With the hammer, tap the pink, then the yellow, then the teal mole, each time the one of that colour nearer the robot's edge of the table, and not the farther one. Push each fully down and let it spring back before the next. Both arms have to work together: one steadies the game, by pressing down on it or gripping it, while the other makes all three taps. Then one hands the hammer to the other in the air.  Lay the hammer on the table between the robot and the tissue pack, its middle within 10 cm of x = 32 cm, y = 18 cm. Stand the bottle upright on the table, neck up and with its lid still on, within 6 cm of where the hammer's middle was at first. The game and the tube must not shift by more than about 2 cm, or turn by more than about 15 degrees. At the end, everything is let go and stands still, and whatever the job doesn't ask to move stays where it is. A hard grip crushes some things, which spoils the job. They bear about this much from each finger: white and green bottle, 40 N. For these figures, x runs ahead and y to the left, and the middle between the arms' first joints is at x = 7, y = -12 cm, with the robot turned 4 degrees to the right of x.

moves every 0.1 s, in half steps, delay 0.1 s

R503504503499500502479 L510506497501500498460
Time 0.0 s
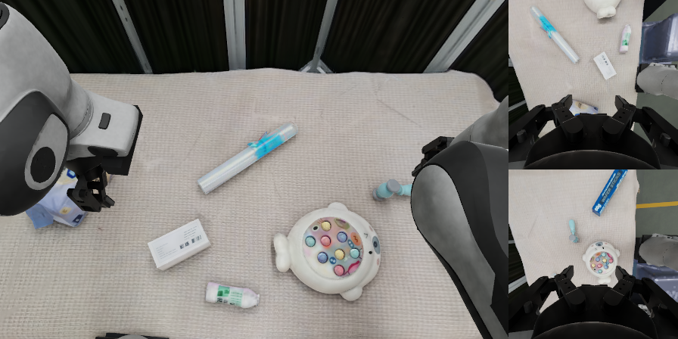C567 R573632291500600502490502400085e560549172 L446634302501600498491498400085e435548185

R507510505501498503479 L521510496500500496460
R516522513500498506481 L548522487500498494460
R525534519500496511500 L574536483500498489460
R525538519498496510500 L572536482500498489460
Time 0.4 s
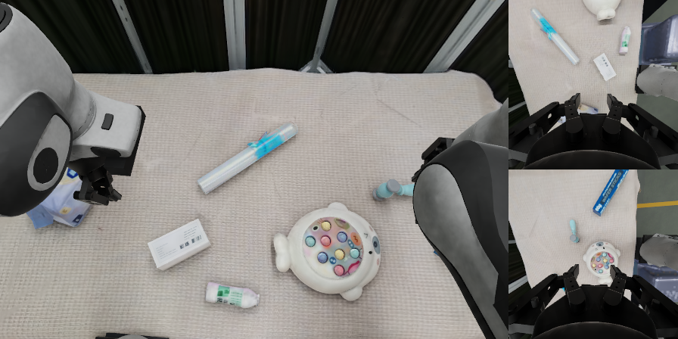C567 R574633292499600503491503400064e560548173 L449635301502600498490498400045e435548185

R528550522497494514500 L578542478501496487460
R528556527496494516500 L581544477499496487466
R529560529498492516500 L588546476500494485481
R522550524497494514500 L569538479500496489494
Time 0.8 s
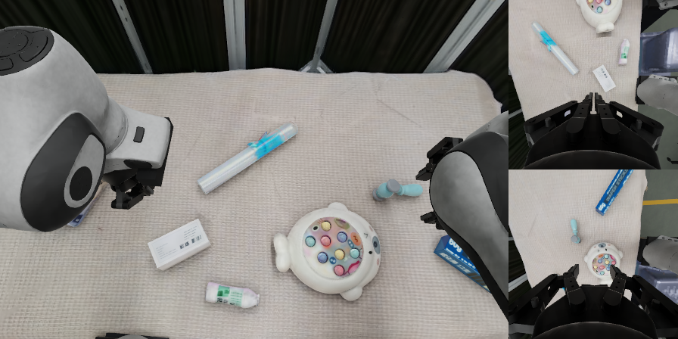C567 R579638294493600503493502400064e562546178 L461641299508600498491499400001e434548185

R525552528497494514500 L571540480500496489500
R526552532496494516500 L576542479499496487500
R532556539497492518500 L587548477500494485500
R527546535496494516500 L569542481498496488499
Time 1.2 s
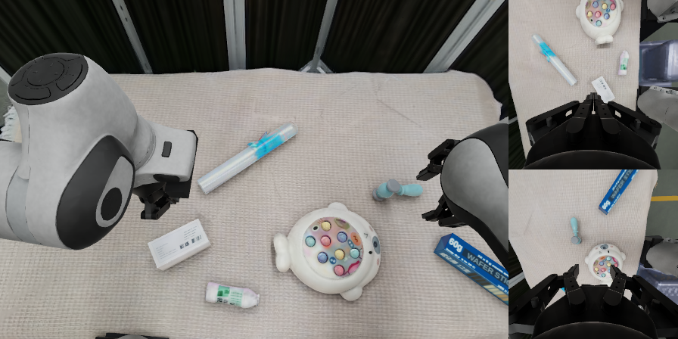C567 R583645297487599502495501400064e565544185 L471645296514599499492500400001e432548186

R530550536496494516500 L570544481498496488499
R529552540498494516500 L575544481496496488499
R532556543497492518500 L586548479497494486499
R526548537497494514500 L570542483497496490499
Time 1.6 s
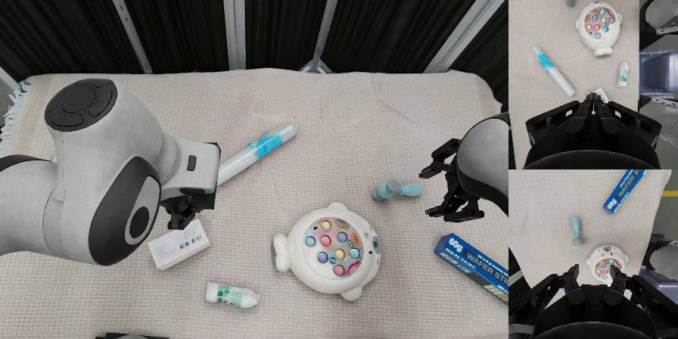C567 R588651300480598501497501400064e567542195 L482650293520598499493500400001e431547188

R528550537497492514500 L570546481497496490499
R529554540498492514500 L575546481496494488499
R532558543498492516500 L585550479497494486499
R529550536497494512500 L568544482497496490499
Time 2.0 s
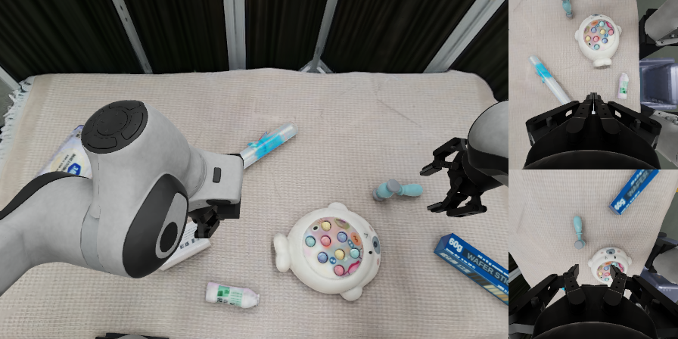C567 R592657304472596500500500400064e570541206 L492654291526597499494501400001e431545193

R532554537497494512500 L569546481497496490499
R533556540497492514500 L575548481496494490499
R536560543498492516500 L585550479496494488499
R531550534497492512500 L566544482497496492499
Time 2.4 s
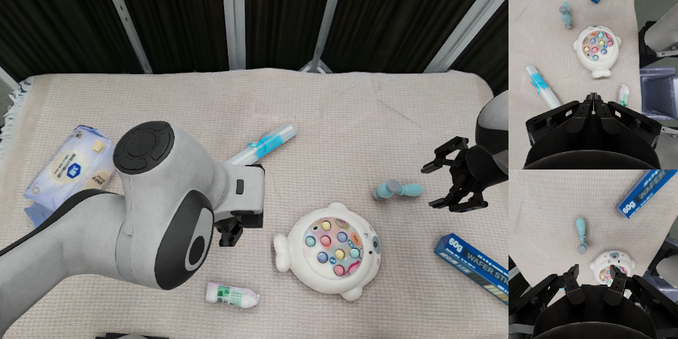C567 R596663308467594500502501400064e572542217 L503659288531595499495501400001e432543199

R532554533497492514500 L569548481497496492499
R532554533496492516500 L572548482497496490499
R535556536495492517500 L584550480496496488499
R532546528496494516500 L569542485497500490499
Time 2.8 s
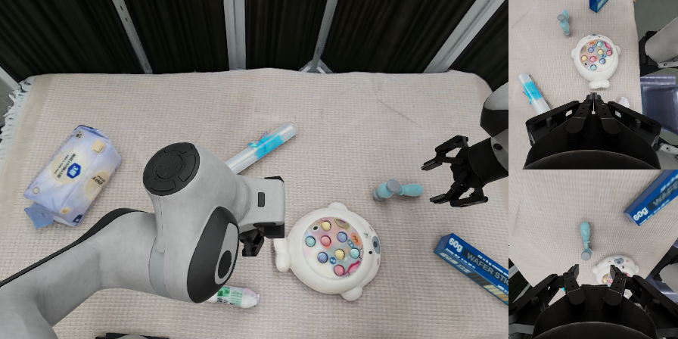C567 R600670312461592499505501400064e573544229 L513665285536593500498500400001e435542207

R535550530496494516500 L568550487499500493499
R538552529496492516500 L571554490499500493499
R538552529498492516500 L574560487499500493499
R533544524497494514500 L563554489
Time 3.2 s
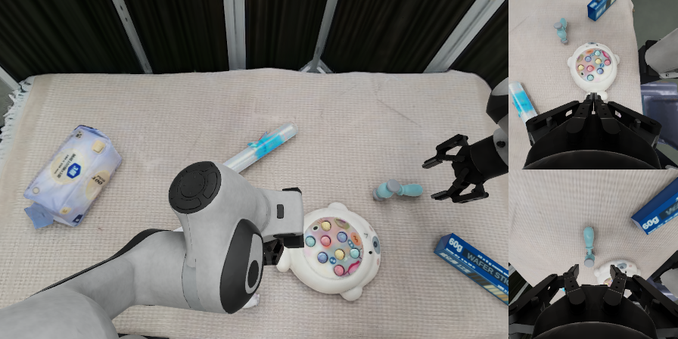C567 R605675316456590497508500400064e575548240 L522670282541591499499500400001e441541215

R528540522497494512500 L553554492
R519532521497496512500 L545550497
R514528519500496511500 L538544496501500498499
R510524517500496511500 L534540497
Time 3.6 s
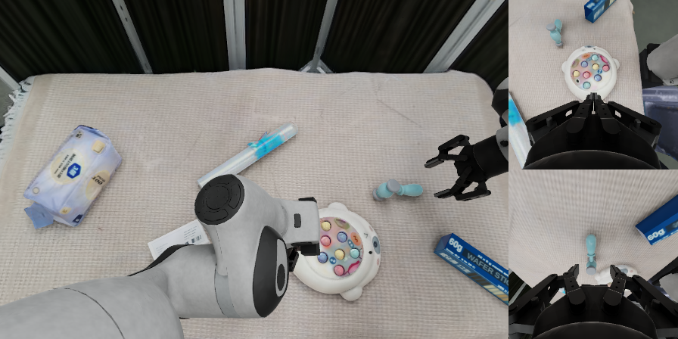C567 R609680318453588495509499400064e577552247 L529676280542591498498499400001e448541223

R509522515500496511500 L529536497
R507518514501496509500 L525532497
R506518511501496509500 L522528498
R506516511499498508500 L518526499
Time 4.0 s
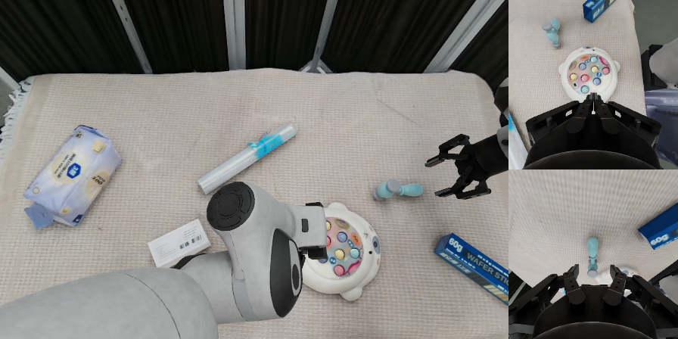C567 R610682319451587494510499401064e578554251 L532679279542591498498499400001e453542226

R504516510499498508500 L518526499
R504518510501498509500 L516526498
R503516510501498509500 L513524499
R501514507501498507500 L511520500
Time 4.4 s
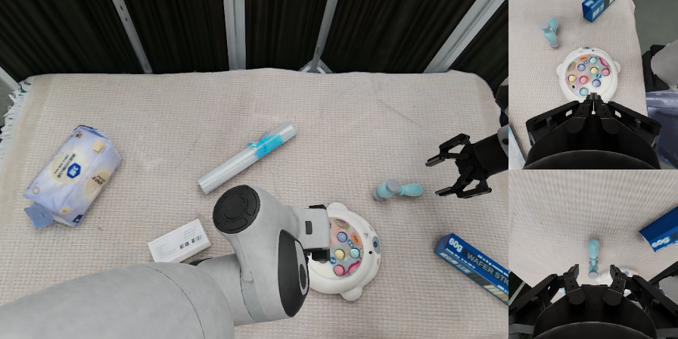C567 R611683320450586494511499401064e579555252 L534681279542591498498499400001e455543228

R500512506500498506500 L508516501
R500508506500498506500 L506512502
R498508506500498506500 L506510502
R500508506500498506500 L504510502
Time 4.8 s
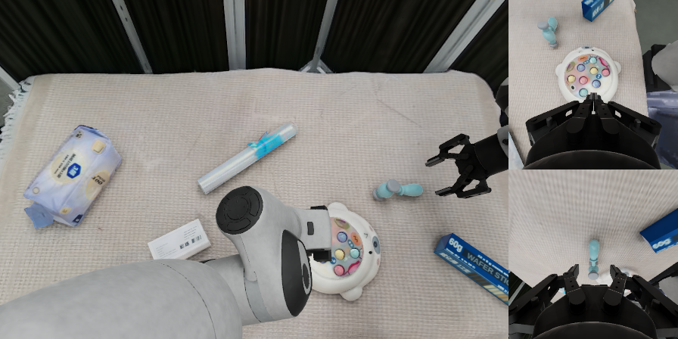C567 R611683320449586494511499401064e580556253 L534682279542591498498499400001e457543229

R500510504 L504510500
R501508503 L503508499
R501506503 L503506499
hold
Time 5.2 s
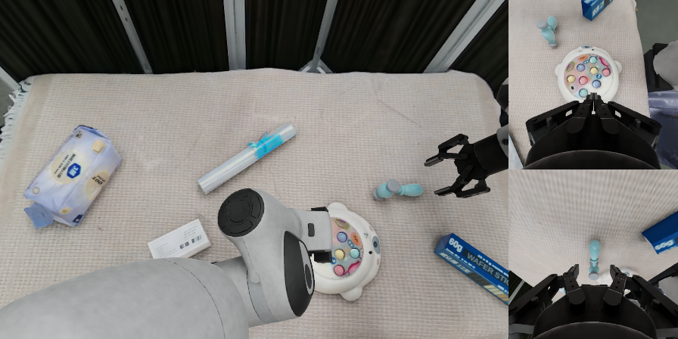C567 R611684321448585493512499401064e581557254 L535683279542591499498500400001e458543230

hold
R498494499
R498494499 L499496502
R499496497 L498496499
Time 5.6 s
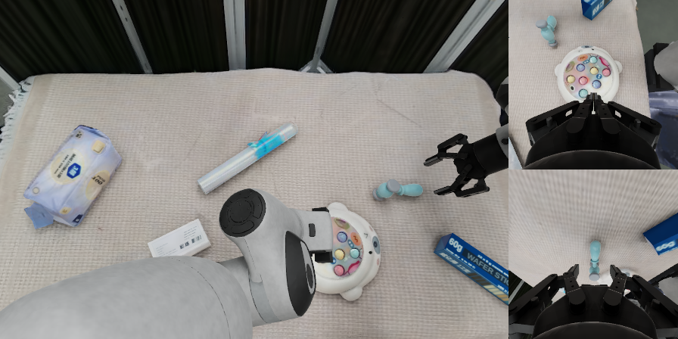C567 R611685321447585493512499401064e581558255 L535684279542591499498500400001e458544230

R499496497
R499496497
R499496497
R499496497
R493504497 L498500499
R489512495 L498504499
R476532495501502498500 L500512500
R464554492 L500520500
R461570490501504498500 L500528500
R461574488 L502532501
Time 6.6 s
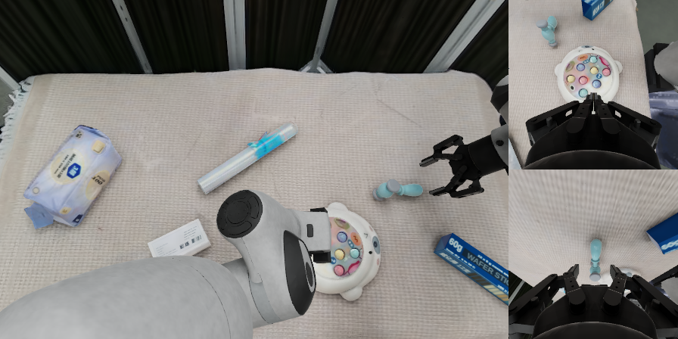C567 R607688321446584494511500401064e580558256 L534685279543590499498500400001e459544231

R470570490 L506532502
R480560492 L507528503
R485550494 L507524503
R487542495 L507520503
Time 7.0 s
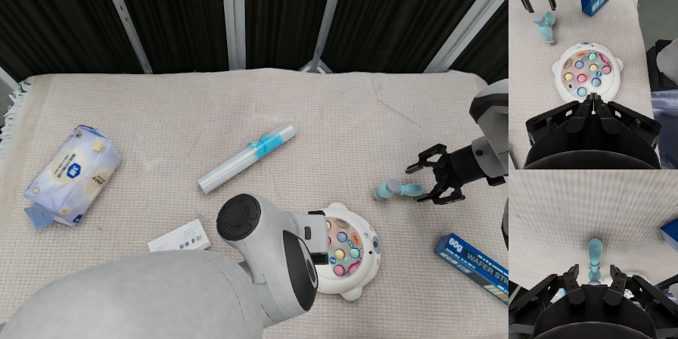C567 R603695320446584494510499400064e580560258 L534687279542591499498500400001e461545233

R488538497 L506516502
R488536497 L506516502
R491536496 L505514504
R493532497 L505512504
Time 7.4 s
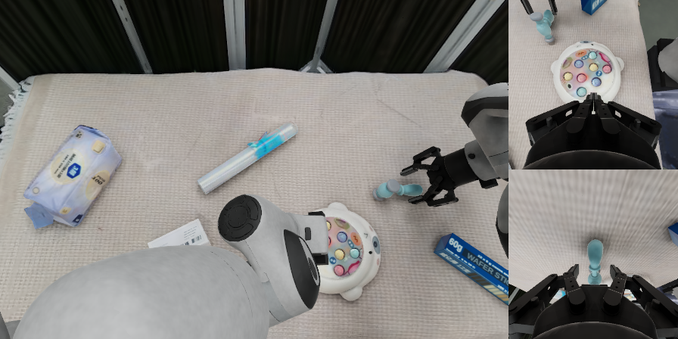C567 R601698320445584494510500400064e580561259 L534689279542591499498500400001e462545234

R493530495 L505512504
R493530495 L505512504
R495528496 L505512504
R495524496 L505512504
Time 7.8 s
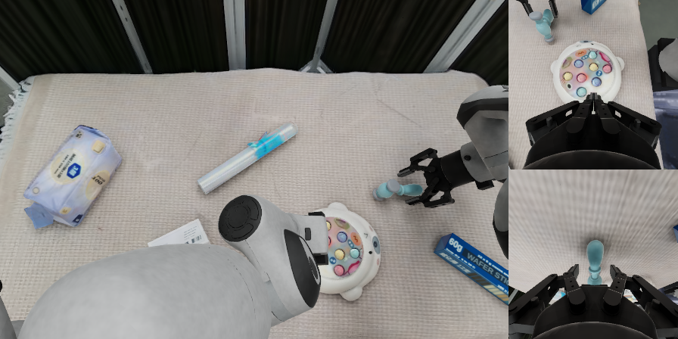C567 R601700320445584494510500400064e580561260 L534689279542591499498500400001e463545234

R497522497 L504510502
R499520497 L504508502
R499520497 L504506502
R499520497 L502504501
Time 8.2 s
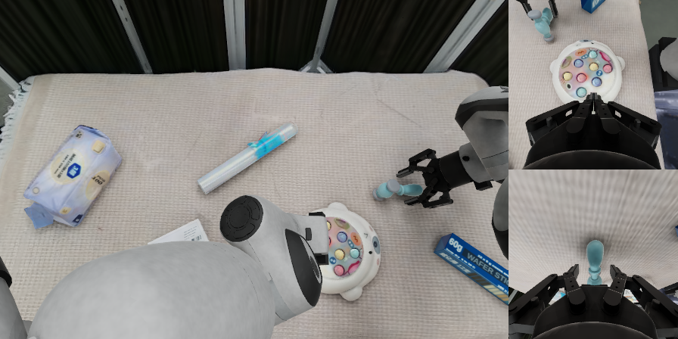C567 R600700320446584494510500400064e580562260 L535690279542591499498500400001e463546235

R499518497 L501504503
R497512497
R499506497
hold
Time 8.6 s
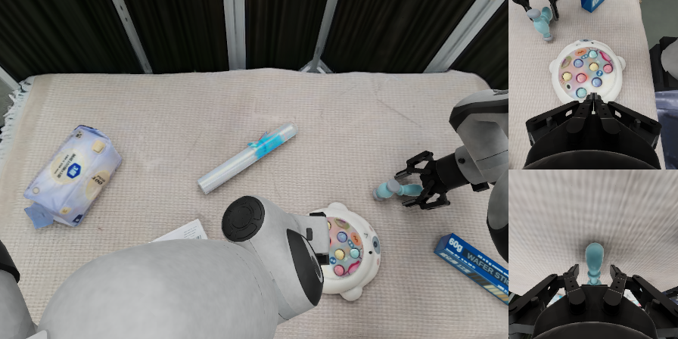C567 R600703319447585494510499401064e580562261 L535691279542591499498500400001e464546236

R504496500
R504496500
R504496500
R504496502
R502496501
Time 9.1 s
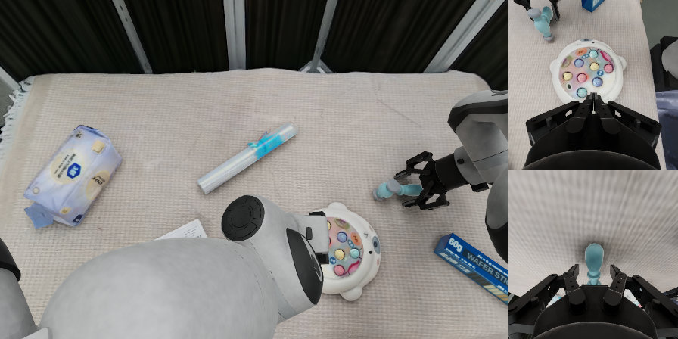C567 R600703319448585494510499401064e579562261 L535691279542591499498500400001e464546236

R499496502
R499496502
R499496502
R499496502500502500460
R499496502500502500460
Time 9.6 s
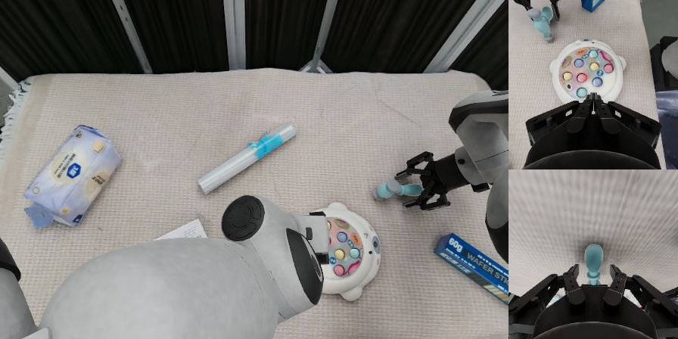C567 R600703319448585494510499400061e579562261 L535691279542591499498500400001e464546236

R499496502500500500460
R500496500500500500460
R500496500500500500469
R498498499500500500475
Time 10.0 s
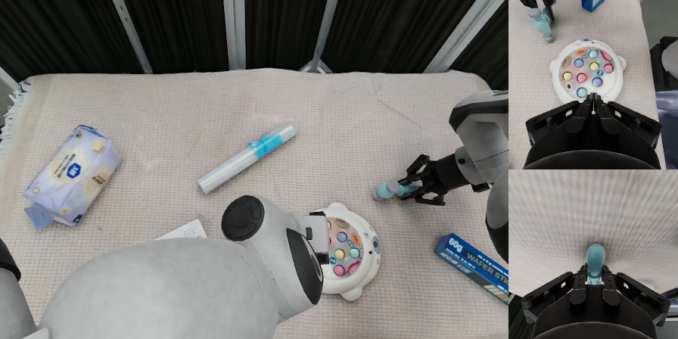C567 R600703319448585495510500400024e579562261 L535691279542591499498500400001e464546236

R498498499500500500475
R498498499500500500475
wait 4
R499486497
R497476497 L501500498
R496448494 L501502498
R492422488 L501504498
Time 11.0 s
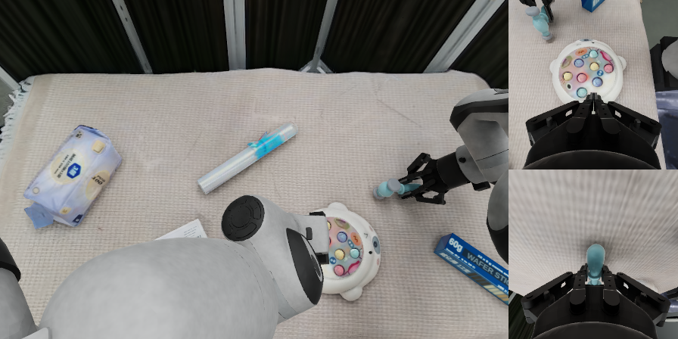C567 R600701320448585496510501400024e579561259 L535691279542591499498500400001e464546236

R492428484
R485420472496498498490 L500504500
R480418464497494497490 L500506500
R480428459495492496490 L500506500
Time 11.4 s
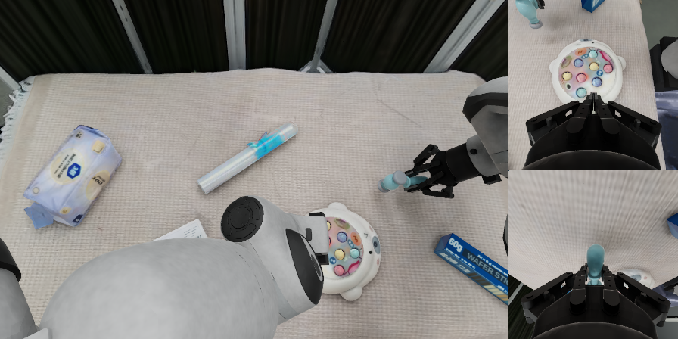C567 R600691321447585497510502401024e578556254 L535691279542591499498500400001e464546236

R466436447497484492490 L500506500
R454444433499478487490 L501508503
R462464441498482488490 L501508503
R454476433502476486490 L501508503
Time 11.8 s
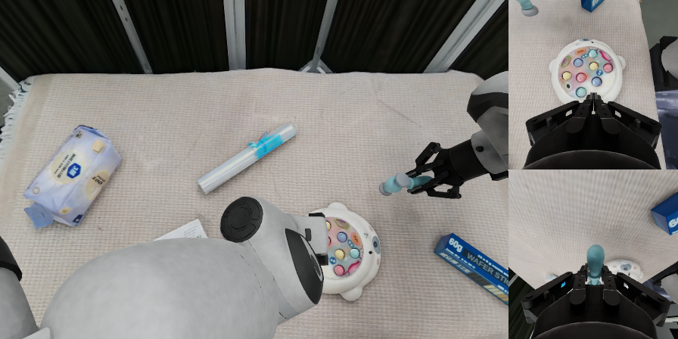C567 R594680315450586492519502402024e575549243 L535691279542591499498500400001e464546236

R452488426503472482490 L501508503
R460496434503474482490 L501506503
R453496431506470481490 L501506503
R448494427508464480490 L501506503
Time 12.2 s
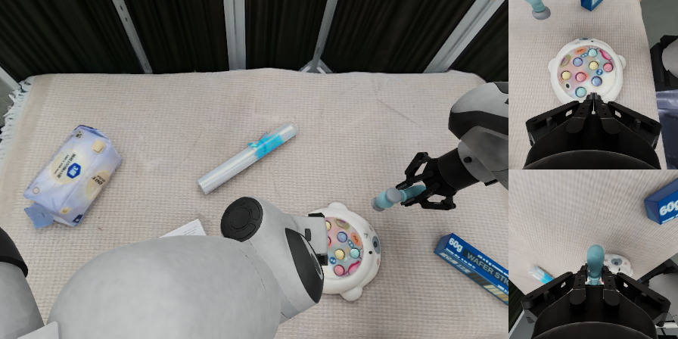C567 R588679306457589487532502405024e572545233 L535692279542591499498499400001e465547237

R455494436508468482490 L501504503
R449492434509468482490 L501504503
R449490429510466480490 L499506502
R458492439509470482490 L499506502
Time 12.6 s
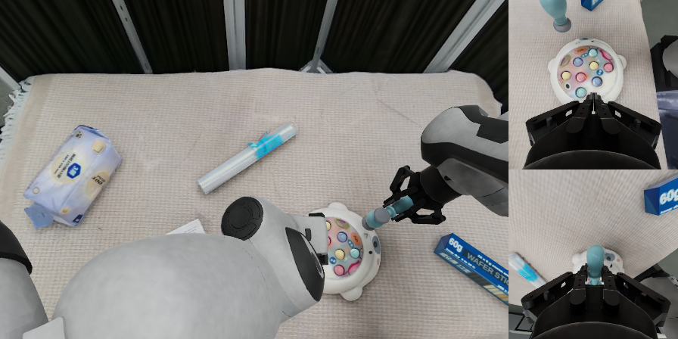C567 R580678297466593484548502412024e570542223 L535692279542591499498499400001e465547237

R451496435509474484490 L499506502
R451500435507478483490 L499508502
R455504436506480485490 L499508502
R460508445505486487490 L499508502
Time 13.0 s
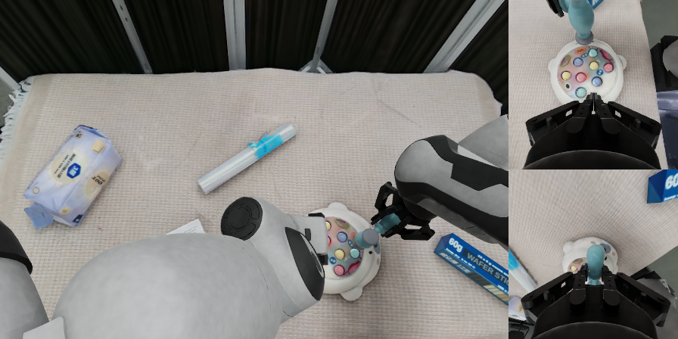C567 R572679288473595482559502420024e568541213 L535692279543590499498500400001e465547237

R467508454506490490490 L499510502
R477508462505494489490 L499510502
R484506472504496491490 L499510502
R488506478504498491490 L499510502
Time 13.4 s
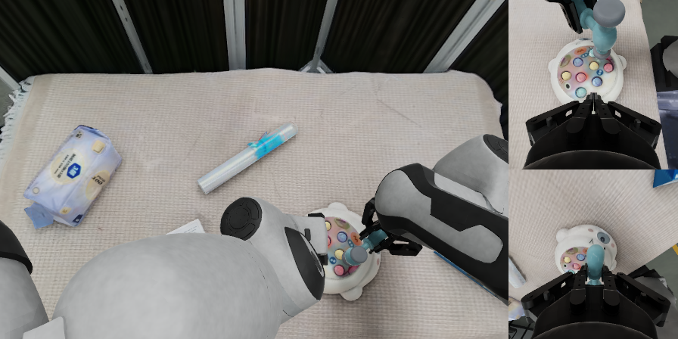C567 R566680282475595482563502422024e568541207 L535692279543590499498500400001e465547237

R493504484504498491490 L499510502
R495504487504500491490 L499512502
R495504487503500493490 L499512502
R493504486503500493490 L499512502
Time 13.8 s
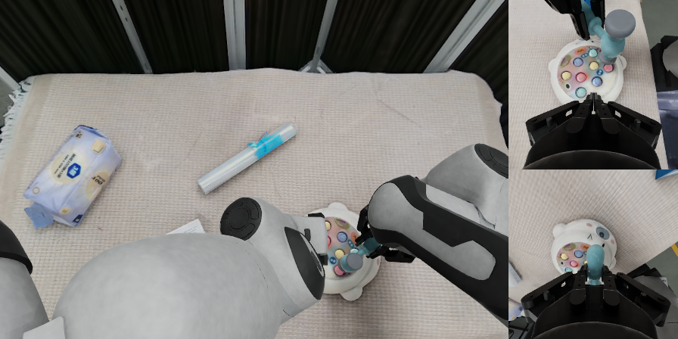C567 R565681279476595482563502423024e568541205 L535692279543590499498500400001e465547237

R492504488503500493490 L499514502
R495500491503500493490 L499514502
R497498497503500493490 L499514502
R500496500503500493490 L499514502
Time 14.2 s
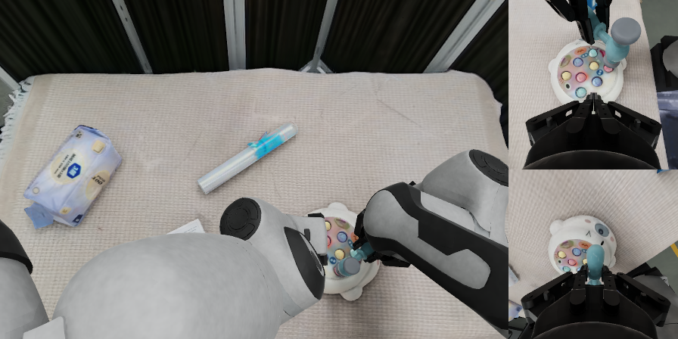C567 R563682278476595482564501423024e568541204 L535692279543590499498500400001e465547237

R502496501503502493490 L499514502
R502498501503502493490 L499514502
R502498501502500494490 L499514502
L499514502
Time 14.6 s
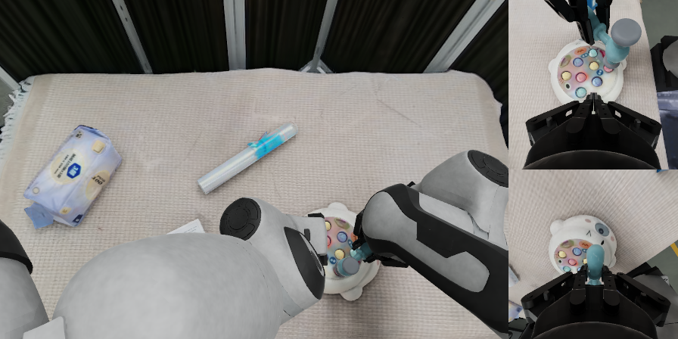C567 R563682278477596483563501423024e567541203 L535692279543590499498500400001e465547237

R504498500 L499514502
R504498500 L499514502
R504500500 L499514502
L499514502
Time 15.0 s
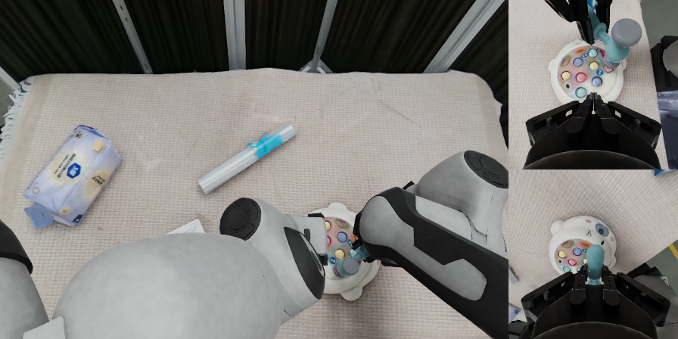C567 R563681278478596483564501423024e567541202 L535692279543590499498500400001e465547237

L499514502
L499514502
R502512501 L499514502
R502522501 L499514502
R500528500 L499514502
R497532501497498501490 L499514502
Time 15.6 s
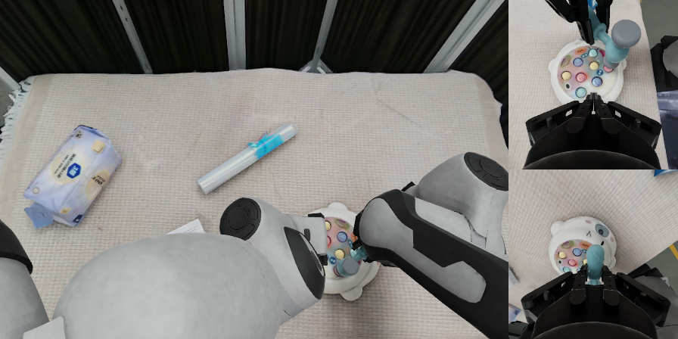C567 R563682278479596484564501423024e567541202 L535692279543590499498500400001e465547237

R497534503 L499514502
R496536505496496505490 L499514502
R493538506496496505490 L499514502
R491538507496496505490 L499514502
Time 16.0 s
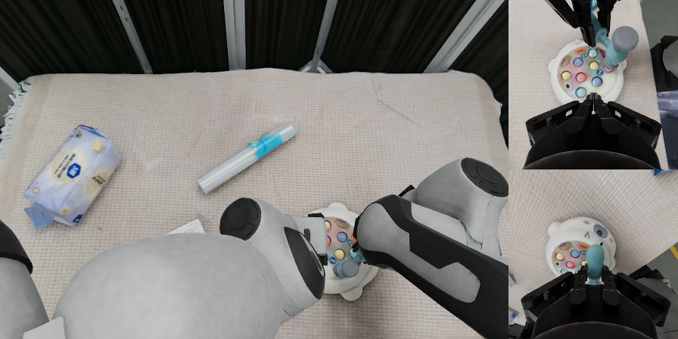C567 R564685277480597485564501423024e567541204 L535692279543590499498500400001e465547237

R491532507496496505490 L499514502
R491526507496496505490 L499514502
R490520509496496505490 L499514502
R492516510498498506490 L499514502
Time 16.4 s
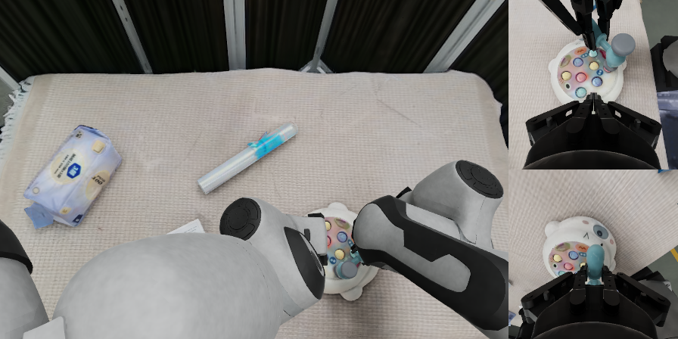C567 R564687277480597484564500423024e567540207 L535692279543590499498500400001e465547237

R491516511498498506490 L499514502
R494516508 L499514502
R499514508 L499514502
R502510505 L499514502
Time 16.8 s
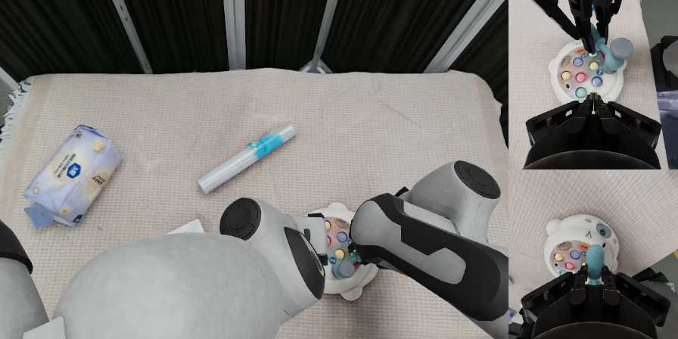C567 R563688278478596484565502424024e567540209 L535692279543590499498500400001e465547237

R503506503 L499514502
R502504501 L499514502
L499514502
L499514502
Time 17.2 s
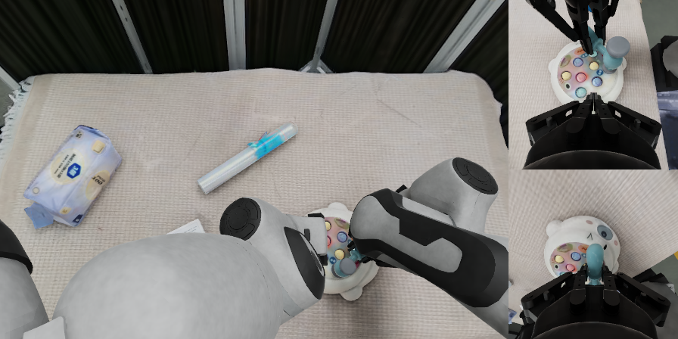C567 R563688278478596483565502424024e567541211 L535692279543590499498500400001e465547237

L499514502
L499514502
R499496497 L499514502
R499492497 L499514502
R500482500 L499514502
R501470503 L499514502
R502464516502500496490 L499514502
R505458526504500495490 L499514502
R508462529506500492490 L499514502
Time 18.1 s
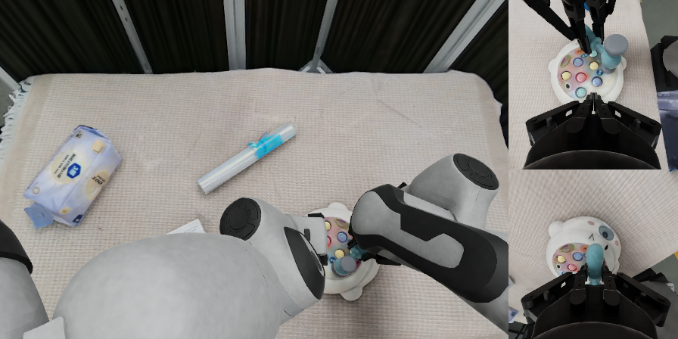C567 R563687281478596483565502424024e567541211 L535692279543590499498500400001e465547237

R507466525504502491490 L499514502
R505472519504502491490 L499514502
R503476514504502491490 L499514502
R504480512503500493490 L499514502
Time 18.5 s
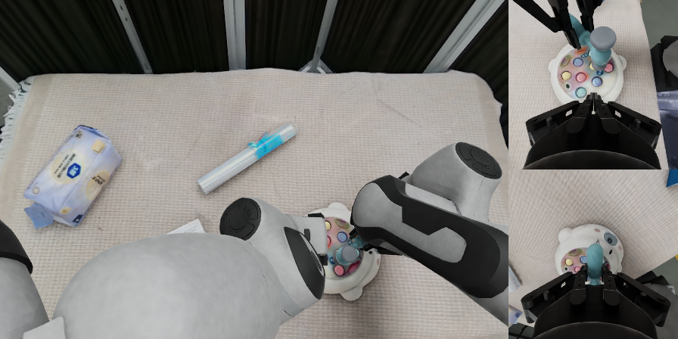C567 R563685285479597486565503424024e567541211 L535692279543590499498500400001e465547237

R504482512504500491490 L499514502
R505482513504500491490 L499514502
R504484510502502490490 L499514502
R506486507501502492490 L499514502
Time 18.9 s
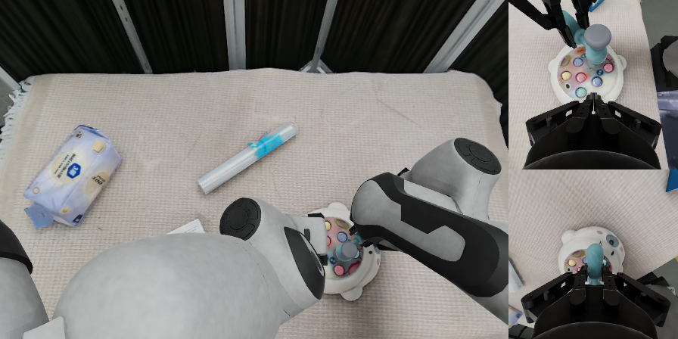C567 R563684287480597487565503424024e567541211 L535692279543590499498500400001e465547237

R506488502501502492490 L499514502
R506490500500500494490 L499514502
R506490500500500494490 L499514502
R506490500500500494490 L499514502
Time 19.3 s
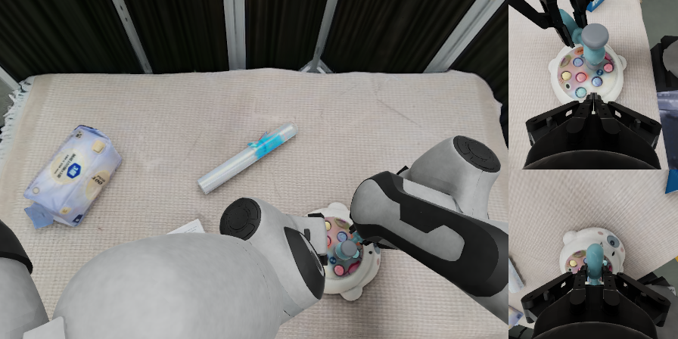C567 R563684287481597487565502424024e567541211 L535692279543590499498500400001e465547237

R504490500 L499514502
R503490499 L499514502
R503492497 L499514502
R506492496 L499514502
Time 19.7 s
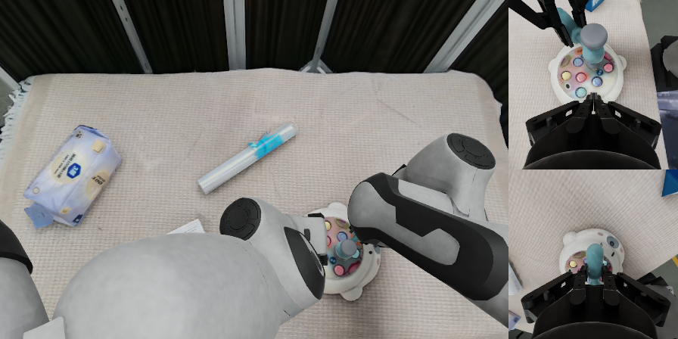C567 R563683288483598486565501424024e566541211 L535692279543590499498500400001e465547237

R504492495 L499514502
R502492496 L499514502
R500492496 L499514502
R498494495 L499514502
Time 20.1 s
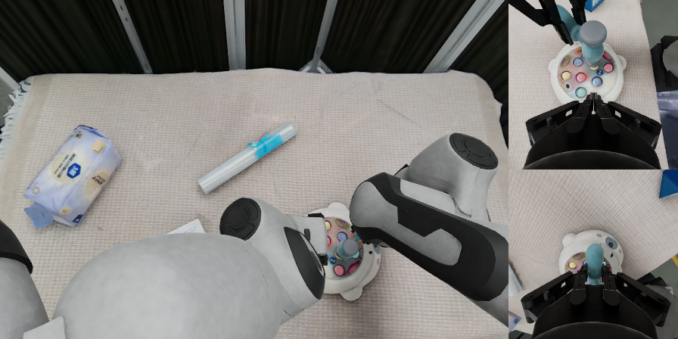C567 R564683288484598487565501424024e566540211 L535692279543590499498500400001e465547237

R496496494 L499514502
R498498495 L499514502
R498502495 L499514502
R498504495 L499514502
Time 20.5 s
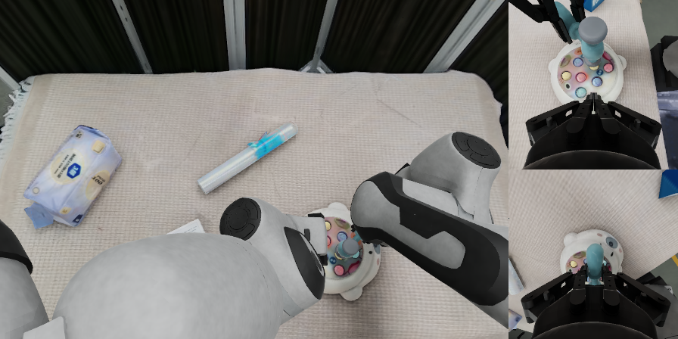C567 R564682288483598487565501424024e566540210 L535692279543590499498500400001e465547237

R500504496 L499514502
L499514502
L499514502
L499514502
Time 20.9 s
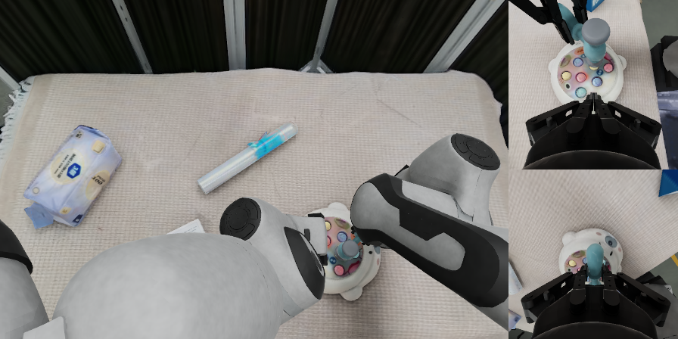C567 R564682287483598486565501424024e566540210 L535692279543590499498500400001e465547237

L499514502
R499510502 L499514502
R499518502 L499514502
R501524503 L499514502
R499530502 L499514502
R498532504 L499514502
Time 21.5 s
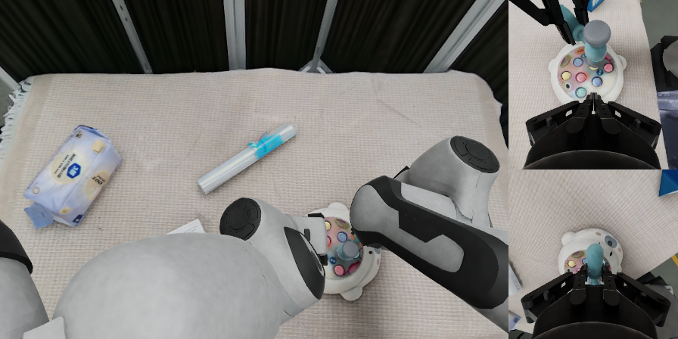C567 R564683286484598487565501424024e566540210 L535692279543590499498500400001e465547237

R498536506 L499514502
R499538508 L499514502
R496536509 L499514502
R496532509 L499514502
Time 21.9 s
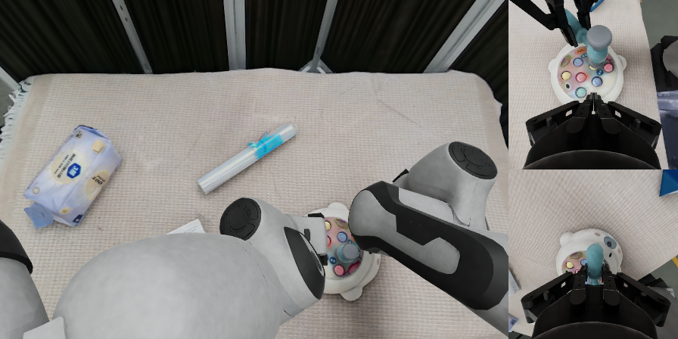C567 R565685286484598488565501424024e566540211 L535692279543590499498500400001e465547237

R495528511 L499514502
R494524510 L499514502
R493522512 L499514502
R493520512 L499514502
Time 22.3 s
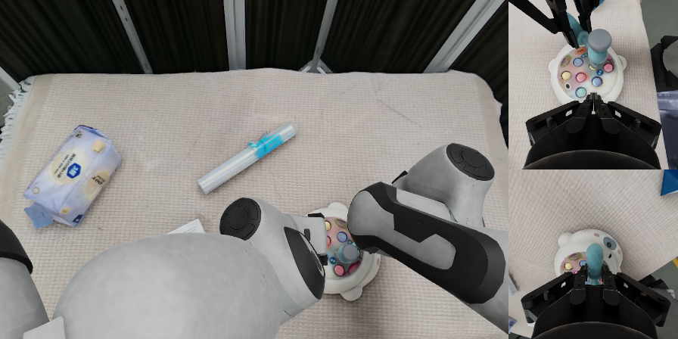C567 R565686286484598488565501424024e566541212 L535692279543590499498500400001e465547237

R494520510 L499514502
R496516509 L499514502
R499510508 L499514502
R500506504 L499514502
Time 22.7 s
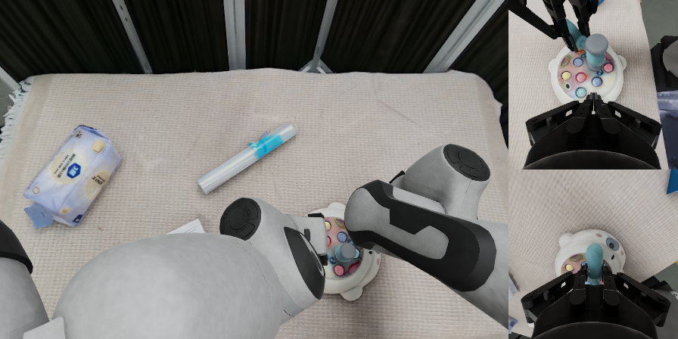C567 R564688287483598488565502424024e566541215 L535692279543590499498500400001e465547237

R499504502 L499514502
L499514502
L499514502
L499514502
R500496500 L499514502
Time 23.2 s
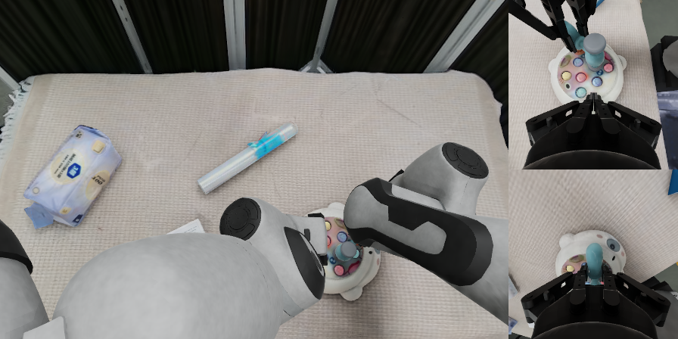C567 R564688287483598487565501424024e566541216 L535692279543590499498500400001e465547237

R500490500 L499514502
R504478500501502498490 L499514502
R511464500 L499514502
R522462500502502496490 L499514502
R529462499502502494490 L499514502
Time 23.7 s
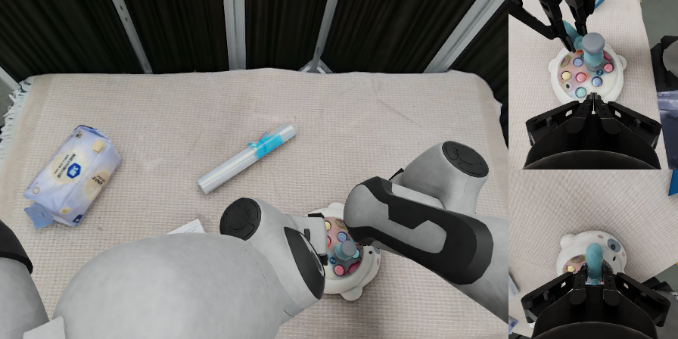C567 R564688288483598488566502424024e566541216 L535692279543590499498500400001e465547237

R535462495505504493490 L499514502
R536464491505504493490 L499514502
R532464490505504493490 L499514502
R533464488505504493490 L499514502
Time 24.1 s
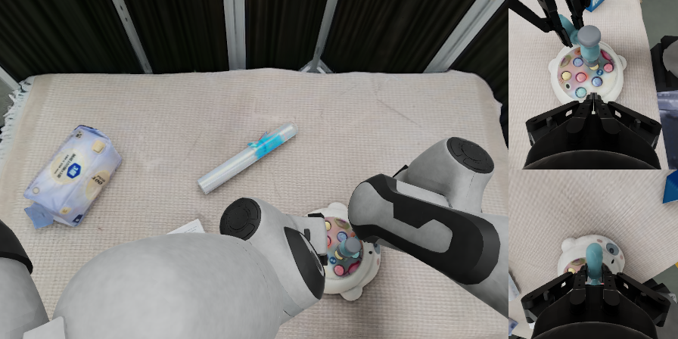C567 R567686289485598489566502424024e566541216 L535692279543590499498500400001e465547237

R533466488505504493490 L499514502
R531468487505504493490 L499514502
R525470486504504495490 L499514502
R519472484504504495490 L499514502
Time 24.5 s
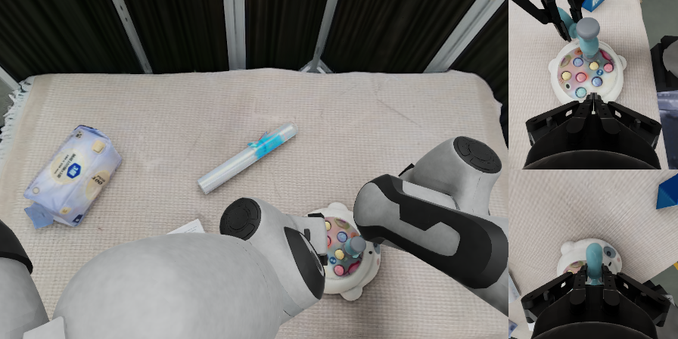C567 R569686290486598490565501424024e567541215 L535692279543590499498500400001e465547237

R517472485502502494490 L499514502
R515472485502502494490 L499514502
R515472485504502495490 L499514502
R510472487 L499514502
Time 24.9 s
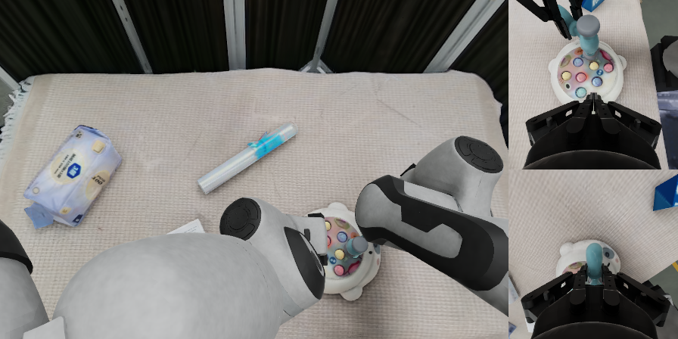C567 R571685289487599489565500424024e567541213 L535692279543590499498500400001e465547237

R506474490 L499514502
R500478496 L499514502
R497482503 L499514502
R495490507 L499514502
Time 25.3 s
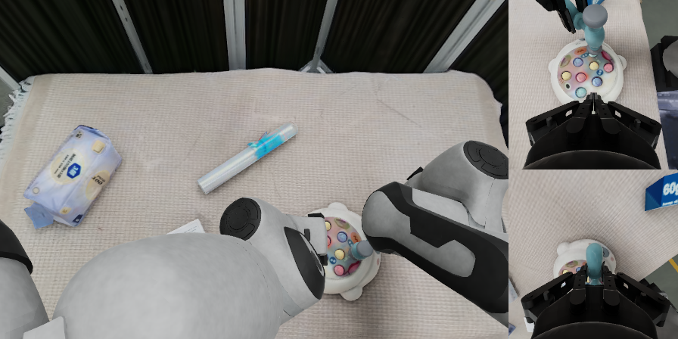C567 R572683287488599491564501423024e567540209 L535692279543590499498500400001e465547237

R497496507 L499514502
R500502506 L499514502
R501506503 L499514502
R503506503 L499514502
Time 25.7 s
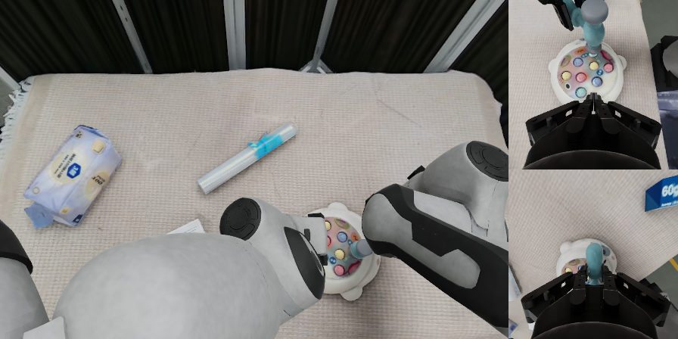C567 R571682288488599492564502424024e567540206 L535692279543590499498500400001e465547237

R503506503 L499514502
R503506503 L499514502
R503506503 L499514502
R501506503 L499514502
R501506503 L499514502
R501506503 L499514502
R500504504 L499514502
R502502505 L499514502
R501500507 L499514502
R501500507 L499514502
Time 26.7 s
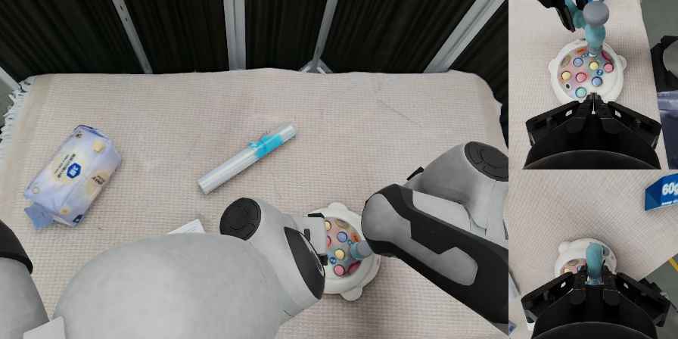C567 R571682287488599491564501424024e567540208 L535692279543590499498500400001e465547237

R500500506 L499514502
L499514502
L499514502
L499514502
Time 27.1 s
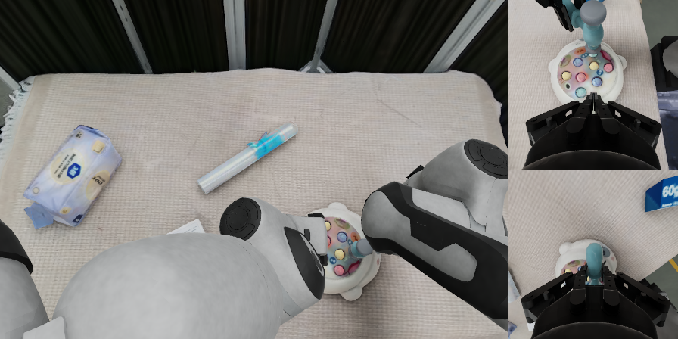C567 R572682288488599491565501424024e567540209 L535692279543590499498500400001e465547237

L499514502
L499514502
R500510500 L499514502
R500518500 L499514502
R499524497 L499514502
R497526497 L499514502
R495526496 L499514502
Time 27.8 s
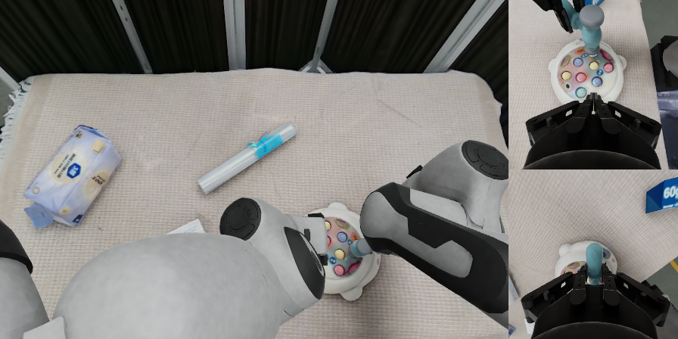C567 R572684288489599492564501423024e567541211 L535692279543590499498500400001e465547237

R493524495 L499514502
R493524497 L499514502
R490518498 L499514502
R490512498 L499514502
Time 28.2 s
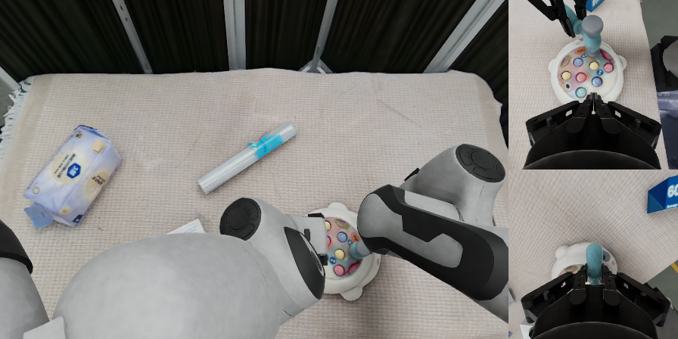C567 R573687288490599491564500423024e567541214 L535692279543590499498500400001e465547237

R488508497 L499514502
R488508497 L499514502
R488508497 L499514502
R489508495 L499514502
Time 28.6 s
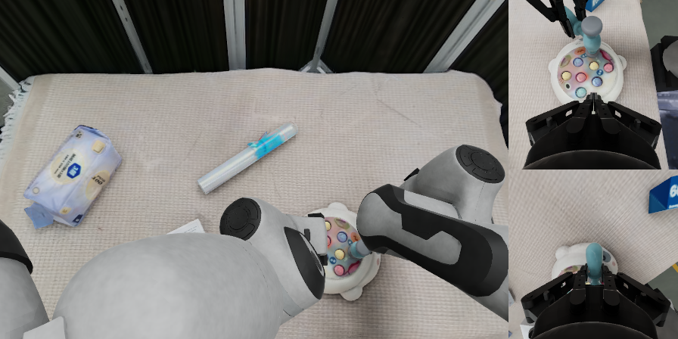C567 R572688289489599492564501424024e567541215 L535692279543590499498500400001e465547237

R492506494 L499514502
R495506491 L499514502
R497504490 L499514502
R497504490 L499514502
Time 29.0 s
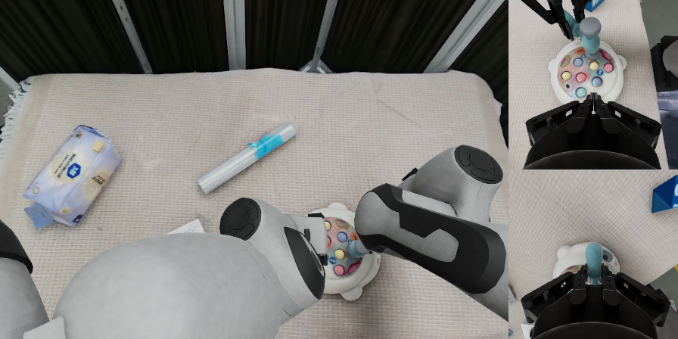C567 R572688289488599492565502424024e567541215 L535692279543590499498500400001e465547237

R497504490 L499514502
R497504490 L499514502
R497504490 L499514502
R497504490 L499514502
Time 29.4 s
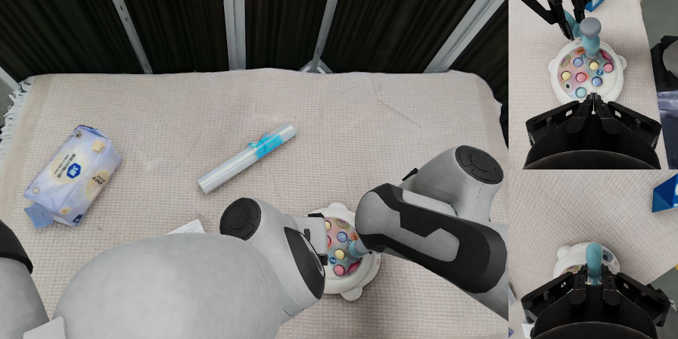C567 R572688289488599492564502424024e567541215 L535692279543590499498500400001e465547237

R497504490 L499514502
R497504490 L499514502
R497504490 L499514502
R499498493 L499514502
R499490493 L499514502
R499474493497502501490 L499514502
R499458493 L499514502
R496442498496512505490 L499514502
R497426507497522507490 L499514502
R496420520497534512490 L499508502
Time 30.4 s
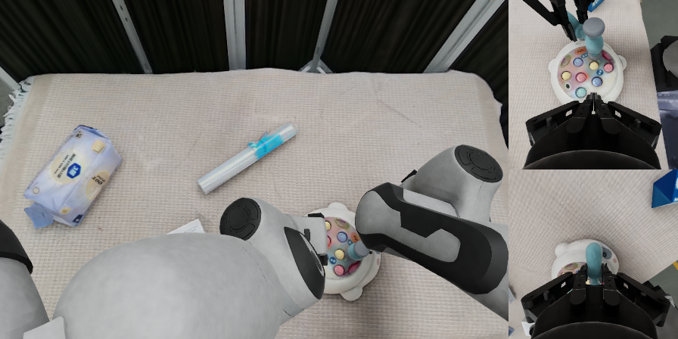C567 R571687287487599489563500423024e567541214 L535692279543590499498500400001e465547237

R498422527498544516490 L499504502
R500428530497550518490 L499486502
R500434530495554517490 L499468502
R500440530494554519490 L504438506499498502540
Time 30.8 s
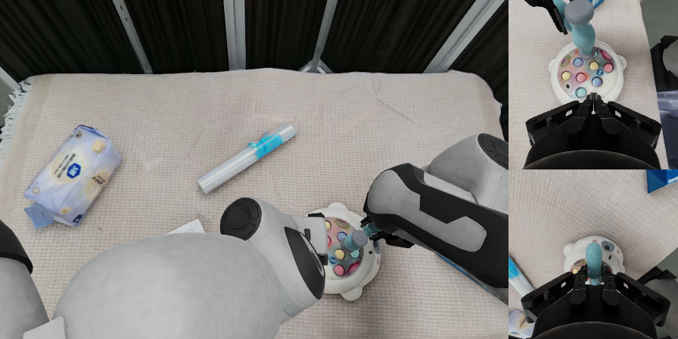C567 R569681290477597490547502412024e567541211 L535692279543590499498500400001e465547237

R499442530494552519490 L507410509500496500540
R503448523497540514490 L502412505501496498540
R504450521497532512490 L500402506499496497540
R505452519497530512490 L498402506497496497540
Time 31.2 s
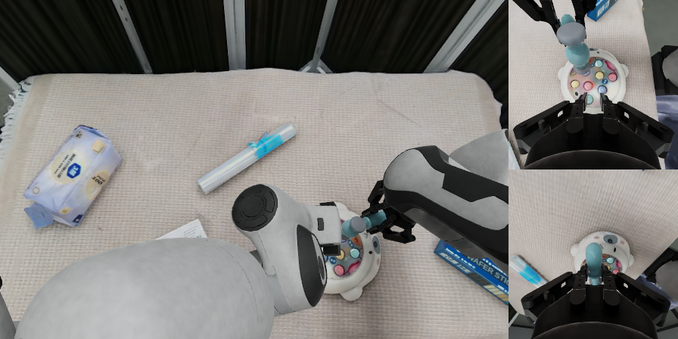C567 R568678293468594494525502403024e568541211 L540684283542591501499501400033e462545234

R503452519497528512490 L499402508496496498533
R506454518498524510490 L501400513496496498521
R507456516499520508490 L505400515497494501508
R507458514500516506490 L509400519497494501500
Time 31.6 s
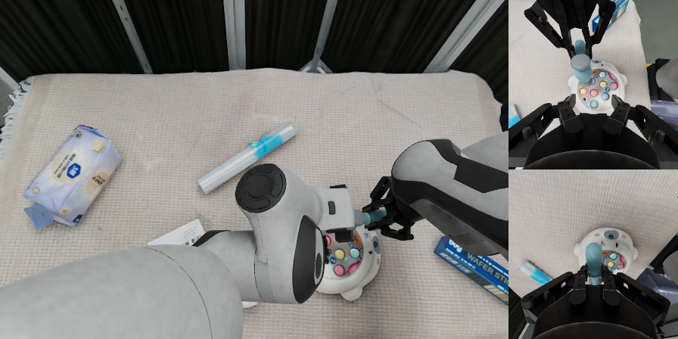C567 R567677295463593496513501401024e568541211 L543671287544590501501501400073e454542228

R507460509500512504490 L504424510497494501500
R508462508500508504490 L511428511497494501500
R508462508501506503490 L515430515497494503500
R508462508 L511442509497494503500
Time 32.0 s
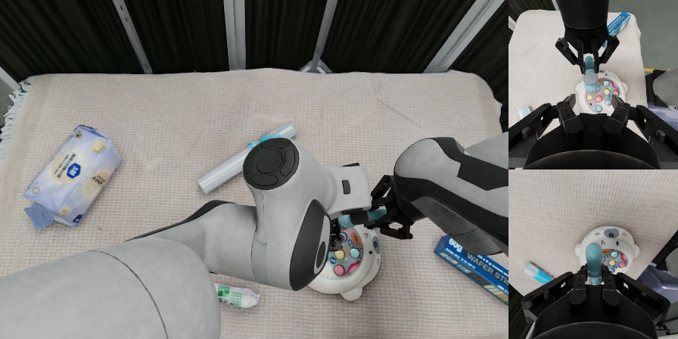C567 R567676295462592497510500400024e568541211 L547660292545589503504501400073e451542226

R510462508 L518464508497496503500
R508464508 L520488504498496504500
R507472503 L520518498498496506500
R503482497 L521538496498498506500
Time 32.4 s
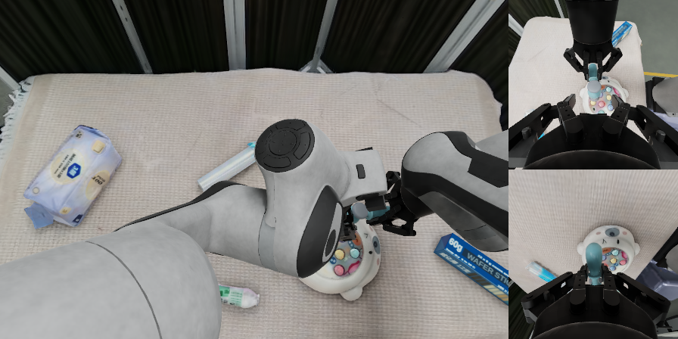C567 R568672297460592498507501400024e569541209 L551656294546589503506500400073e452542227

R500494494 L521548496498498506500
R499504493 L519544497
R499510493 L517534496
R499512493 L515524495
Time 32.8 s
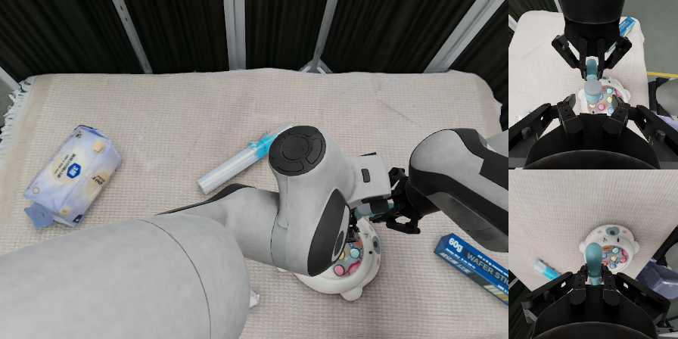C567 R568670297460592499507502400024e568541206 L554664295544590502506499400073e456543232

R502510494 L511516494
R503508497 L510512491
R504506502 L510510491
R505504504 L508508490
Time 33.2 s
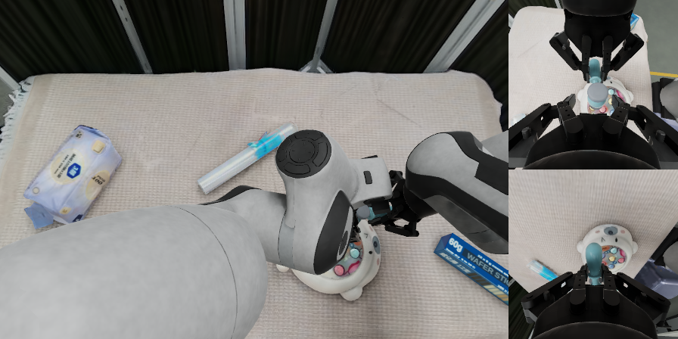C567 R567671295460592498508501400024e568541206 L556667295544590502507499400073e459545235

R504504506 L508508490
R503504503 L506504490
R501504503 L505500489
L505496489
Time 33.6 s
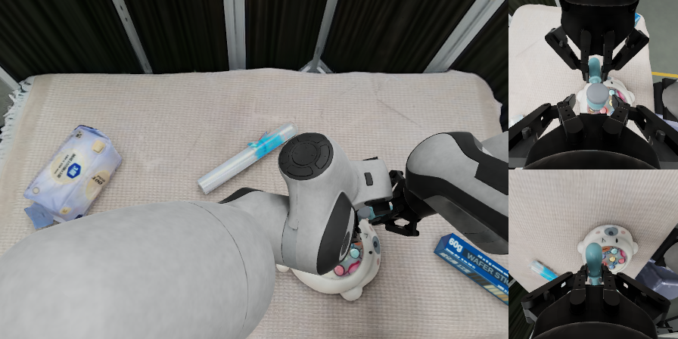C567 R568671296461592498508501400024e568541206 L556669296544590502507499400073e461545236

L503492488
L502492490
L499494493
L495494496
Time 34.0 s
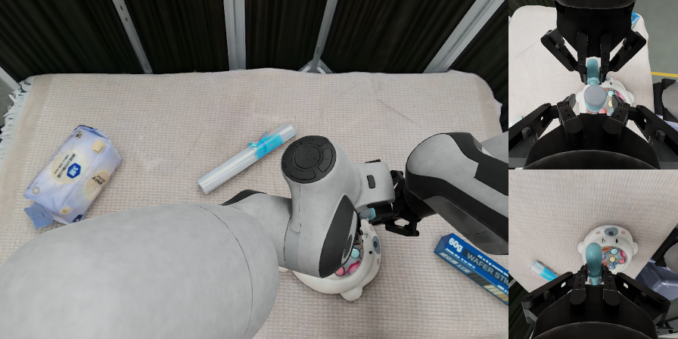C567 R568671296461592498507501400024e568541206 L558669294544590502506499400073e461545236

L494494498
L492494499
L492494499
L492496499
L493498497
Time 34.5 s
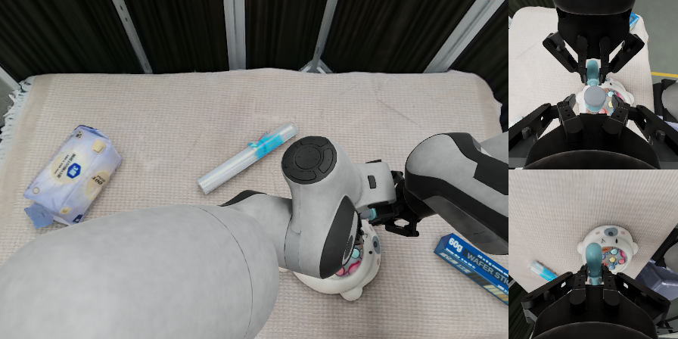C567 R568672296461592498507501400024e568541207 L557668295544590503506500400073e461545236

L493500495
L496500494
L498500495
hold
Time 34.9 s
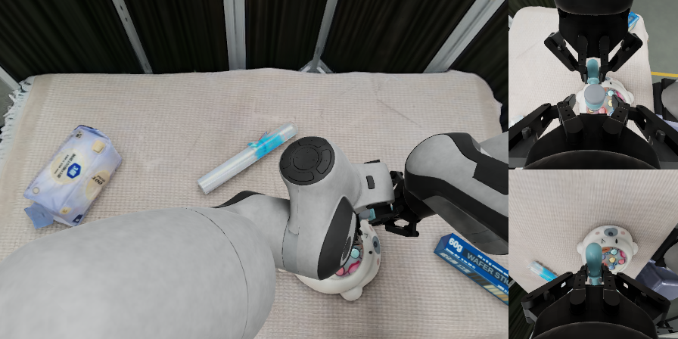C567 R568672296461592498507501400024e568541207 L557668294544590503507500400073e460545235

hold
hold
hold
L502500501500500500460
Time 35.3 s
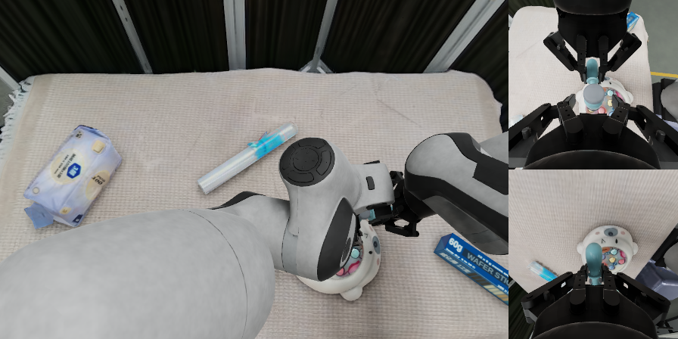C567 R568672296461592498507501400024e568541207 L557668294544590503507500400073e460545235

L502500501500500500460
L502500501500500500460
L502500501500500500460
L502500501500500500460
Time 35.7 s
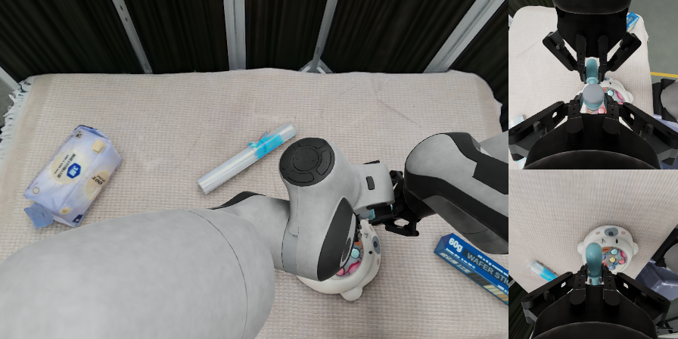C567 R568672296461592498508501400024e568541207 L556668294544590503507500400033e460545235

L503502499500500500467
L503502499500500500467
L503502499500500500467
hold
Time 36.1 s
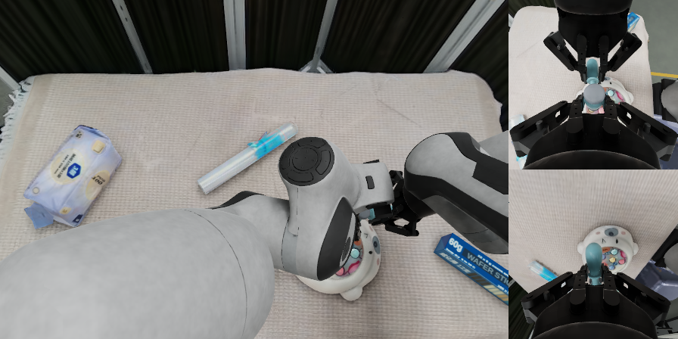C567 R568672296461592498508501400024e568541207 L556668294544590503507500400033e460545235

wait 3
R500498500499500502527
R500498500499500502527
R500498500499500502527
R500500500499500502518
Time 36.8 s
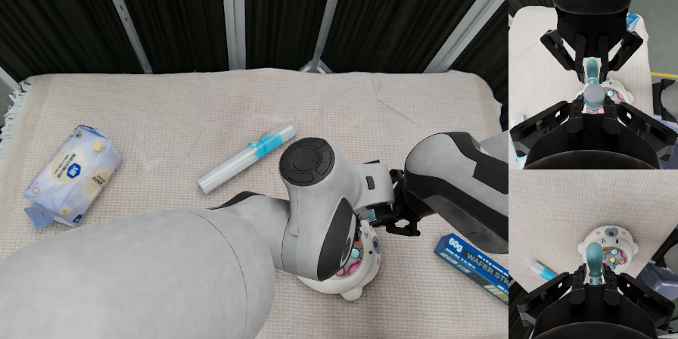C567 R568672296461592498508502400039e568541207 L557668294544590503507499400033e460545235

R499502497499500502506 L498502504
R500502496 L498502506
R500502496 L498502506
L498502506
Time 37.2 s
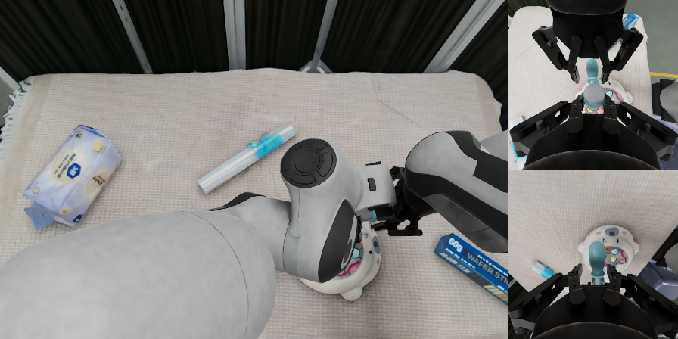C567 R568672296461592498508501400051e568541207 L557668293544590502507499400033e460545235

L498502506
L498502506
L498502506
L498502506
R504490500
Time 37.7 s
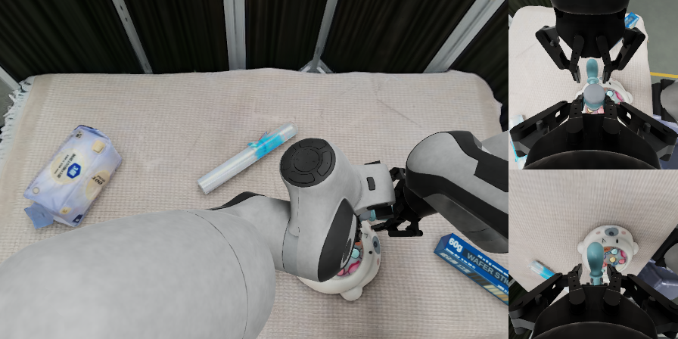C567 R568672296461592498508501400051e568541207 L557668294544590503507499400033e460545235

R508480501
R513460499 L490500503500502500490
R520442499 L480500502
R515438495500502496508 L451502504500506500490
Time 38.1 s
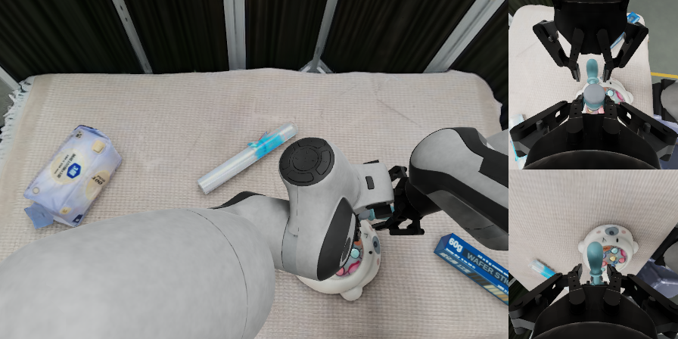C567 R568669297459591497508501400051e569541206 L556668295544590503508499400033e460545235

R507438488498504495508 L425502504500510500490
R502450484499504493507 L429496499500508500490
R491468479497506492500 L417490496500510500490
R481484477497506490500 L412482492499510497490
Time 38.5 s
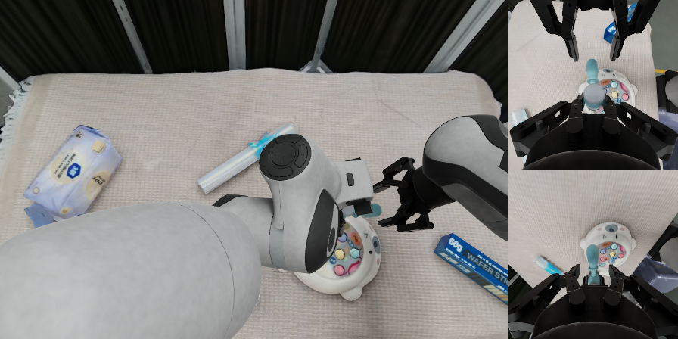C567 R568663298458591497508500400059e568541204 L547671297543590502506500400033e458544234

R471494475496506490500 L401482489499512497490
R476498473497504490500 L421480487499510497490
R472500473497504490500 L419480486499510497490
R469500474499506491500 L417482485498510495490
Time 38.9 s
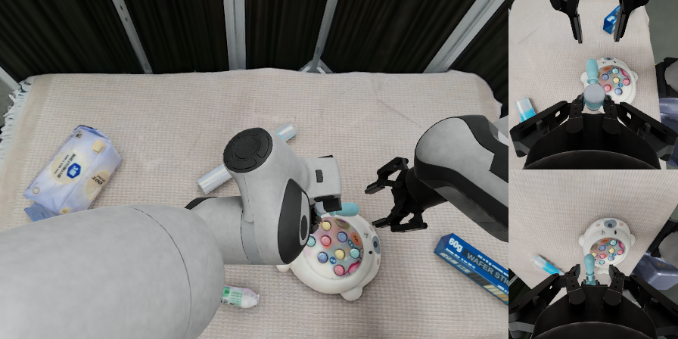C567 R564664297459591495507497400059e568541203 L535671298543590501502500400033e453543231

R463502474499508491500 L408484488498512495490
R470500479501508492500 L425486489498510495490
R467500480501508492500 L422484490500510496490
R465500481503508493500 L421484487500510496490
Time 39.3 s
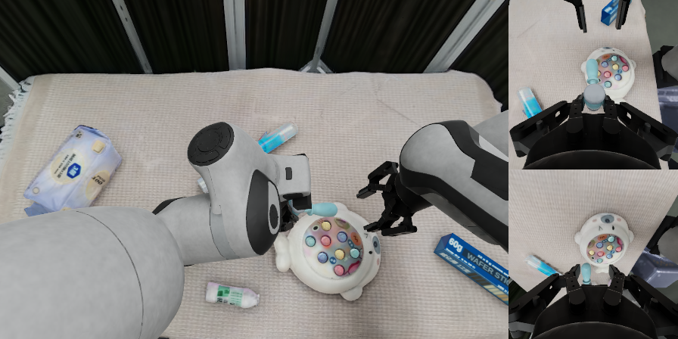C567 R561665295460591492506495400059e567541202 L524672299543590499499499400033e449541228

R458502481503508493500 L410484487498512495490
R466500484503508493500 L430484486498510495490
R464500483503508493500 L424484486498510495490
R462500482503510493500 L421484487500510496490
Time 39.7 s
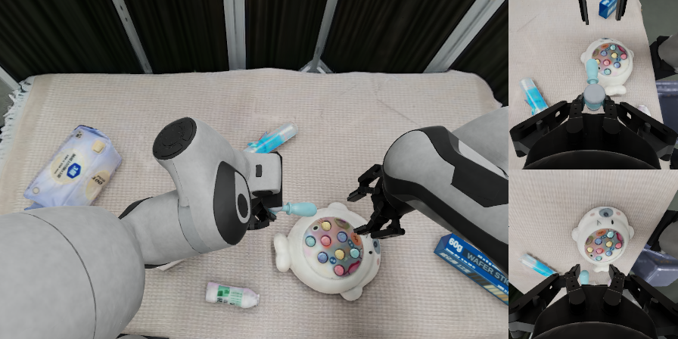C567 R555666294461592491506492400059e567541202 L512672300544590497496498400033e444541225

R458502481503510493500 L408486486500512496490
R466500482503510493500 L425486487501512498490
R466502482503510493500 L422486485501512498490
R466502482505510493500 L420486484501514498490
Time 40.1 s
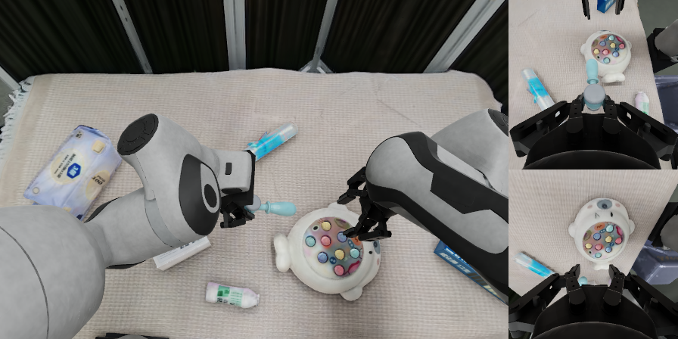C567 R550668292462592490504490401059e566541202 L500672300544590496494499400033e441540222

R462502482503510493500 L409488484499514497490
R470500483505508493500 L426488485499512497490
R468500483503508493500 L424488484499512497490
R466502482503510493500 L423488483499514497490
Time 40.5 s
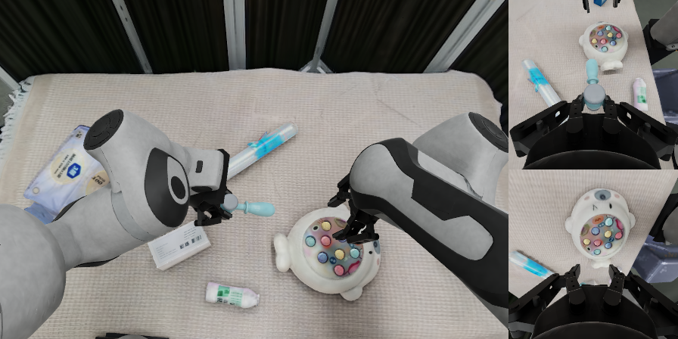C567 R545669291463592489502489401059e565541202 L489673301544590494490498401033e438540220

R462504482503510493500 L412488483499514497490
R470502483505508493500 L429488484502512496490
R471504482503508493500 L425488482502512496490
R469506481502510494500 L422488479502514496490
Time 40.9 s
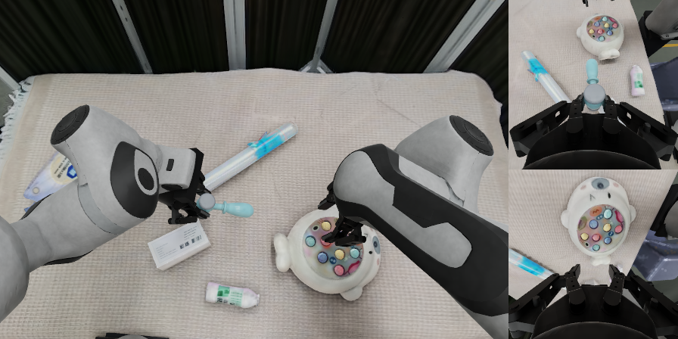C567 R540670290463592488501488401059e565541202 L477673301544589492487498401033e436540218

R465506479502510494500 L411488479499514497490
R473506482503508493500 L432488481500512496490
R474508479503508493500 L430488480500510496490
R473508476503510493500 L427488477500512496490
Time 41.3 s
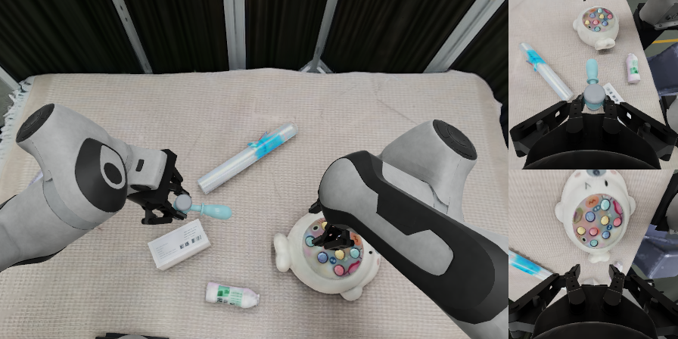C567 R535671288464592488500487401059e564541202 L465674301544589490483498401033e434541217

R468510474501510492500 L416488474499514497490
R475508477503508493500 L434486477501512498490
R474506474503508493500 L431486478502512496490
R473508472503510493500 L429486479502512496490
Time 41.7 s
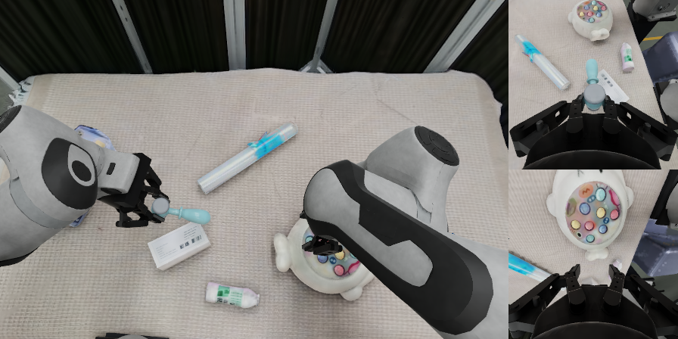C567 R530672286464592487498485401059e564541202 L454675299544589489480497402033e433541217

R471508466503510493500 L417486477500514496490
R479506472503508493500 L435486480500512496490
R478506469503508493500e489504463 L432486476499512497490
R475506470503510493500e490504461 L430490471499512497490
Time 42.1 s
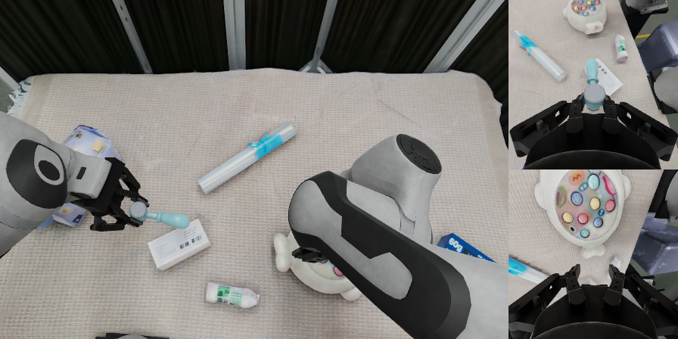C567 R525674283465592485497483402059e563541202 L442674297544589488477498403033e432541216

R474508468503510493500 L419492465499514497490
R489506474504510491500 L436492472499512497490
R489506474506510492500 L434492466499510497490
R484506472505510493500 L432496461497512497490
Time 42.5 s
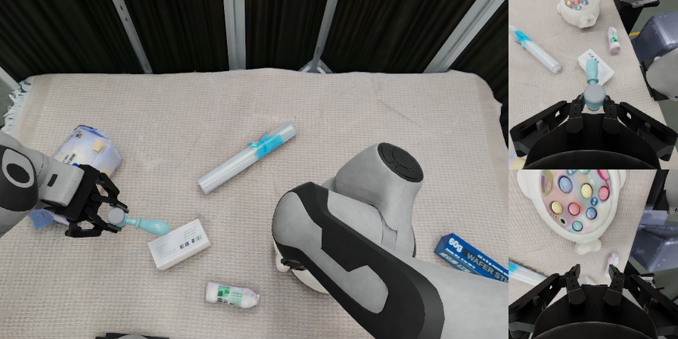C567 R521675279465592484495481402059e561541202 L432675294544589487474499403033e431541215

R477506467503510493500 L422498453497514497490
R470508462504510491500 L417512449497512497490
R467510460504510491500 L418526447496512498490
R471510464504508491500 L429532451496510498490
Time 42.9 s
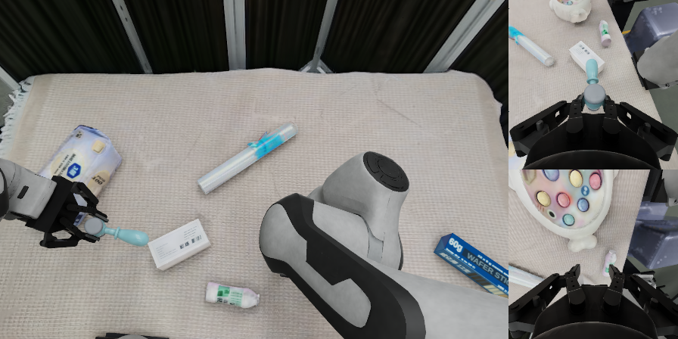C567 R515677275466592483492479402059e561541201 L420676288544589486471499404033e429541215

R471510464504508491500 L443552455494510498490
R473512465503510493500 L452570459496510500490
R476512469503510493500 L458574465496510500490
R476514469503510493500 L469576470496508500490
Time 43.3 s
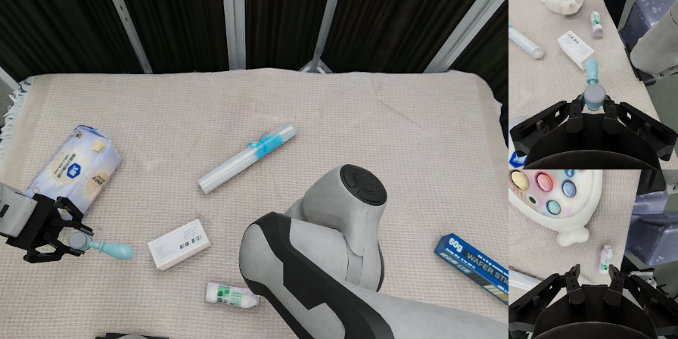C567 R508678270466592482491478403059e560541200 L413683282544588484468499405033e428541221

R478516469502510490500 L481570479496504498490
R481516473502508490500 L488562487
R485516479504508491500 L492548492
R488516482503508493500 L496538498
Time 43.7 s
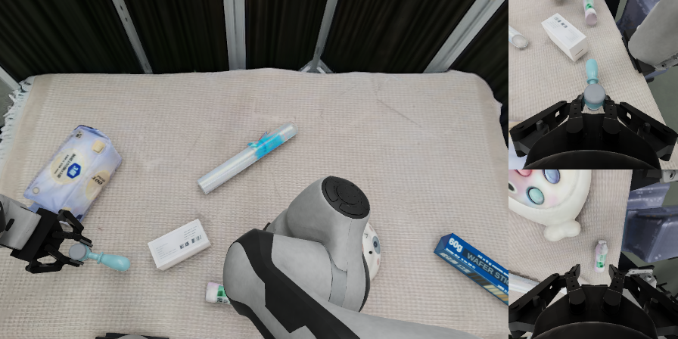C567 R504678266467593482489477403059e560541200 L410692279544588483468497405033e427542231

R492516484503508493500 L498530504
R495516485503508493500 L501524507
R495516487503508493500 L501520507
R496516488503506493500 L502520505
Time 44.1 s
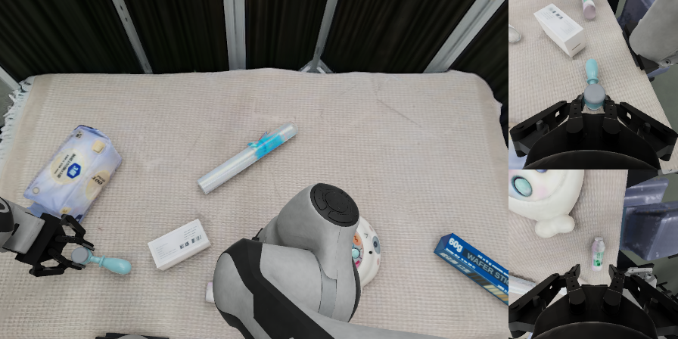C567 R501679264467593481488476404059e559541200 L409697278544588482468497405033e426543238

R496516490503506493500 L504518506
R496516490503506493500e484502496 L504520506
R499514493503506493500e485502494 L505514509
R503512499503506493500 L505510509
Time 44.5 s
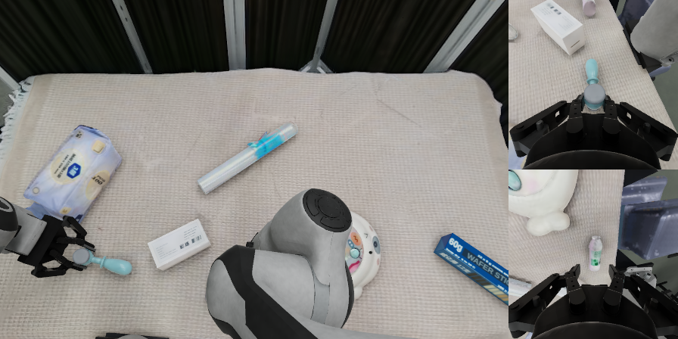C567 R498680261468592480488475404059e558541201 L409699278544588482468497405033e426544241

R510508506505508493500 L505506509
R513508512505508493500 L505504509
R514508512505508493500 L505504509
R513508510505506493500 L504504506
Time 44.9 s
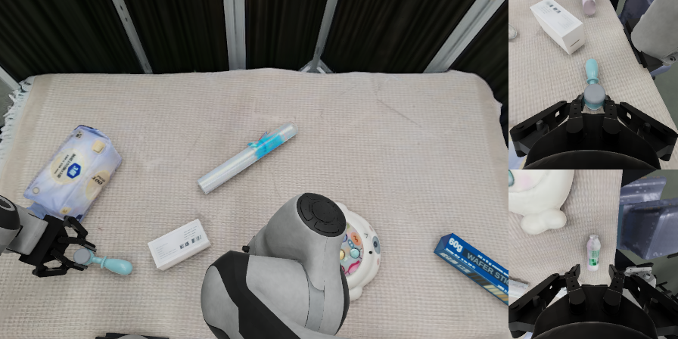C567 R498680261468593481487475404059e558541200 L409699278544588482468497405033e426544242

R512506507504506495500 L503504503
R512506503
R509504499
R505502498
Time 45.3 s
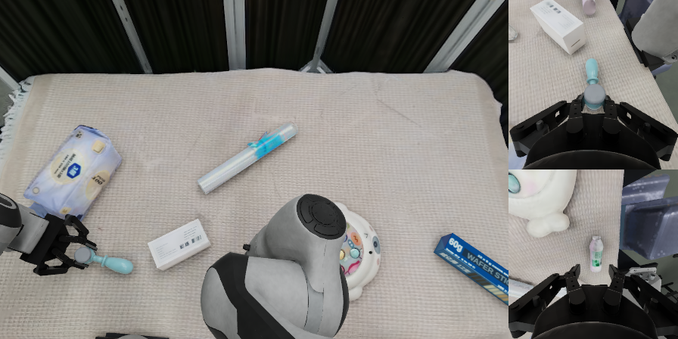C567 R499681262469594483484477404059e557541200 L409699279544588482467498406033e427545243

hold
hold
hold
hold
R497506497 L502502501500500500531
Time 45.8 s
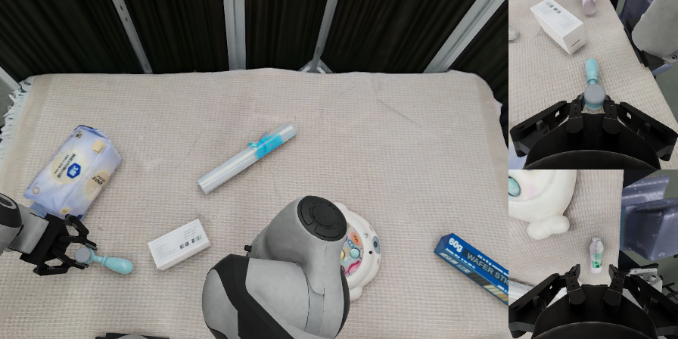C567 R499682262470594483483477404059e557541200 L409699279544588482467498406033e427545243

R495516496 L502502501500500500531
R487540488 L503502499500500500531
R480562481 L501500498500502500524
R472584473 L498500499500502500512
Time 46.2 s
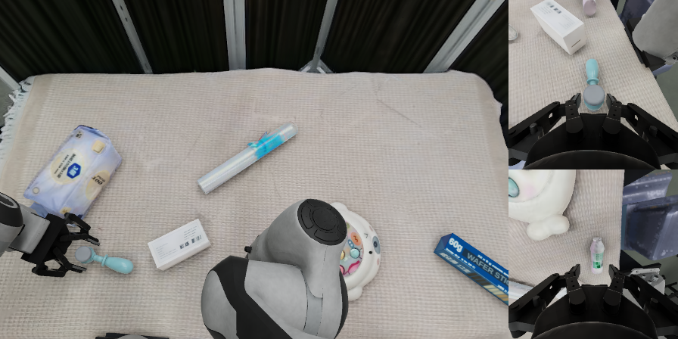C567 R499684262469594485481479404059e555541204 L410700279544588482466497406064e427545244

R467600469496494498500 L496498500
R471582475496494500500 L498496499
R467572484496494500500 L496486498
R464562492497496503500 L496476498
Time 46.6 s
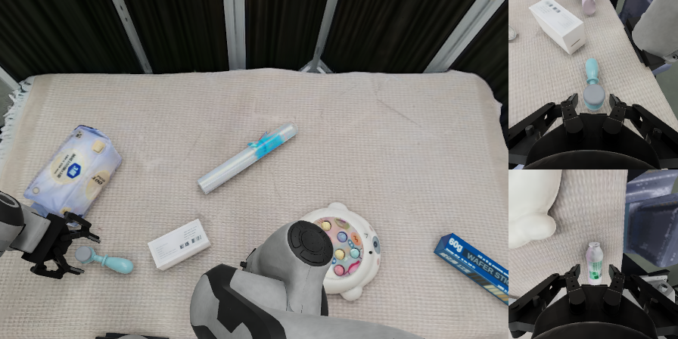C567 R497696257471594484482478404059e549542216 L410700279544588482466498406063e427545244

R466548499 L491446501
R470536499 L487418499
R476524501 L487392501
R479512504 L487380501
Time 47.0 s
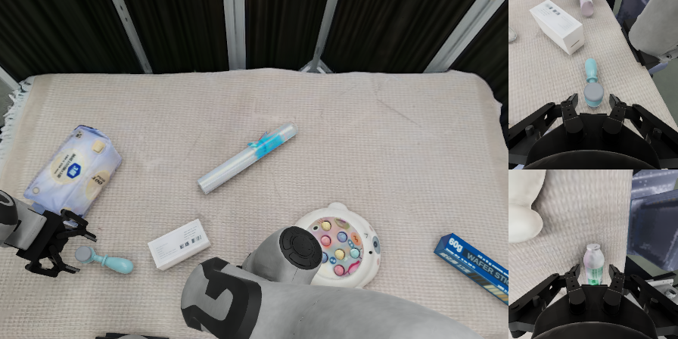C567 R495702256470594483481477404059e544544225 L408695280543588479464496407063e427544238

R481506505 L490384498503494499500
R483502504 L493408491503494499500
R483502504 L495424487
R484502502 L496438483
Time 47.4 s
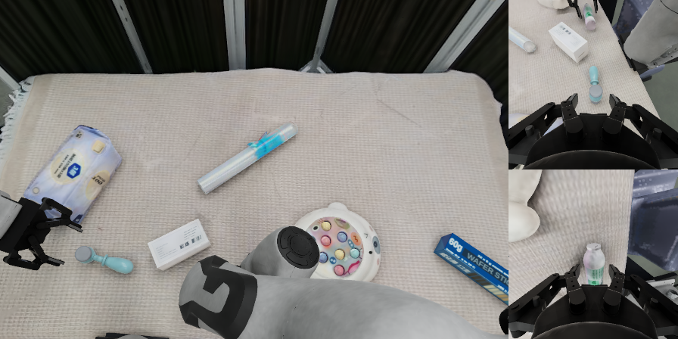C567 R495702256470594483482477404059e543545226 L406681282545588483465499406063e427541224

R486502503 L494446482
R490504503 L492452484
R497504503 L492456484
R501504503 L492460482
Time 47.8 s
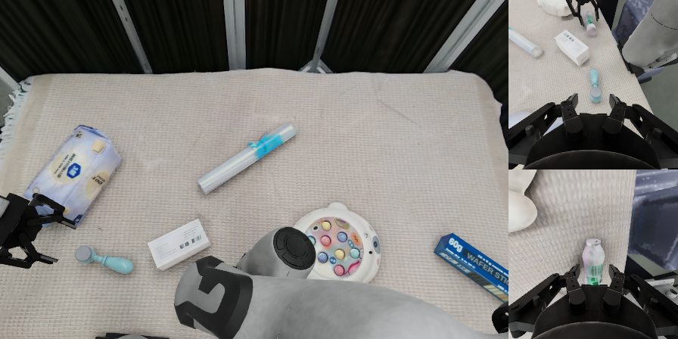C567 R493702256470594483484478404059e543545227 L406676282546587483466500406063e427541218

R503502503 L492462482496498505500
R503500503 L494464482496498505500
L494464482
L494466482
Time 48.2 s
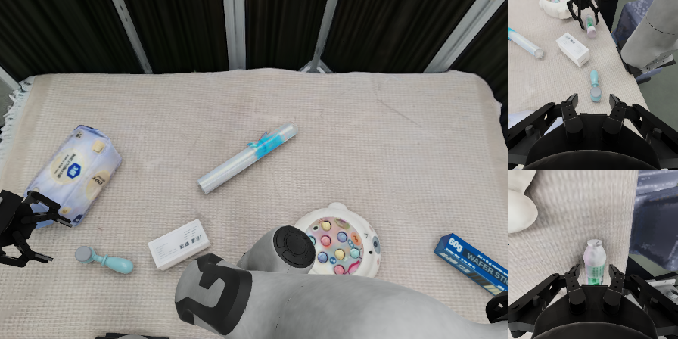C567 R493703257470594483483477404059e542546228 L405673283545587483466500406063e428541216

L495472481
L495478481
L496482479
L496484479496498505500
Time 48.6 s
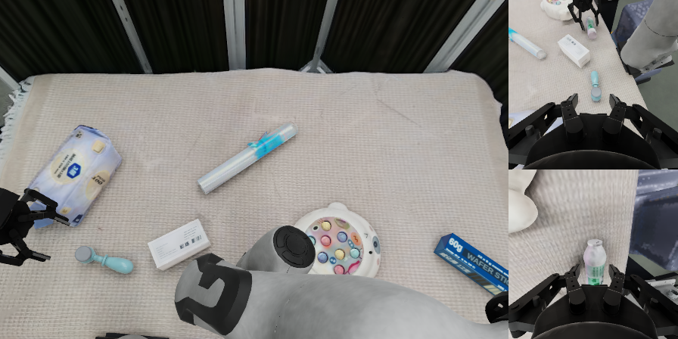C567 R493703257470594483483477404059e542546228 L405672283545587483466500406063e428541214

L496484479496498505500
L498484484
L501488487
L503494493
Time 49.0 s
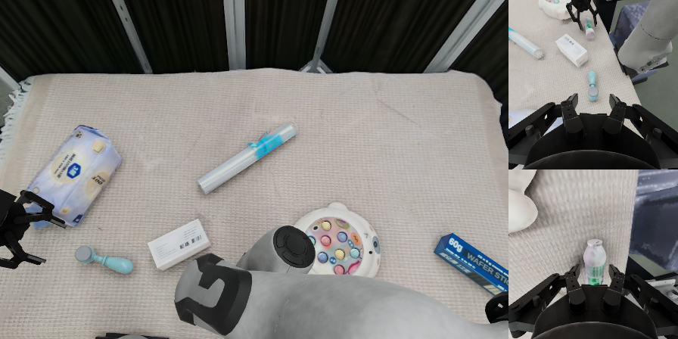C567 R493703257470594483483477404059e542546228 L404669281544588482467497406063e429541212

L507502494
L505506498
L503506499
L499506502
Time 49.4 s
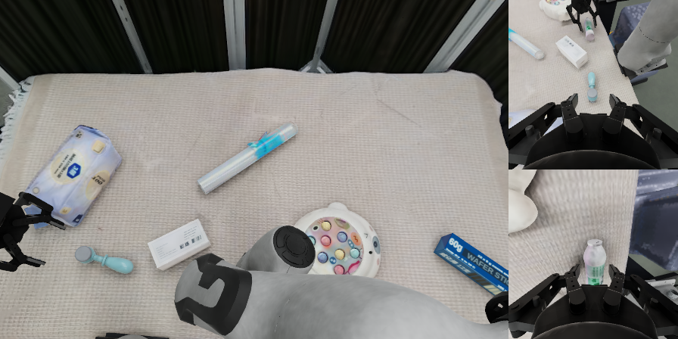C567 R493703257470594483483477404059e542546228 L405669280544588482467498406063e429542209

L497504503
L496504505
L496504505
L496504505
L497504503
L497504503
L497504501
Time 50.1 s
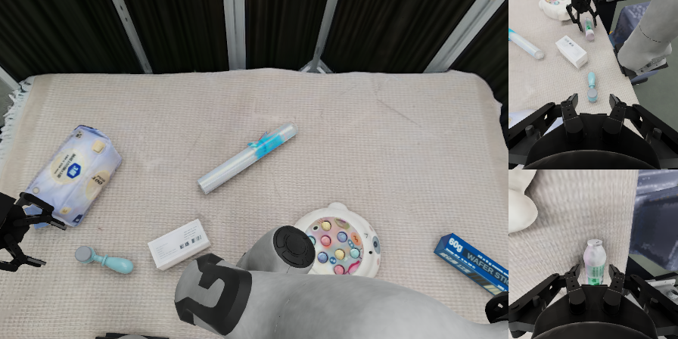C567 R493703257470594483483477404059e542546228 L405669280544588483467498406063e429542209

L497504501
L497504501
hold
hold
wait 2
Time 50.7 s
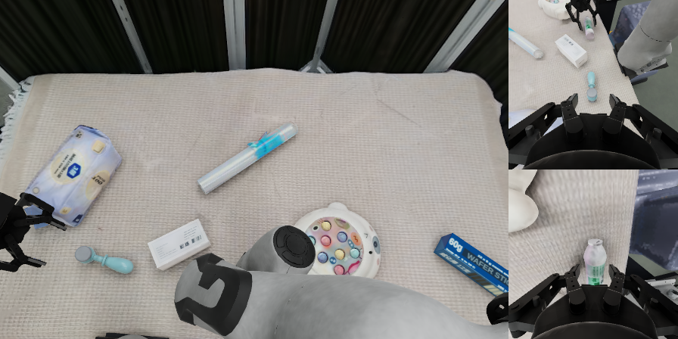C567 R493702257469594484483478404059e542546227 L405670280544588482467497406063e429541210

L498498504
L498496504
L501498503
hold
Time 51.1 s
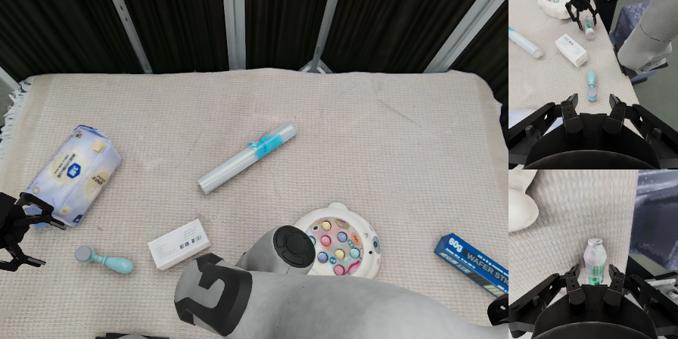C567 R493702257469594483483478404059e542545227 L404670280543588482467497406063e429541210

hold
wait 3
R503502499500498500460
R503502499500498500460
R503502499500498500460
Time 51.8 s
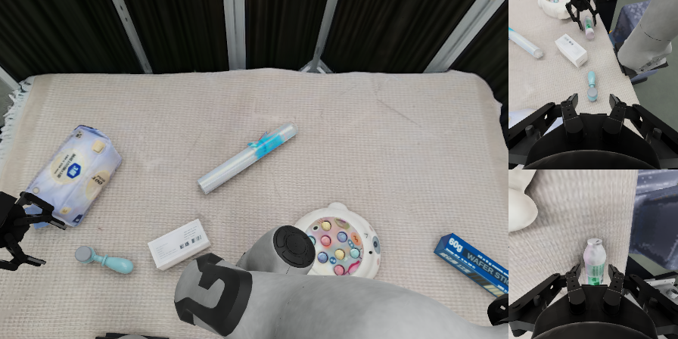C567 R493702257469594483483477404041e542545227 L405670280543588482467497406063e429541210

R503500499500498500460
R503502499500498500460
R502502501500498500460
R502502501500500500460
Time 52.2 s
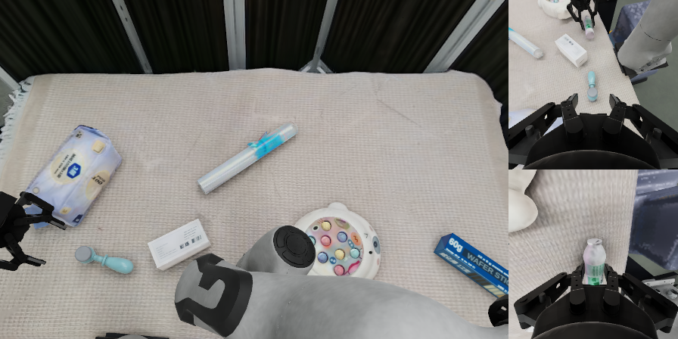C567 R493702257469594483484477404039e543545227 L405670280543588482467497406063e429541210

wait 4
R502494501
R502486501
R504466506500500496490
R505444513500500494490
R510416528501502487490
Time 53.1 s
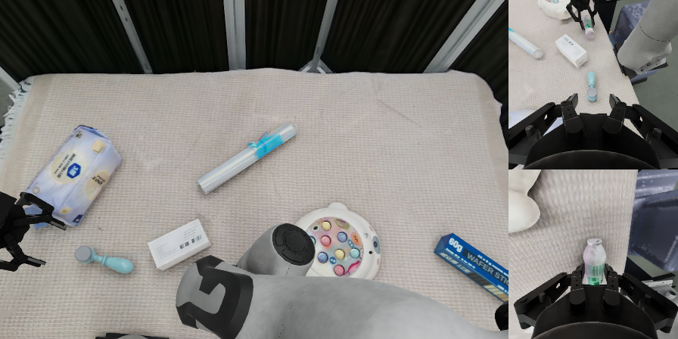C567 R494701256471594482485477404039e544545225 L405670280544588482467497406063e429541210

R517394537501502481490
R527380550502502473490
R537374558504502469490
R544382566506502466490
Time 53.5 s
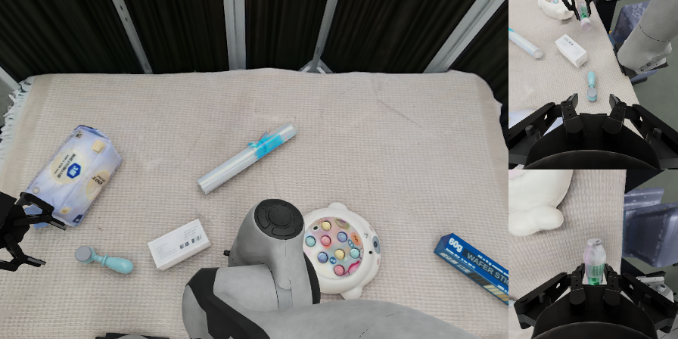C567 R498687262485597479484477404039e552542212 L405670280544588482466497406063e429541210

R546392571504502463490
R551418571504502465490
R552442569500500468490
R545464559500500474490
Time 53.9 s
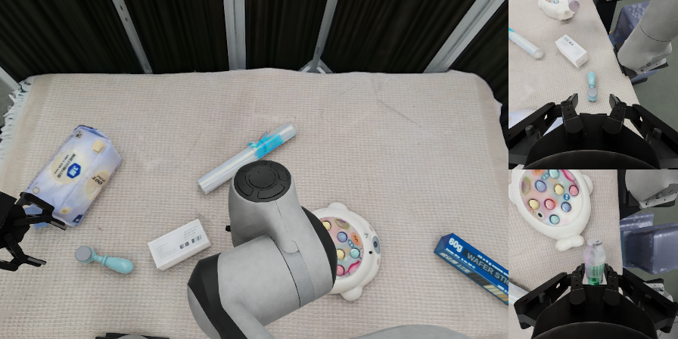C567 R509673270505598480481481404039e555541201 L405670280544588482467497406063e429541210

R546480556500500474490
R551488555500500474490
R553494556498500473490
R527500546498500484490
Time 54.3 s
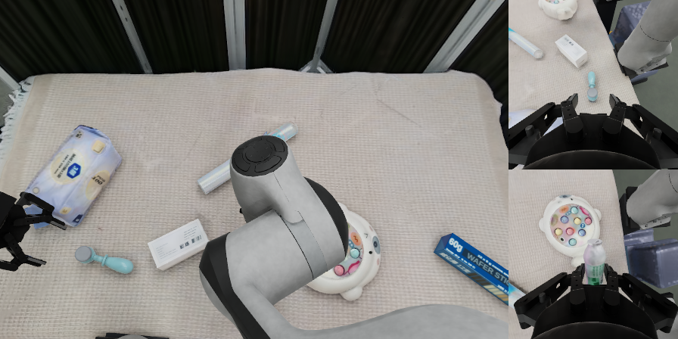C567 R523670276521596481479485403039e555541202 L405670280544588482467498406063e429541210

R526504547498500484490
R533504552497498481490
R545504558497498477490
R526504552496500483490
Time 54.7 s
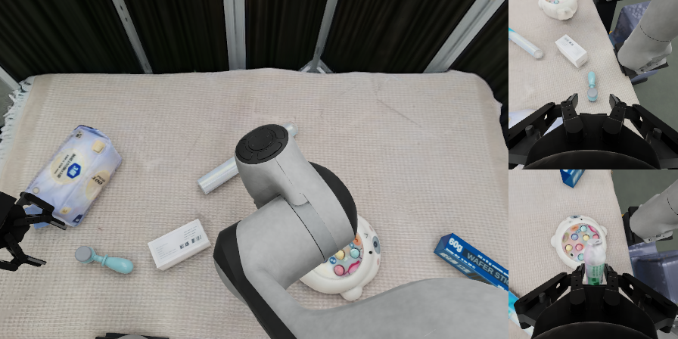C567 R533669281532593480479487403039e554541206 L405670280544588482467498406063e429541210

R527506554496500483490
R533506557497500481490
R546506562498500478490
R525508554498500484490
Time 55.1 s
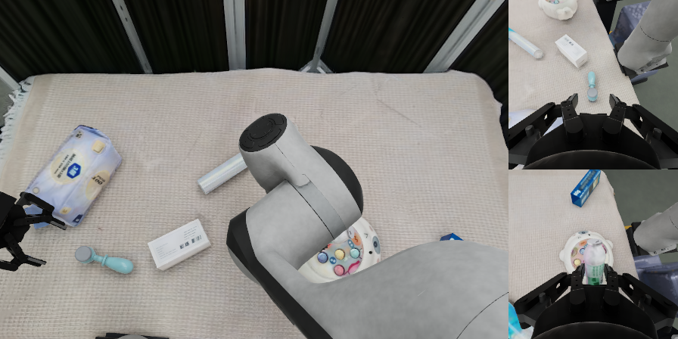C567 R543669286544588480478489403039e554541211 L405670280544588482467498406063e429541210

R529510555498500484490
R537510558497500481490
R547510565498500478490
R529512555497500486490
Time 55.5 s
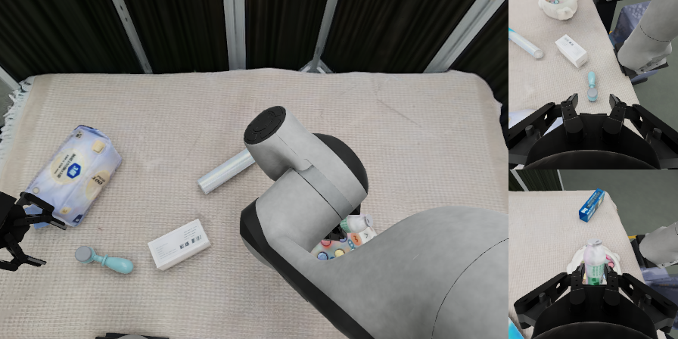C567 R553668291555581480478490403039e555541217 L405670280544588482467498406063e429541210

R532514559497500486490
R538514561499500482490
R551512566498498478490
R531516556500500485490
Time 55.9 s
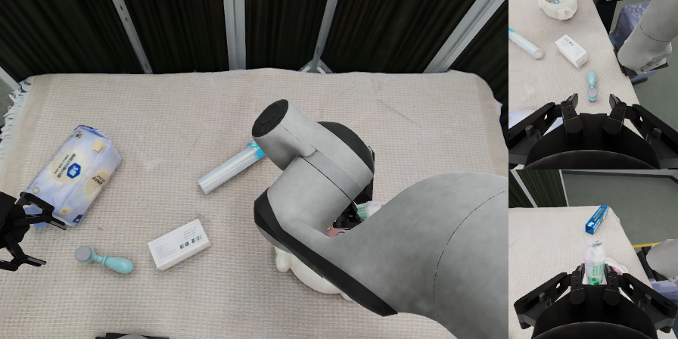C567 R564667296564574480478492403039e556542224 L405670280544588482467498406063e429541210

R533518557500500485490
R538518561499500482490
R551516566498498478490
R533520557500500485490
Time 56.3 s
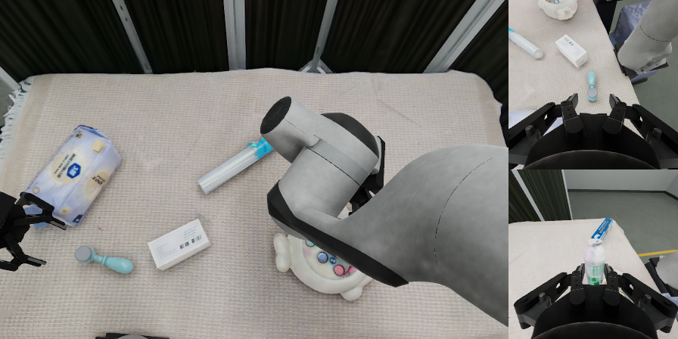C567 R574666301573566480478494403039e557544230 L405670280544588482467498406063e429541210

R537524558500500485490
R542522561499500482490
R552520567498498478490
R533522557500500485490
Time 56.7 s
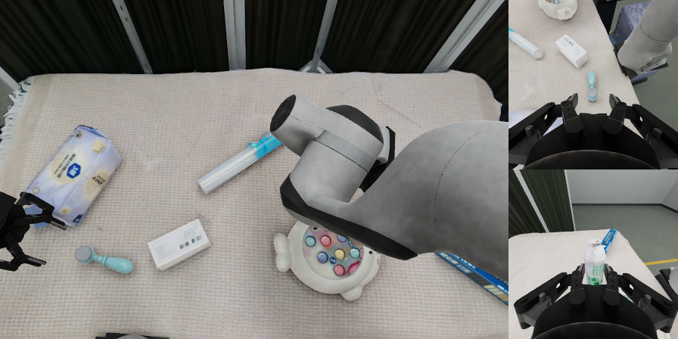C567 R584665307580557480479495402039e559546237 L405670280544588482467498406063e429541210

R535538558501500483490
R538550559500498478490
R537552558500498478490
R531576556498498478490
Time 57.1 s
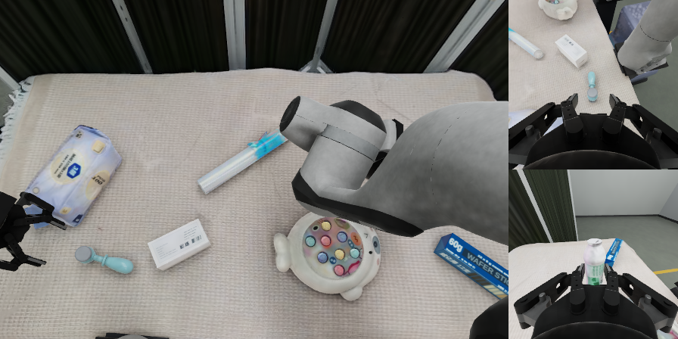C567 R593667312586547480479497402039e560550246 L405670280544588482467498406063e429541210

R524594553499498476490
R516600550499498476490
R503602545499498480490
R494596541500498485490
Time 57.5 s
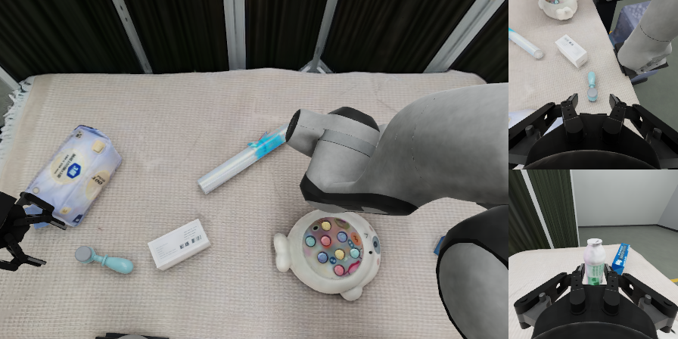C567 R601676315591535480479498402039e561558257 L405670280544588482467498406063e429541210

R487584538501496487490
R486570535502496490490
R483556532501498492490
R482548527502498494490
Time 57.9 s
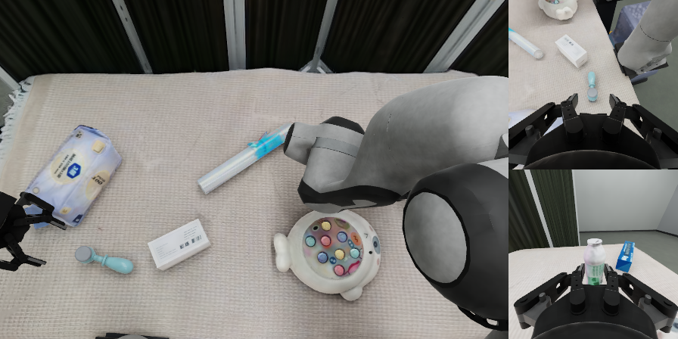C567 R602685317593530480480499402039e561565266 L405670280544588482467498406063e429541210

R480544527
R481544525503498497490
R480544522
R481544520502496496490
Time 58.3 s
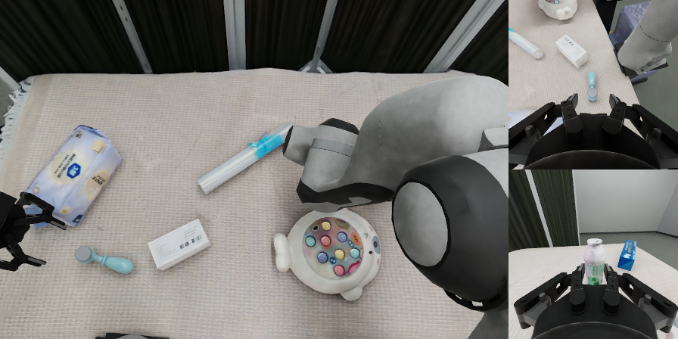C567 R603687318594528480480499402039e561568269 L405670280544588482467498406063e429541210

R479544519
R479542519
R477538519
R479532519
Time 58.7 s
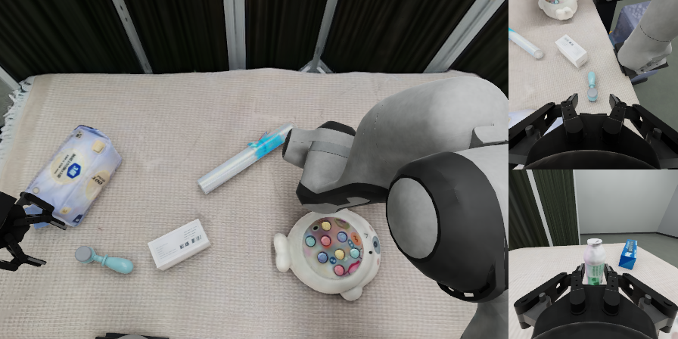C567 R603689318594527481480499402039e560570270 L405670280544588482467498406063e429541210

R479528519
R479528519
R481526516
R485520511
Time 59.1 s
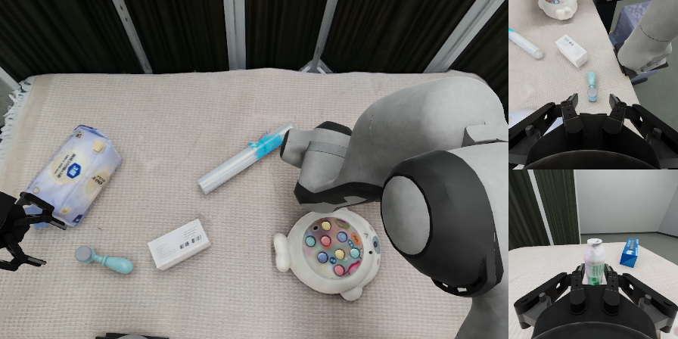C567 R601691320595527482481500402039e559572272 L405670280544588482467498406063e429541210

R494512504
R500504500
R502504501
R501504498
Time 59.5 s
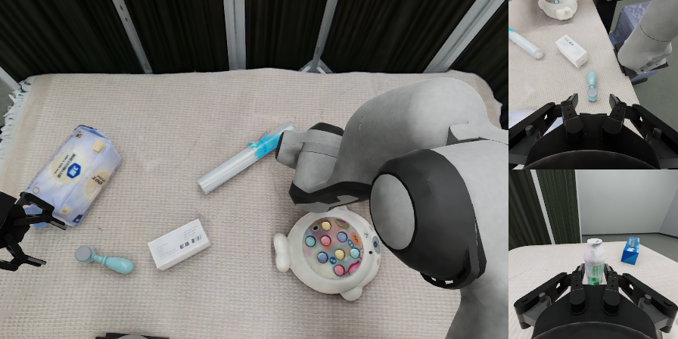C567 R600692321595526482482500402039e558574273 L405670280544588482467498406063e429541210

R501504498
R501504498
R501504498
R501504498
R501504498
R501504498
R501504498
R501504498501502503533
R501504498501502503533
R499504497501502503533
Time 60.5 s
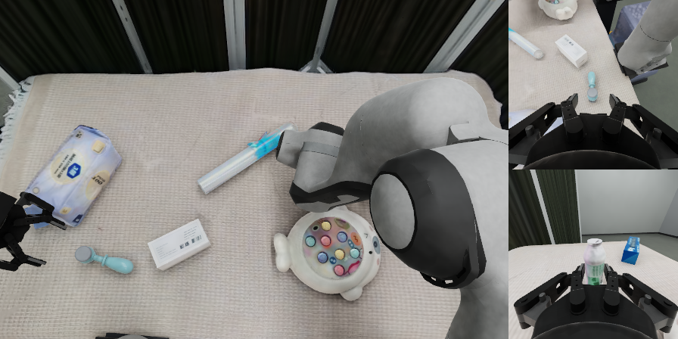C567 R600693321595526482482500402043e558574273 L405670280544588482467498406063e429541210

R502498496500502500524
R500492494499502497512
R499492493
R498492495
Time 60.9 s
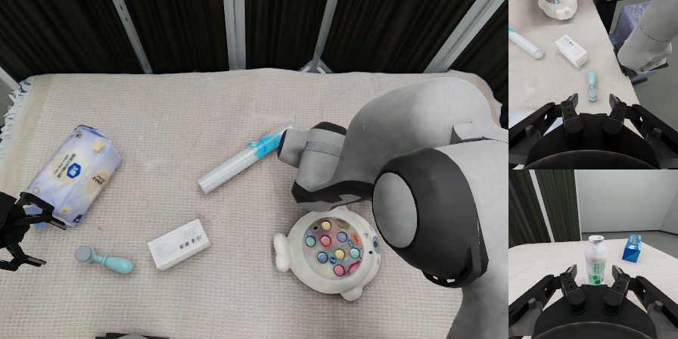C567 R601694321594528482481500402072e559574273 L405670280544588482467498406063e429541210

R498492495
R498492495
R496492494
R495494496
R494496498
R488494502
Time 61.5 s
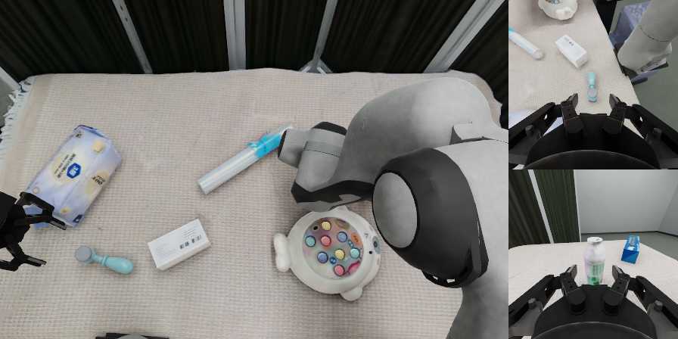C567 R601693320594527481480500402072e559574273 L405670280544588482467498406063e429541210

R481494503
R465488507
R450482512
R434464518
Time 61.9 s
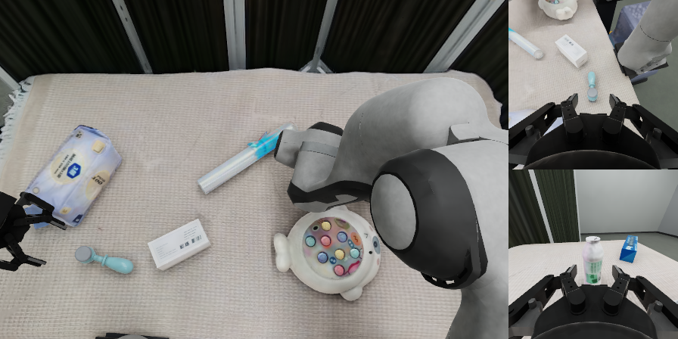C567 R597693320594527481480500402072e557573273 L405670280544588482467498406063e429541210

R425448523
R432424524
R441406521
R460398518
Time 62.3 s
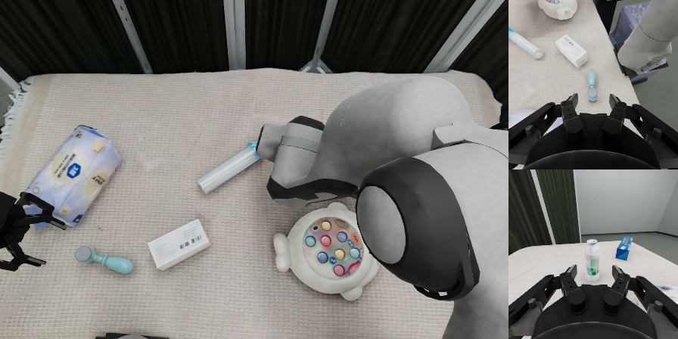C567 R586685322595526481480501402072e553571271 L405670280544588482467498406063e429541210

R475398514
R487420510
R496440505
R500466500
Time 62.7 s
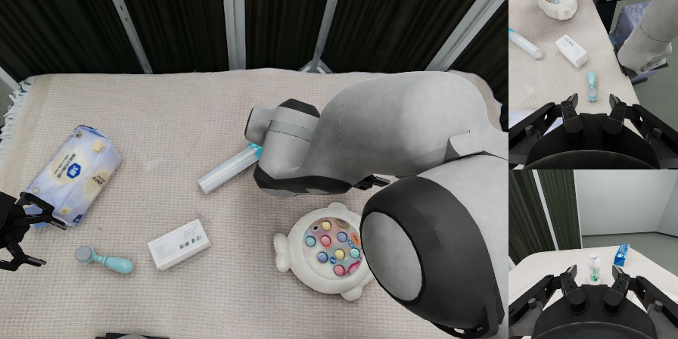C567 R582672325595527481480502402072e552566266 L405670280544588482467498406063e429541210

R503484497
R504494495
R504496495
R504494495
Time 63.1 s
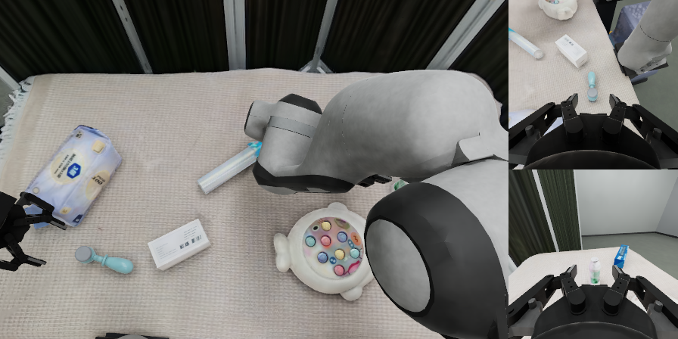C567 R582671324594527481480501402072e552564264 L405670280544588482467498406063e429541210

R503494499
R502494501
R501496503
hold
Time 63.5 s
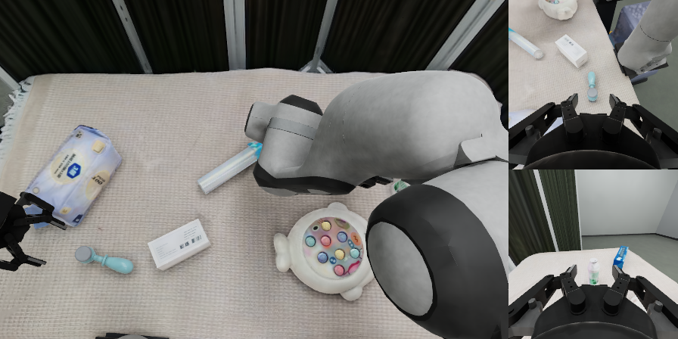C567 R582670324595526481480500402072e552564264 L405670280544588482467498406063e429541210

hold
R501504503
R501504503
hold
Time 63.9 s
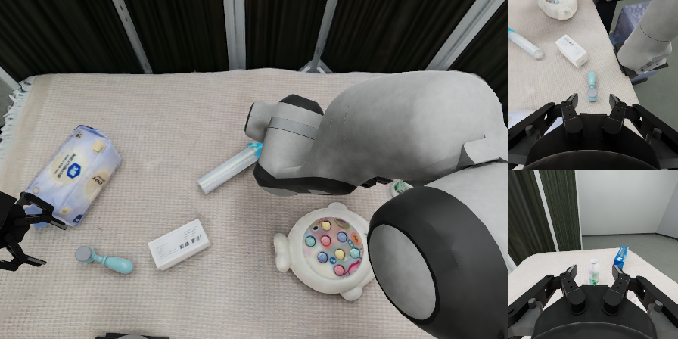C567 R582670324594527481481500402072e552563263 L405670280544588482467498406063e429541210

hold
hold
hold
hold
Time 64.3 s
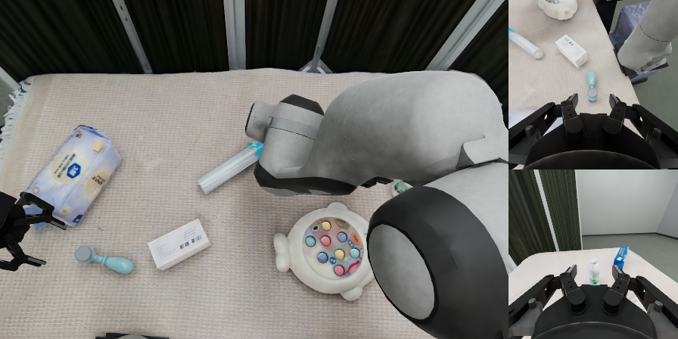C567 R583670324594527482481500402072e552563263 L405670280544588482467498406063e429541210

hold
hold
hold
hold
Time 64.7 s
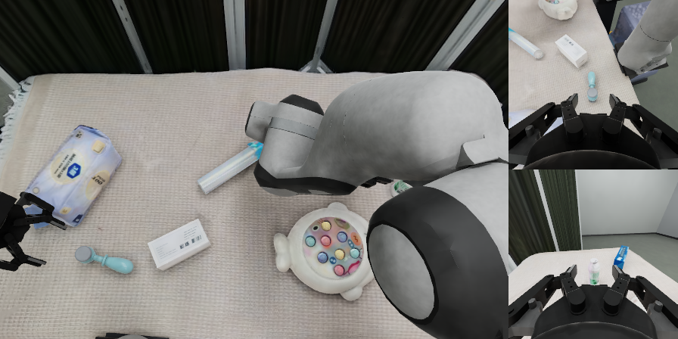C567 R582670324594527482481500402072e552563263 L405670280544588482467498406063e429541210

hold
hold
hold
hold
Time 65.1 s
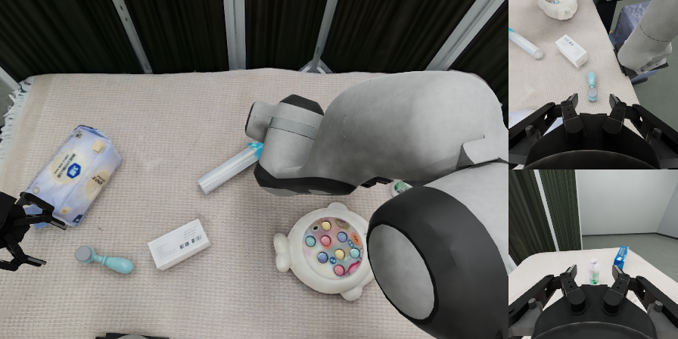C567 R582670324594527482481500402072e552563263 L405670280544588482467498406063e429541210

hold
hold
hold
hold
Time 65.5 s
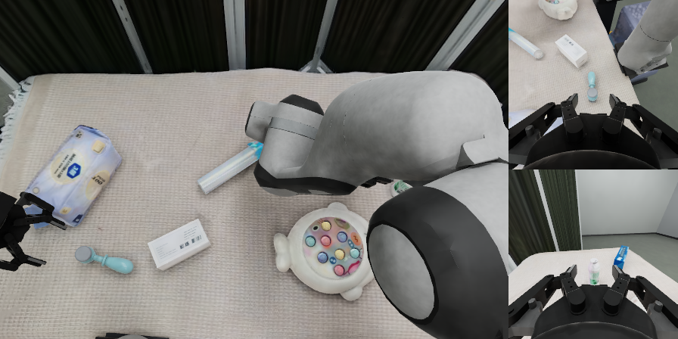C567 R582670324594527482481500402072e552563263 L405670280544588482467498406063e429541210

done
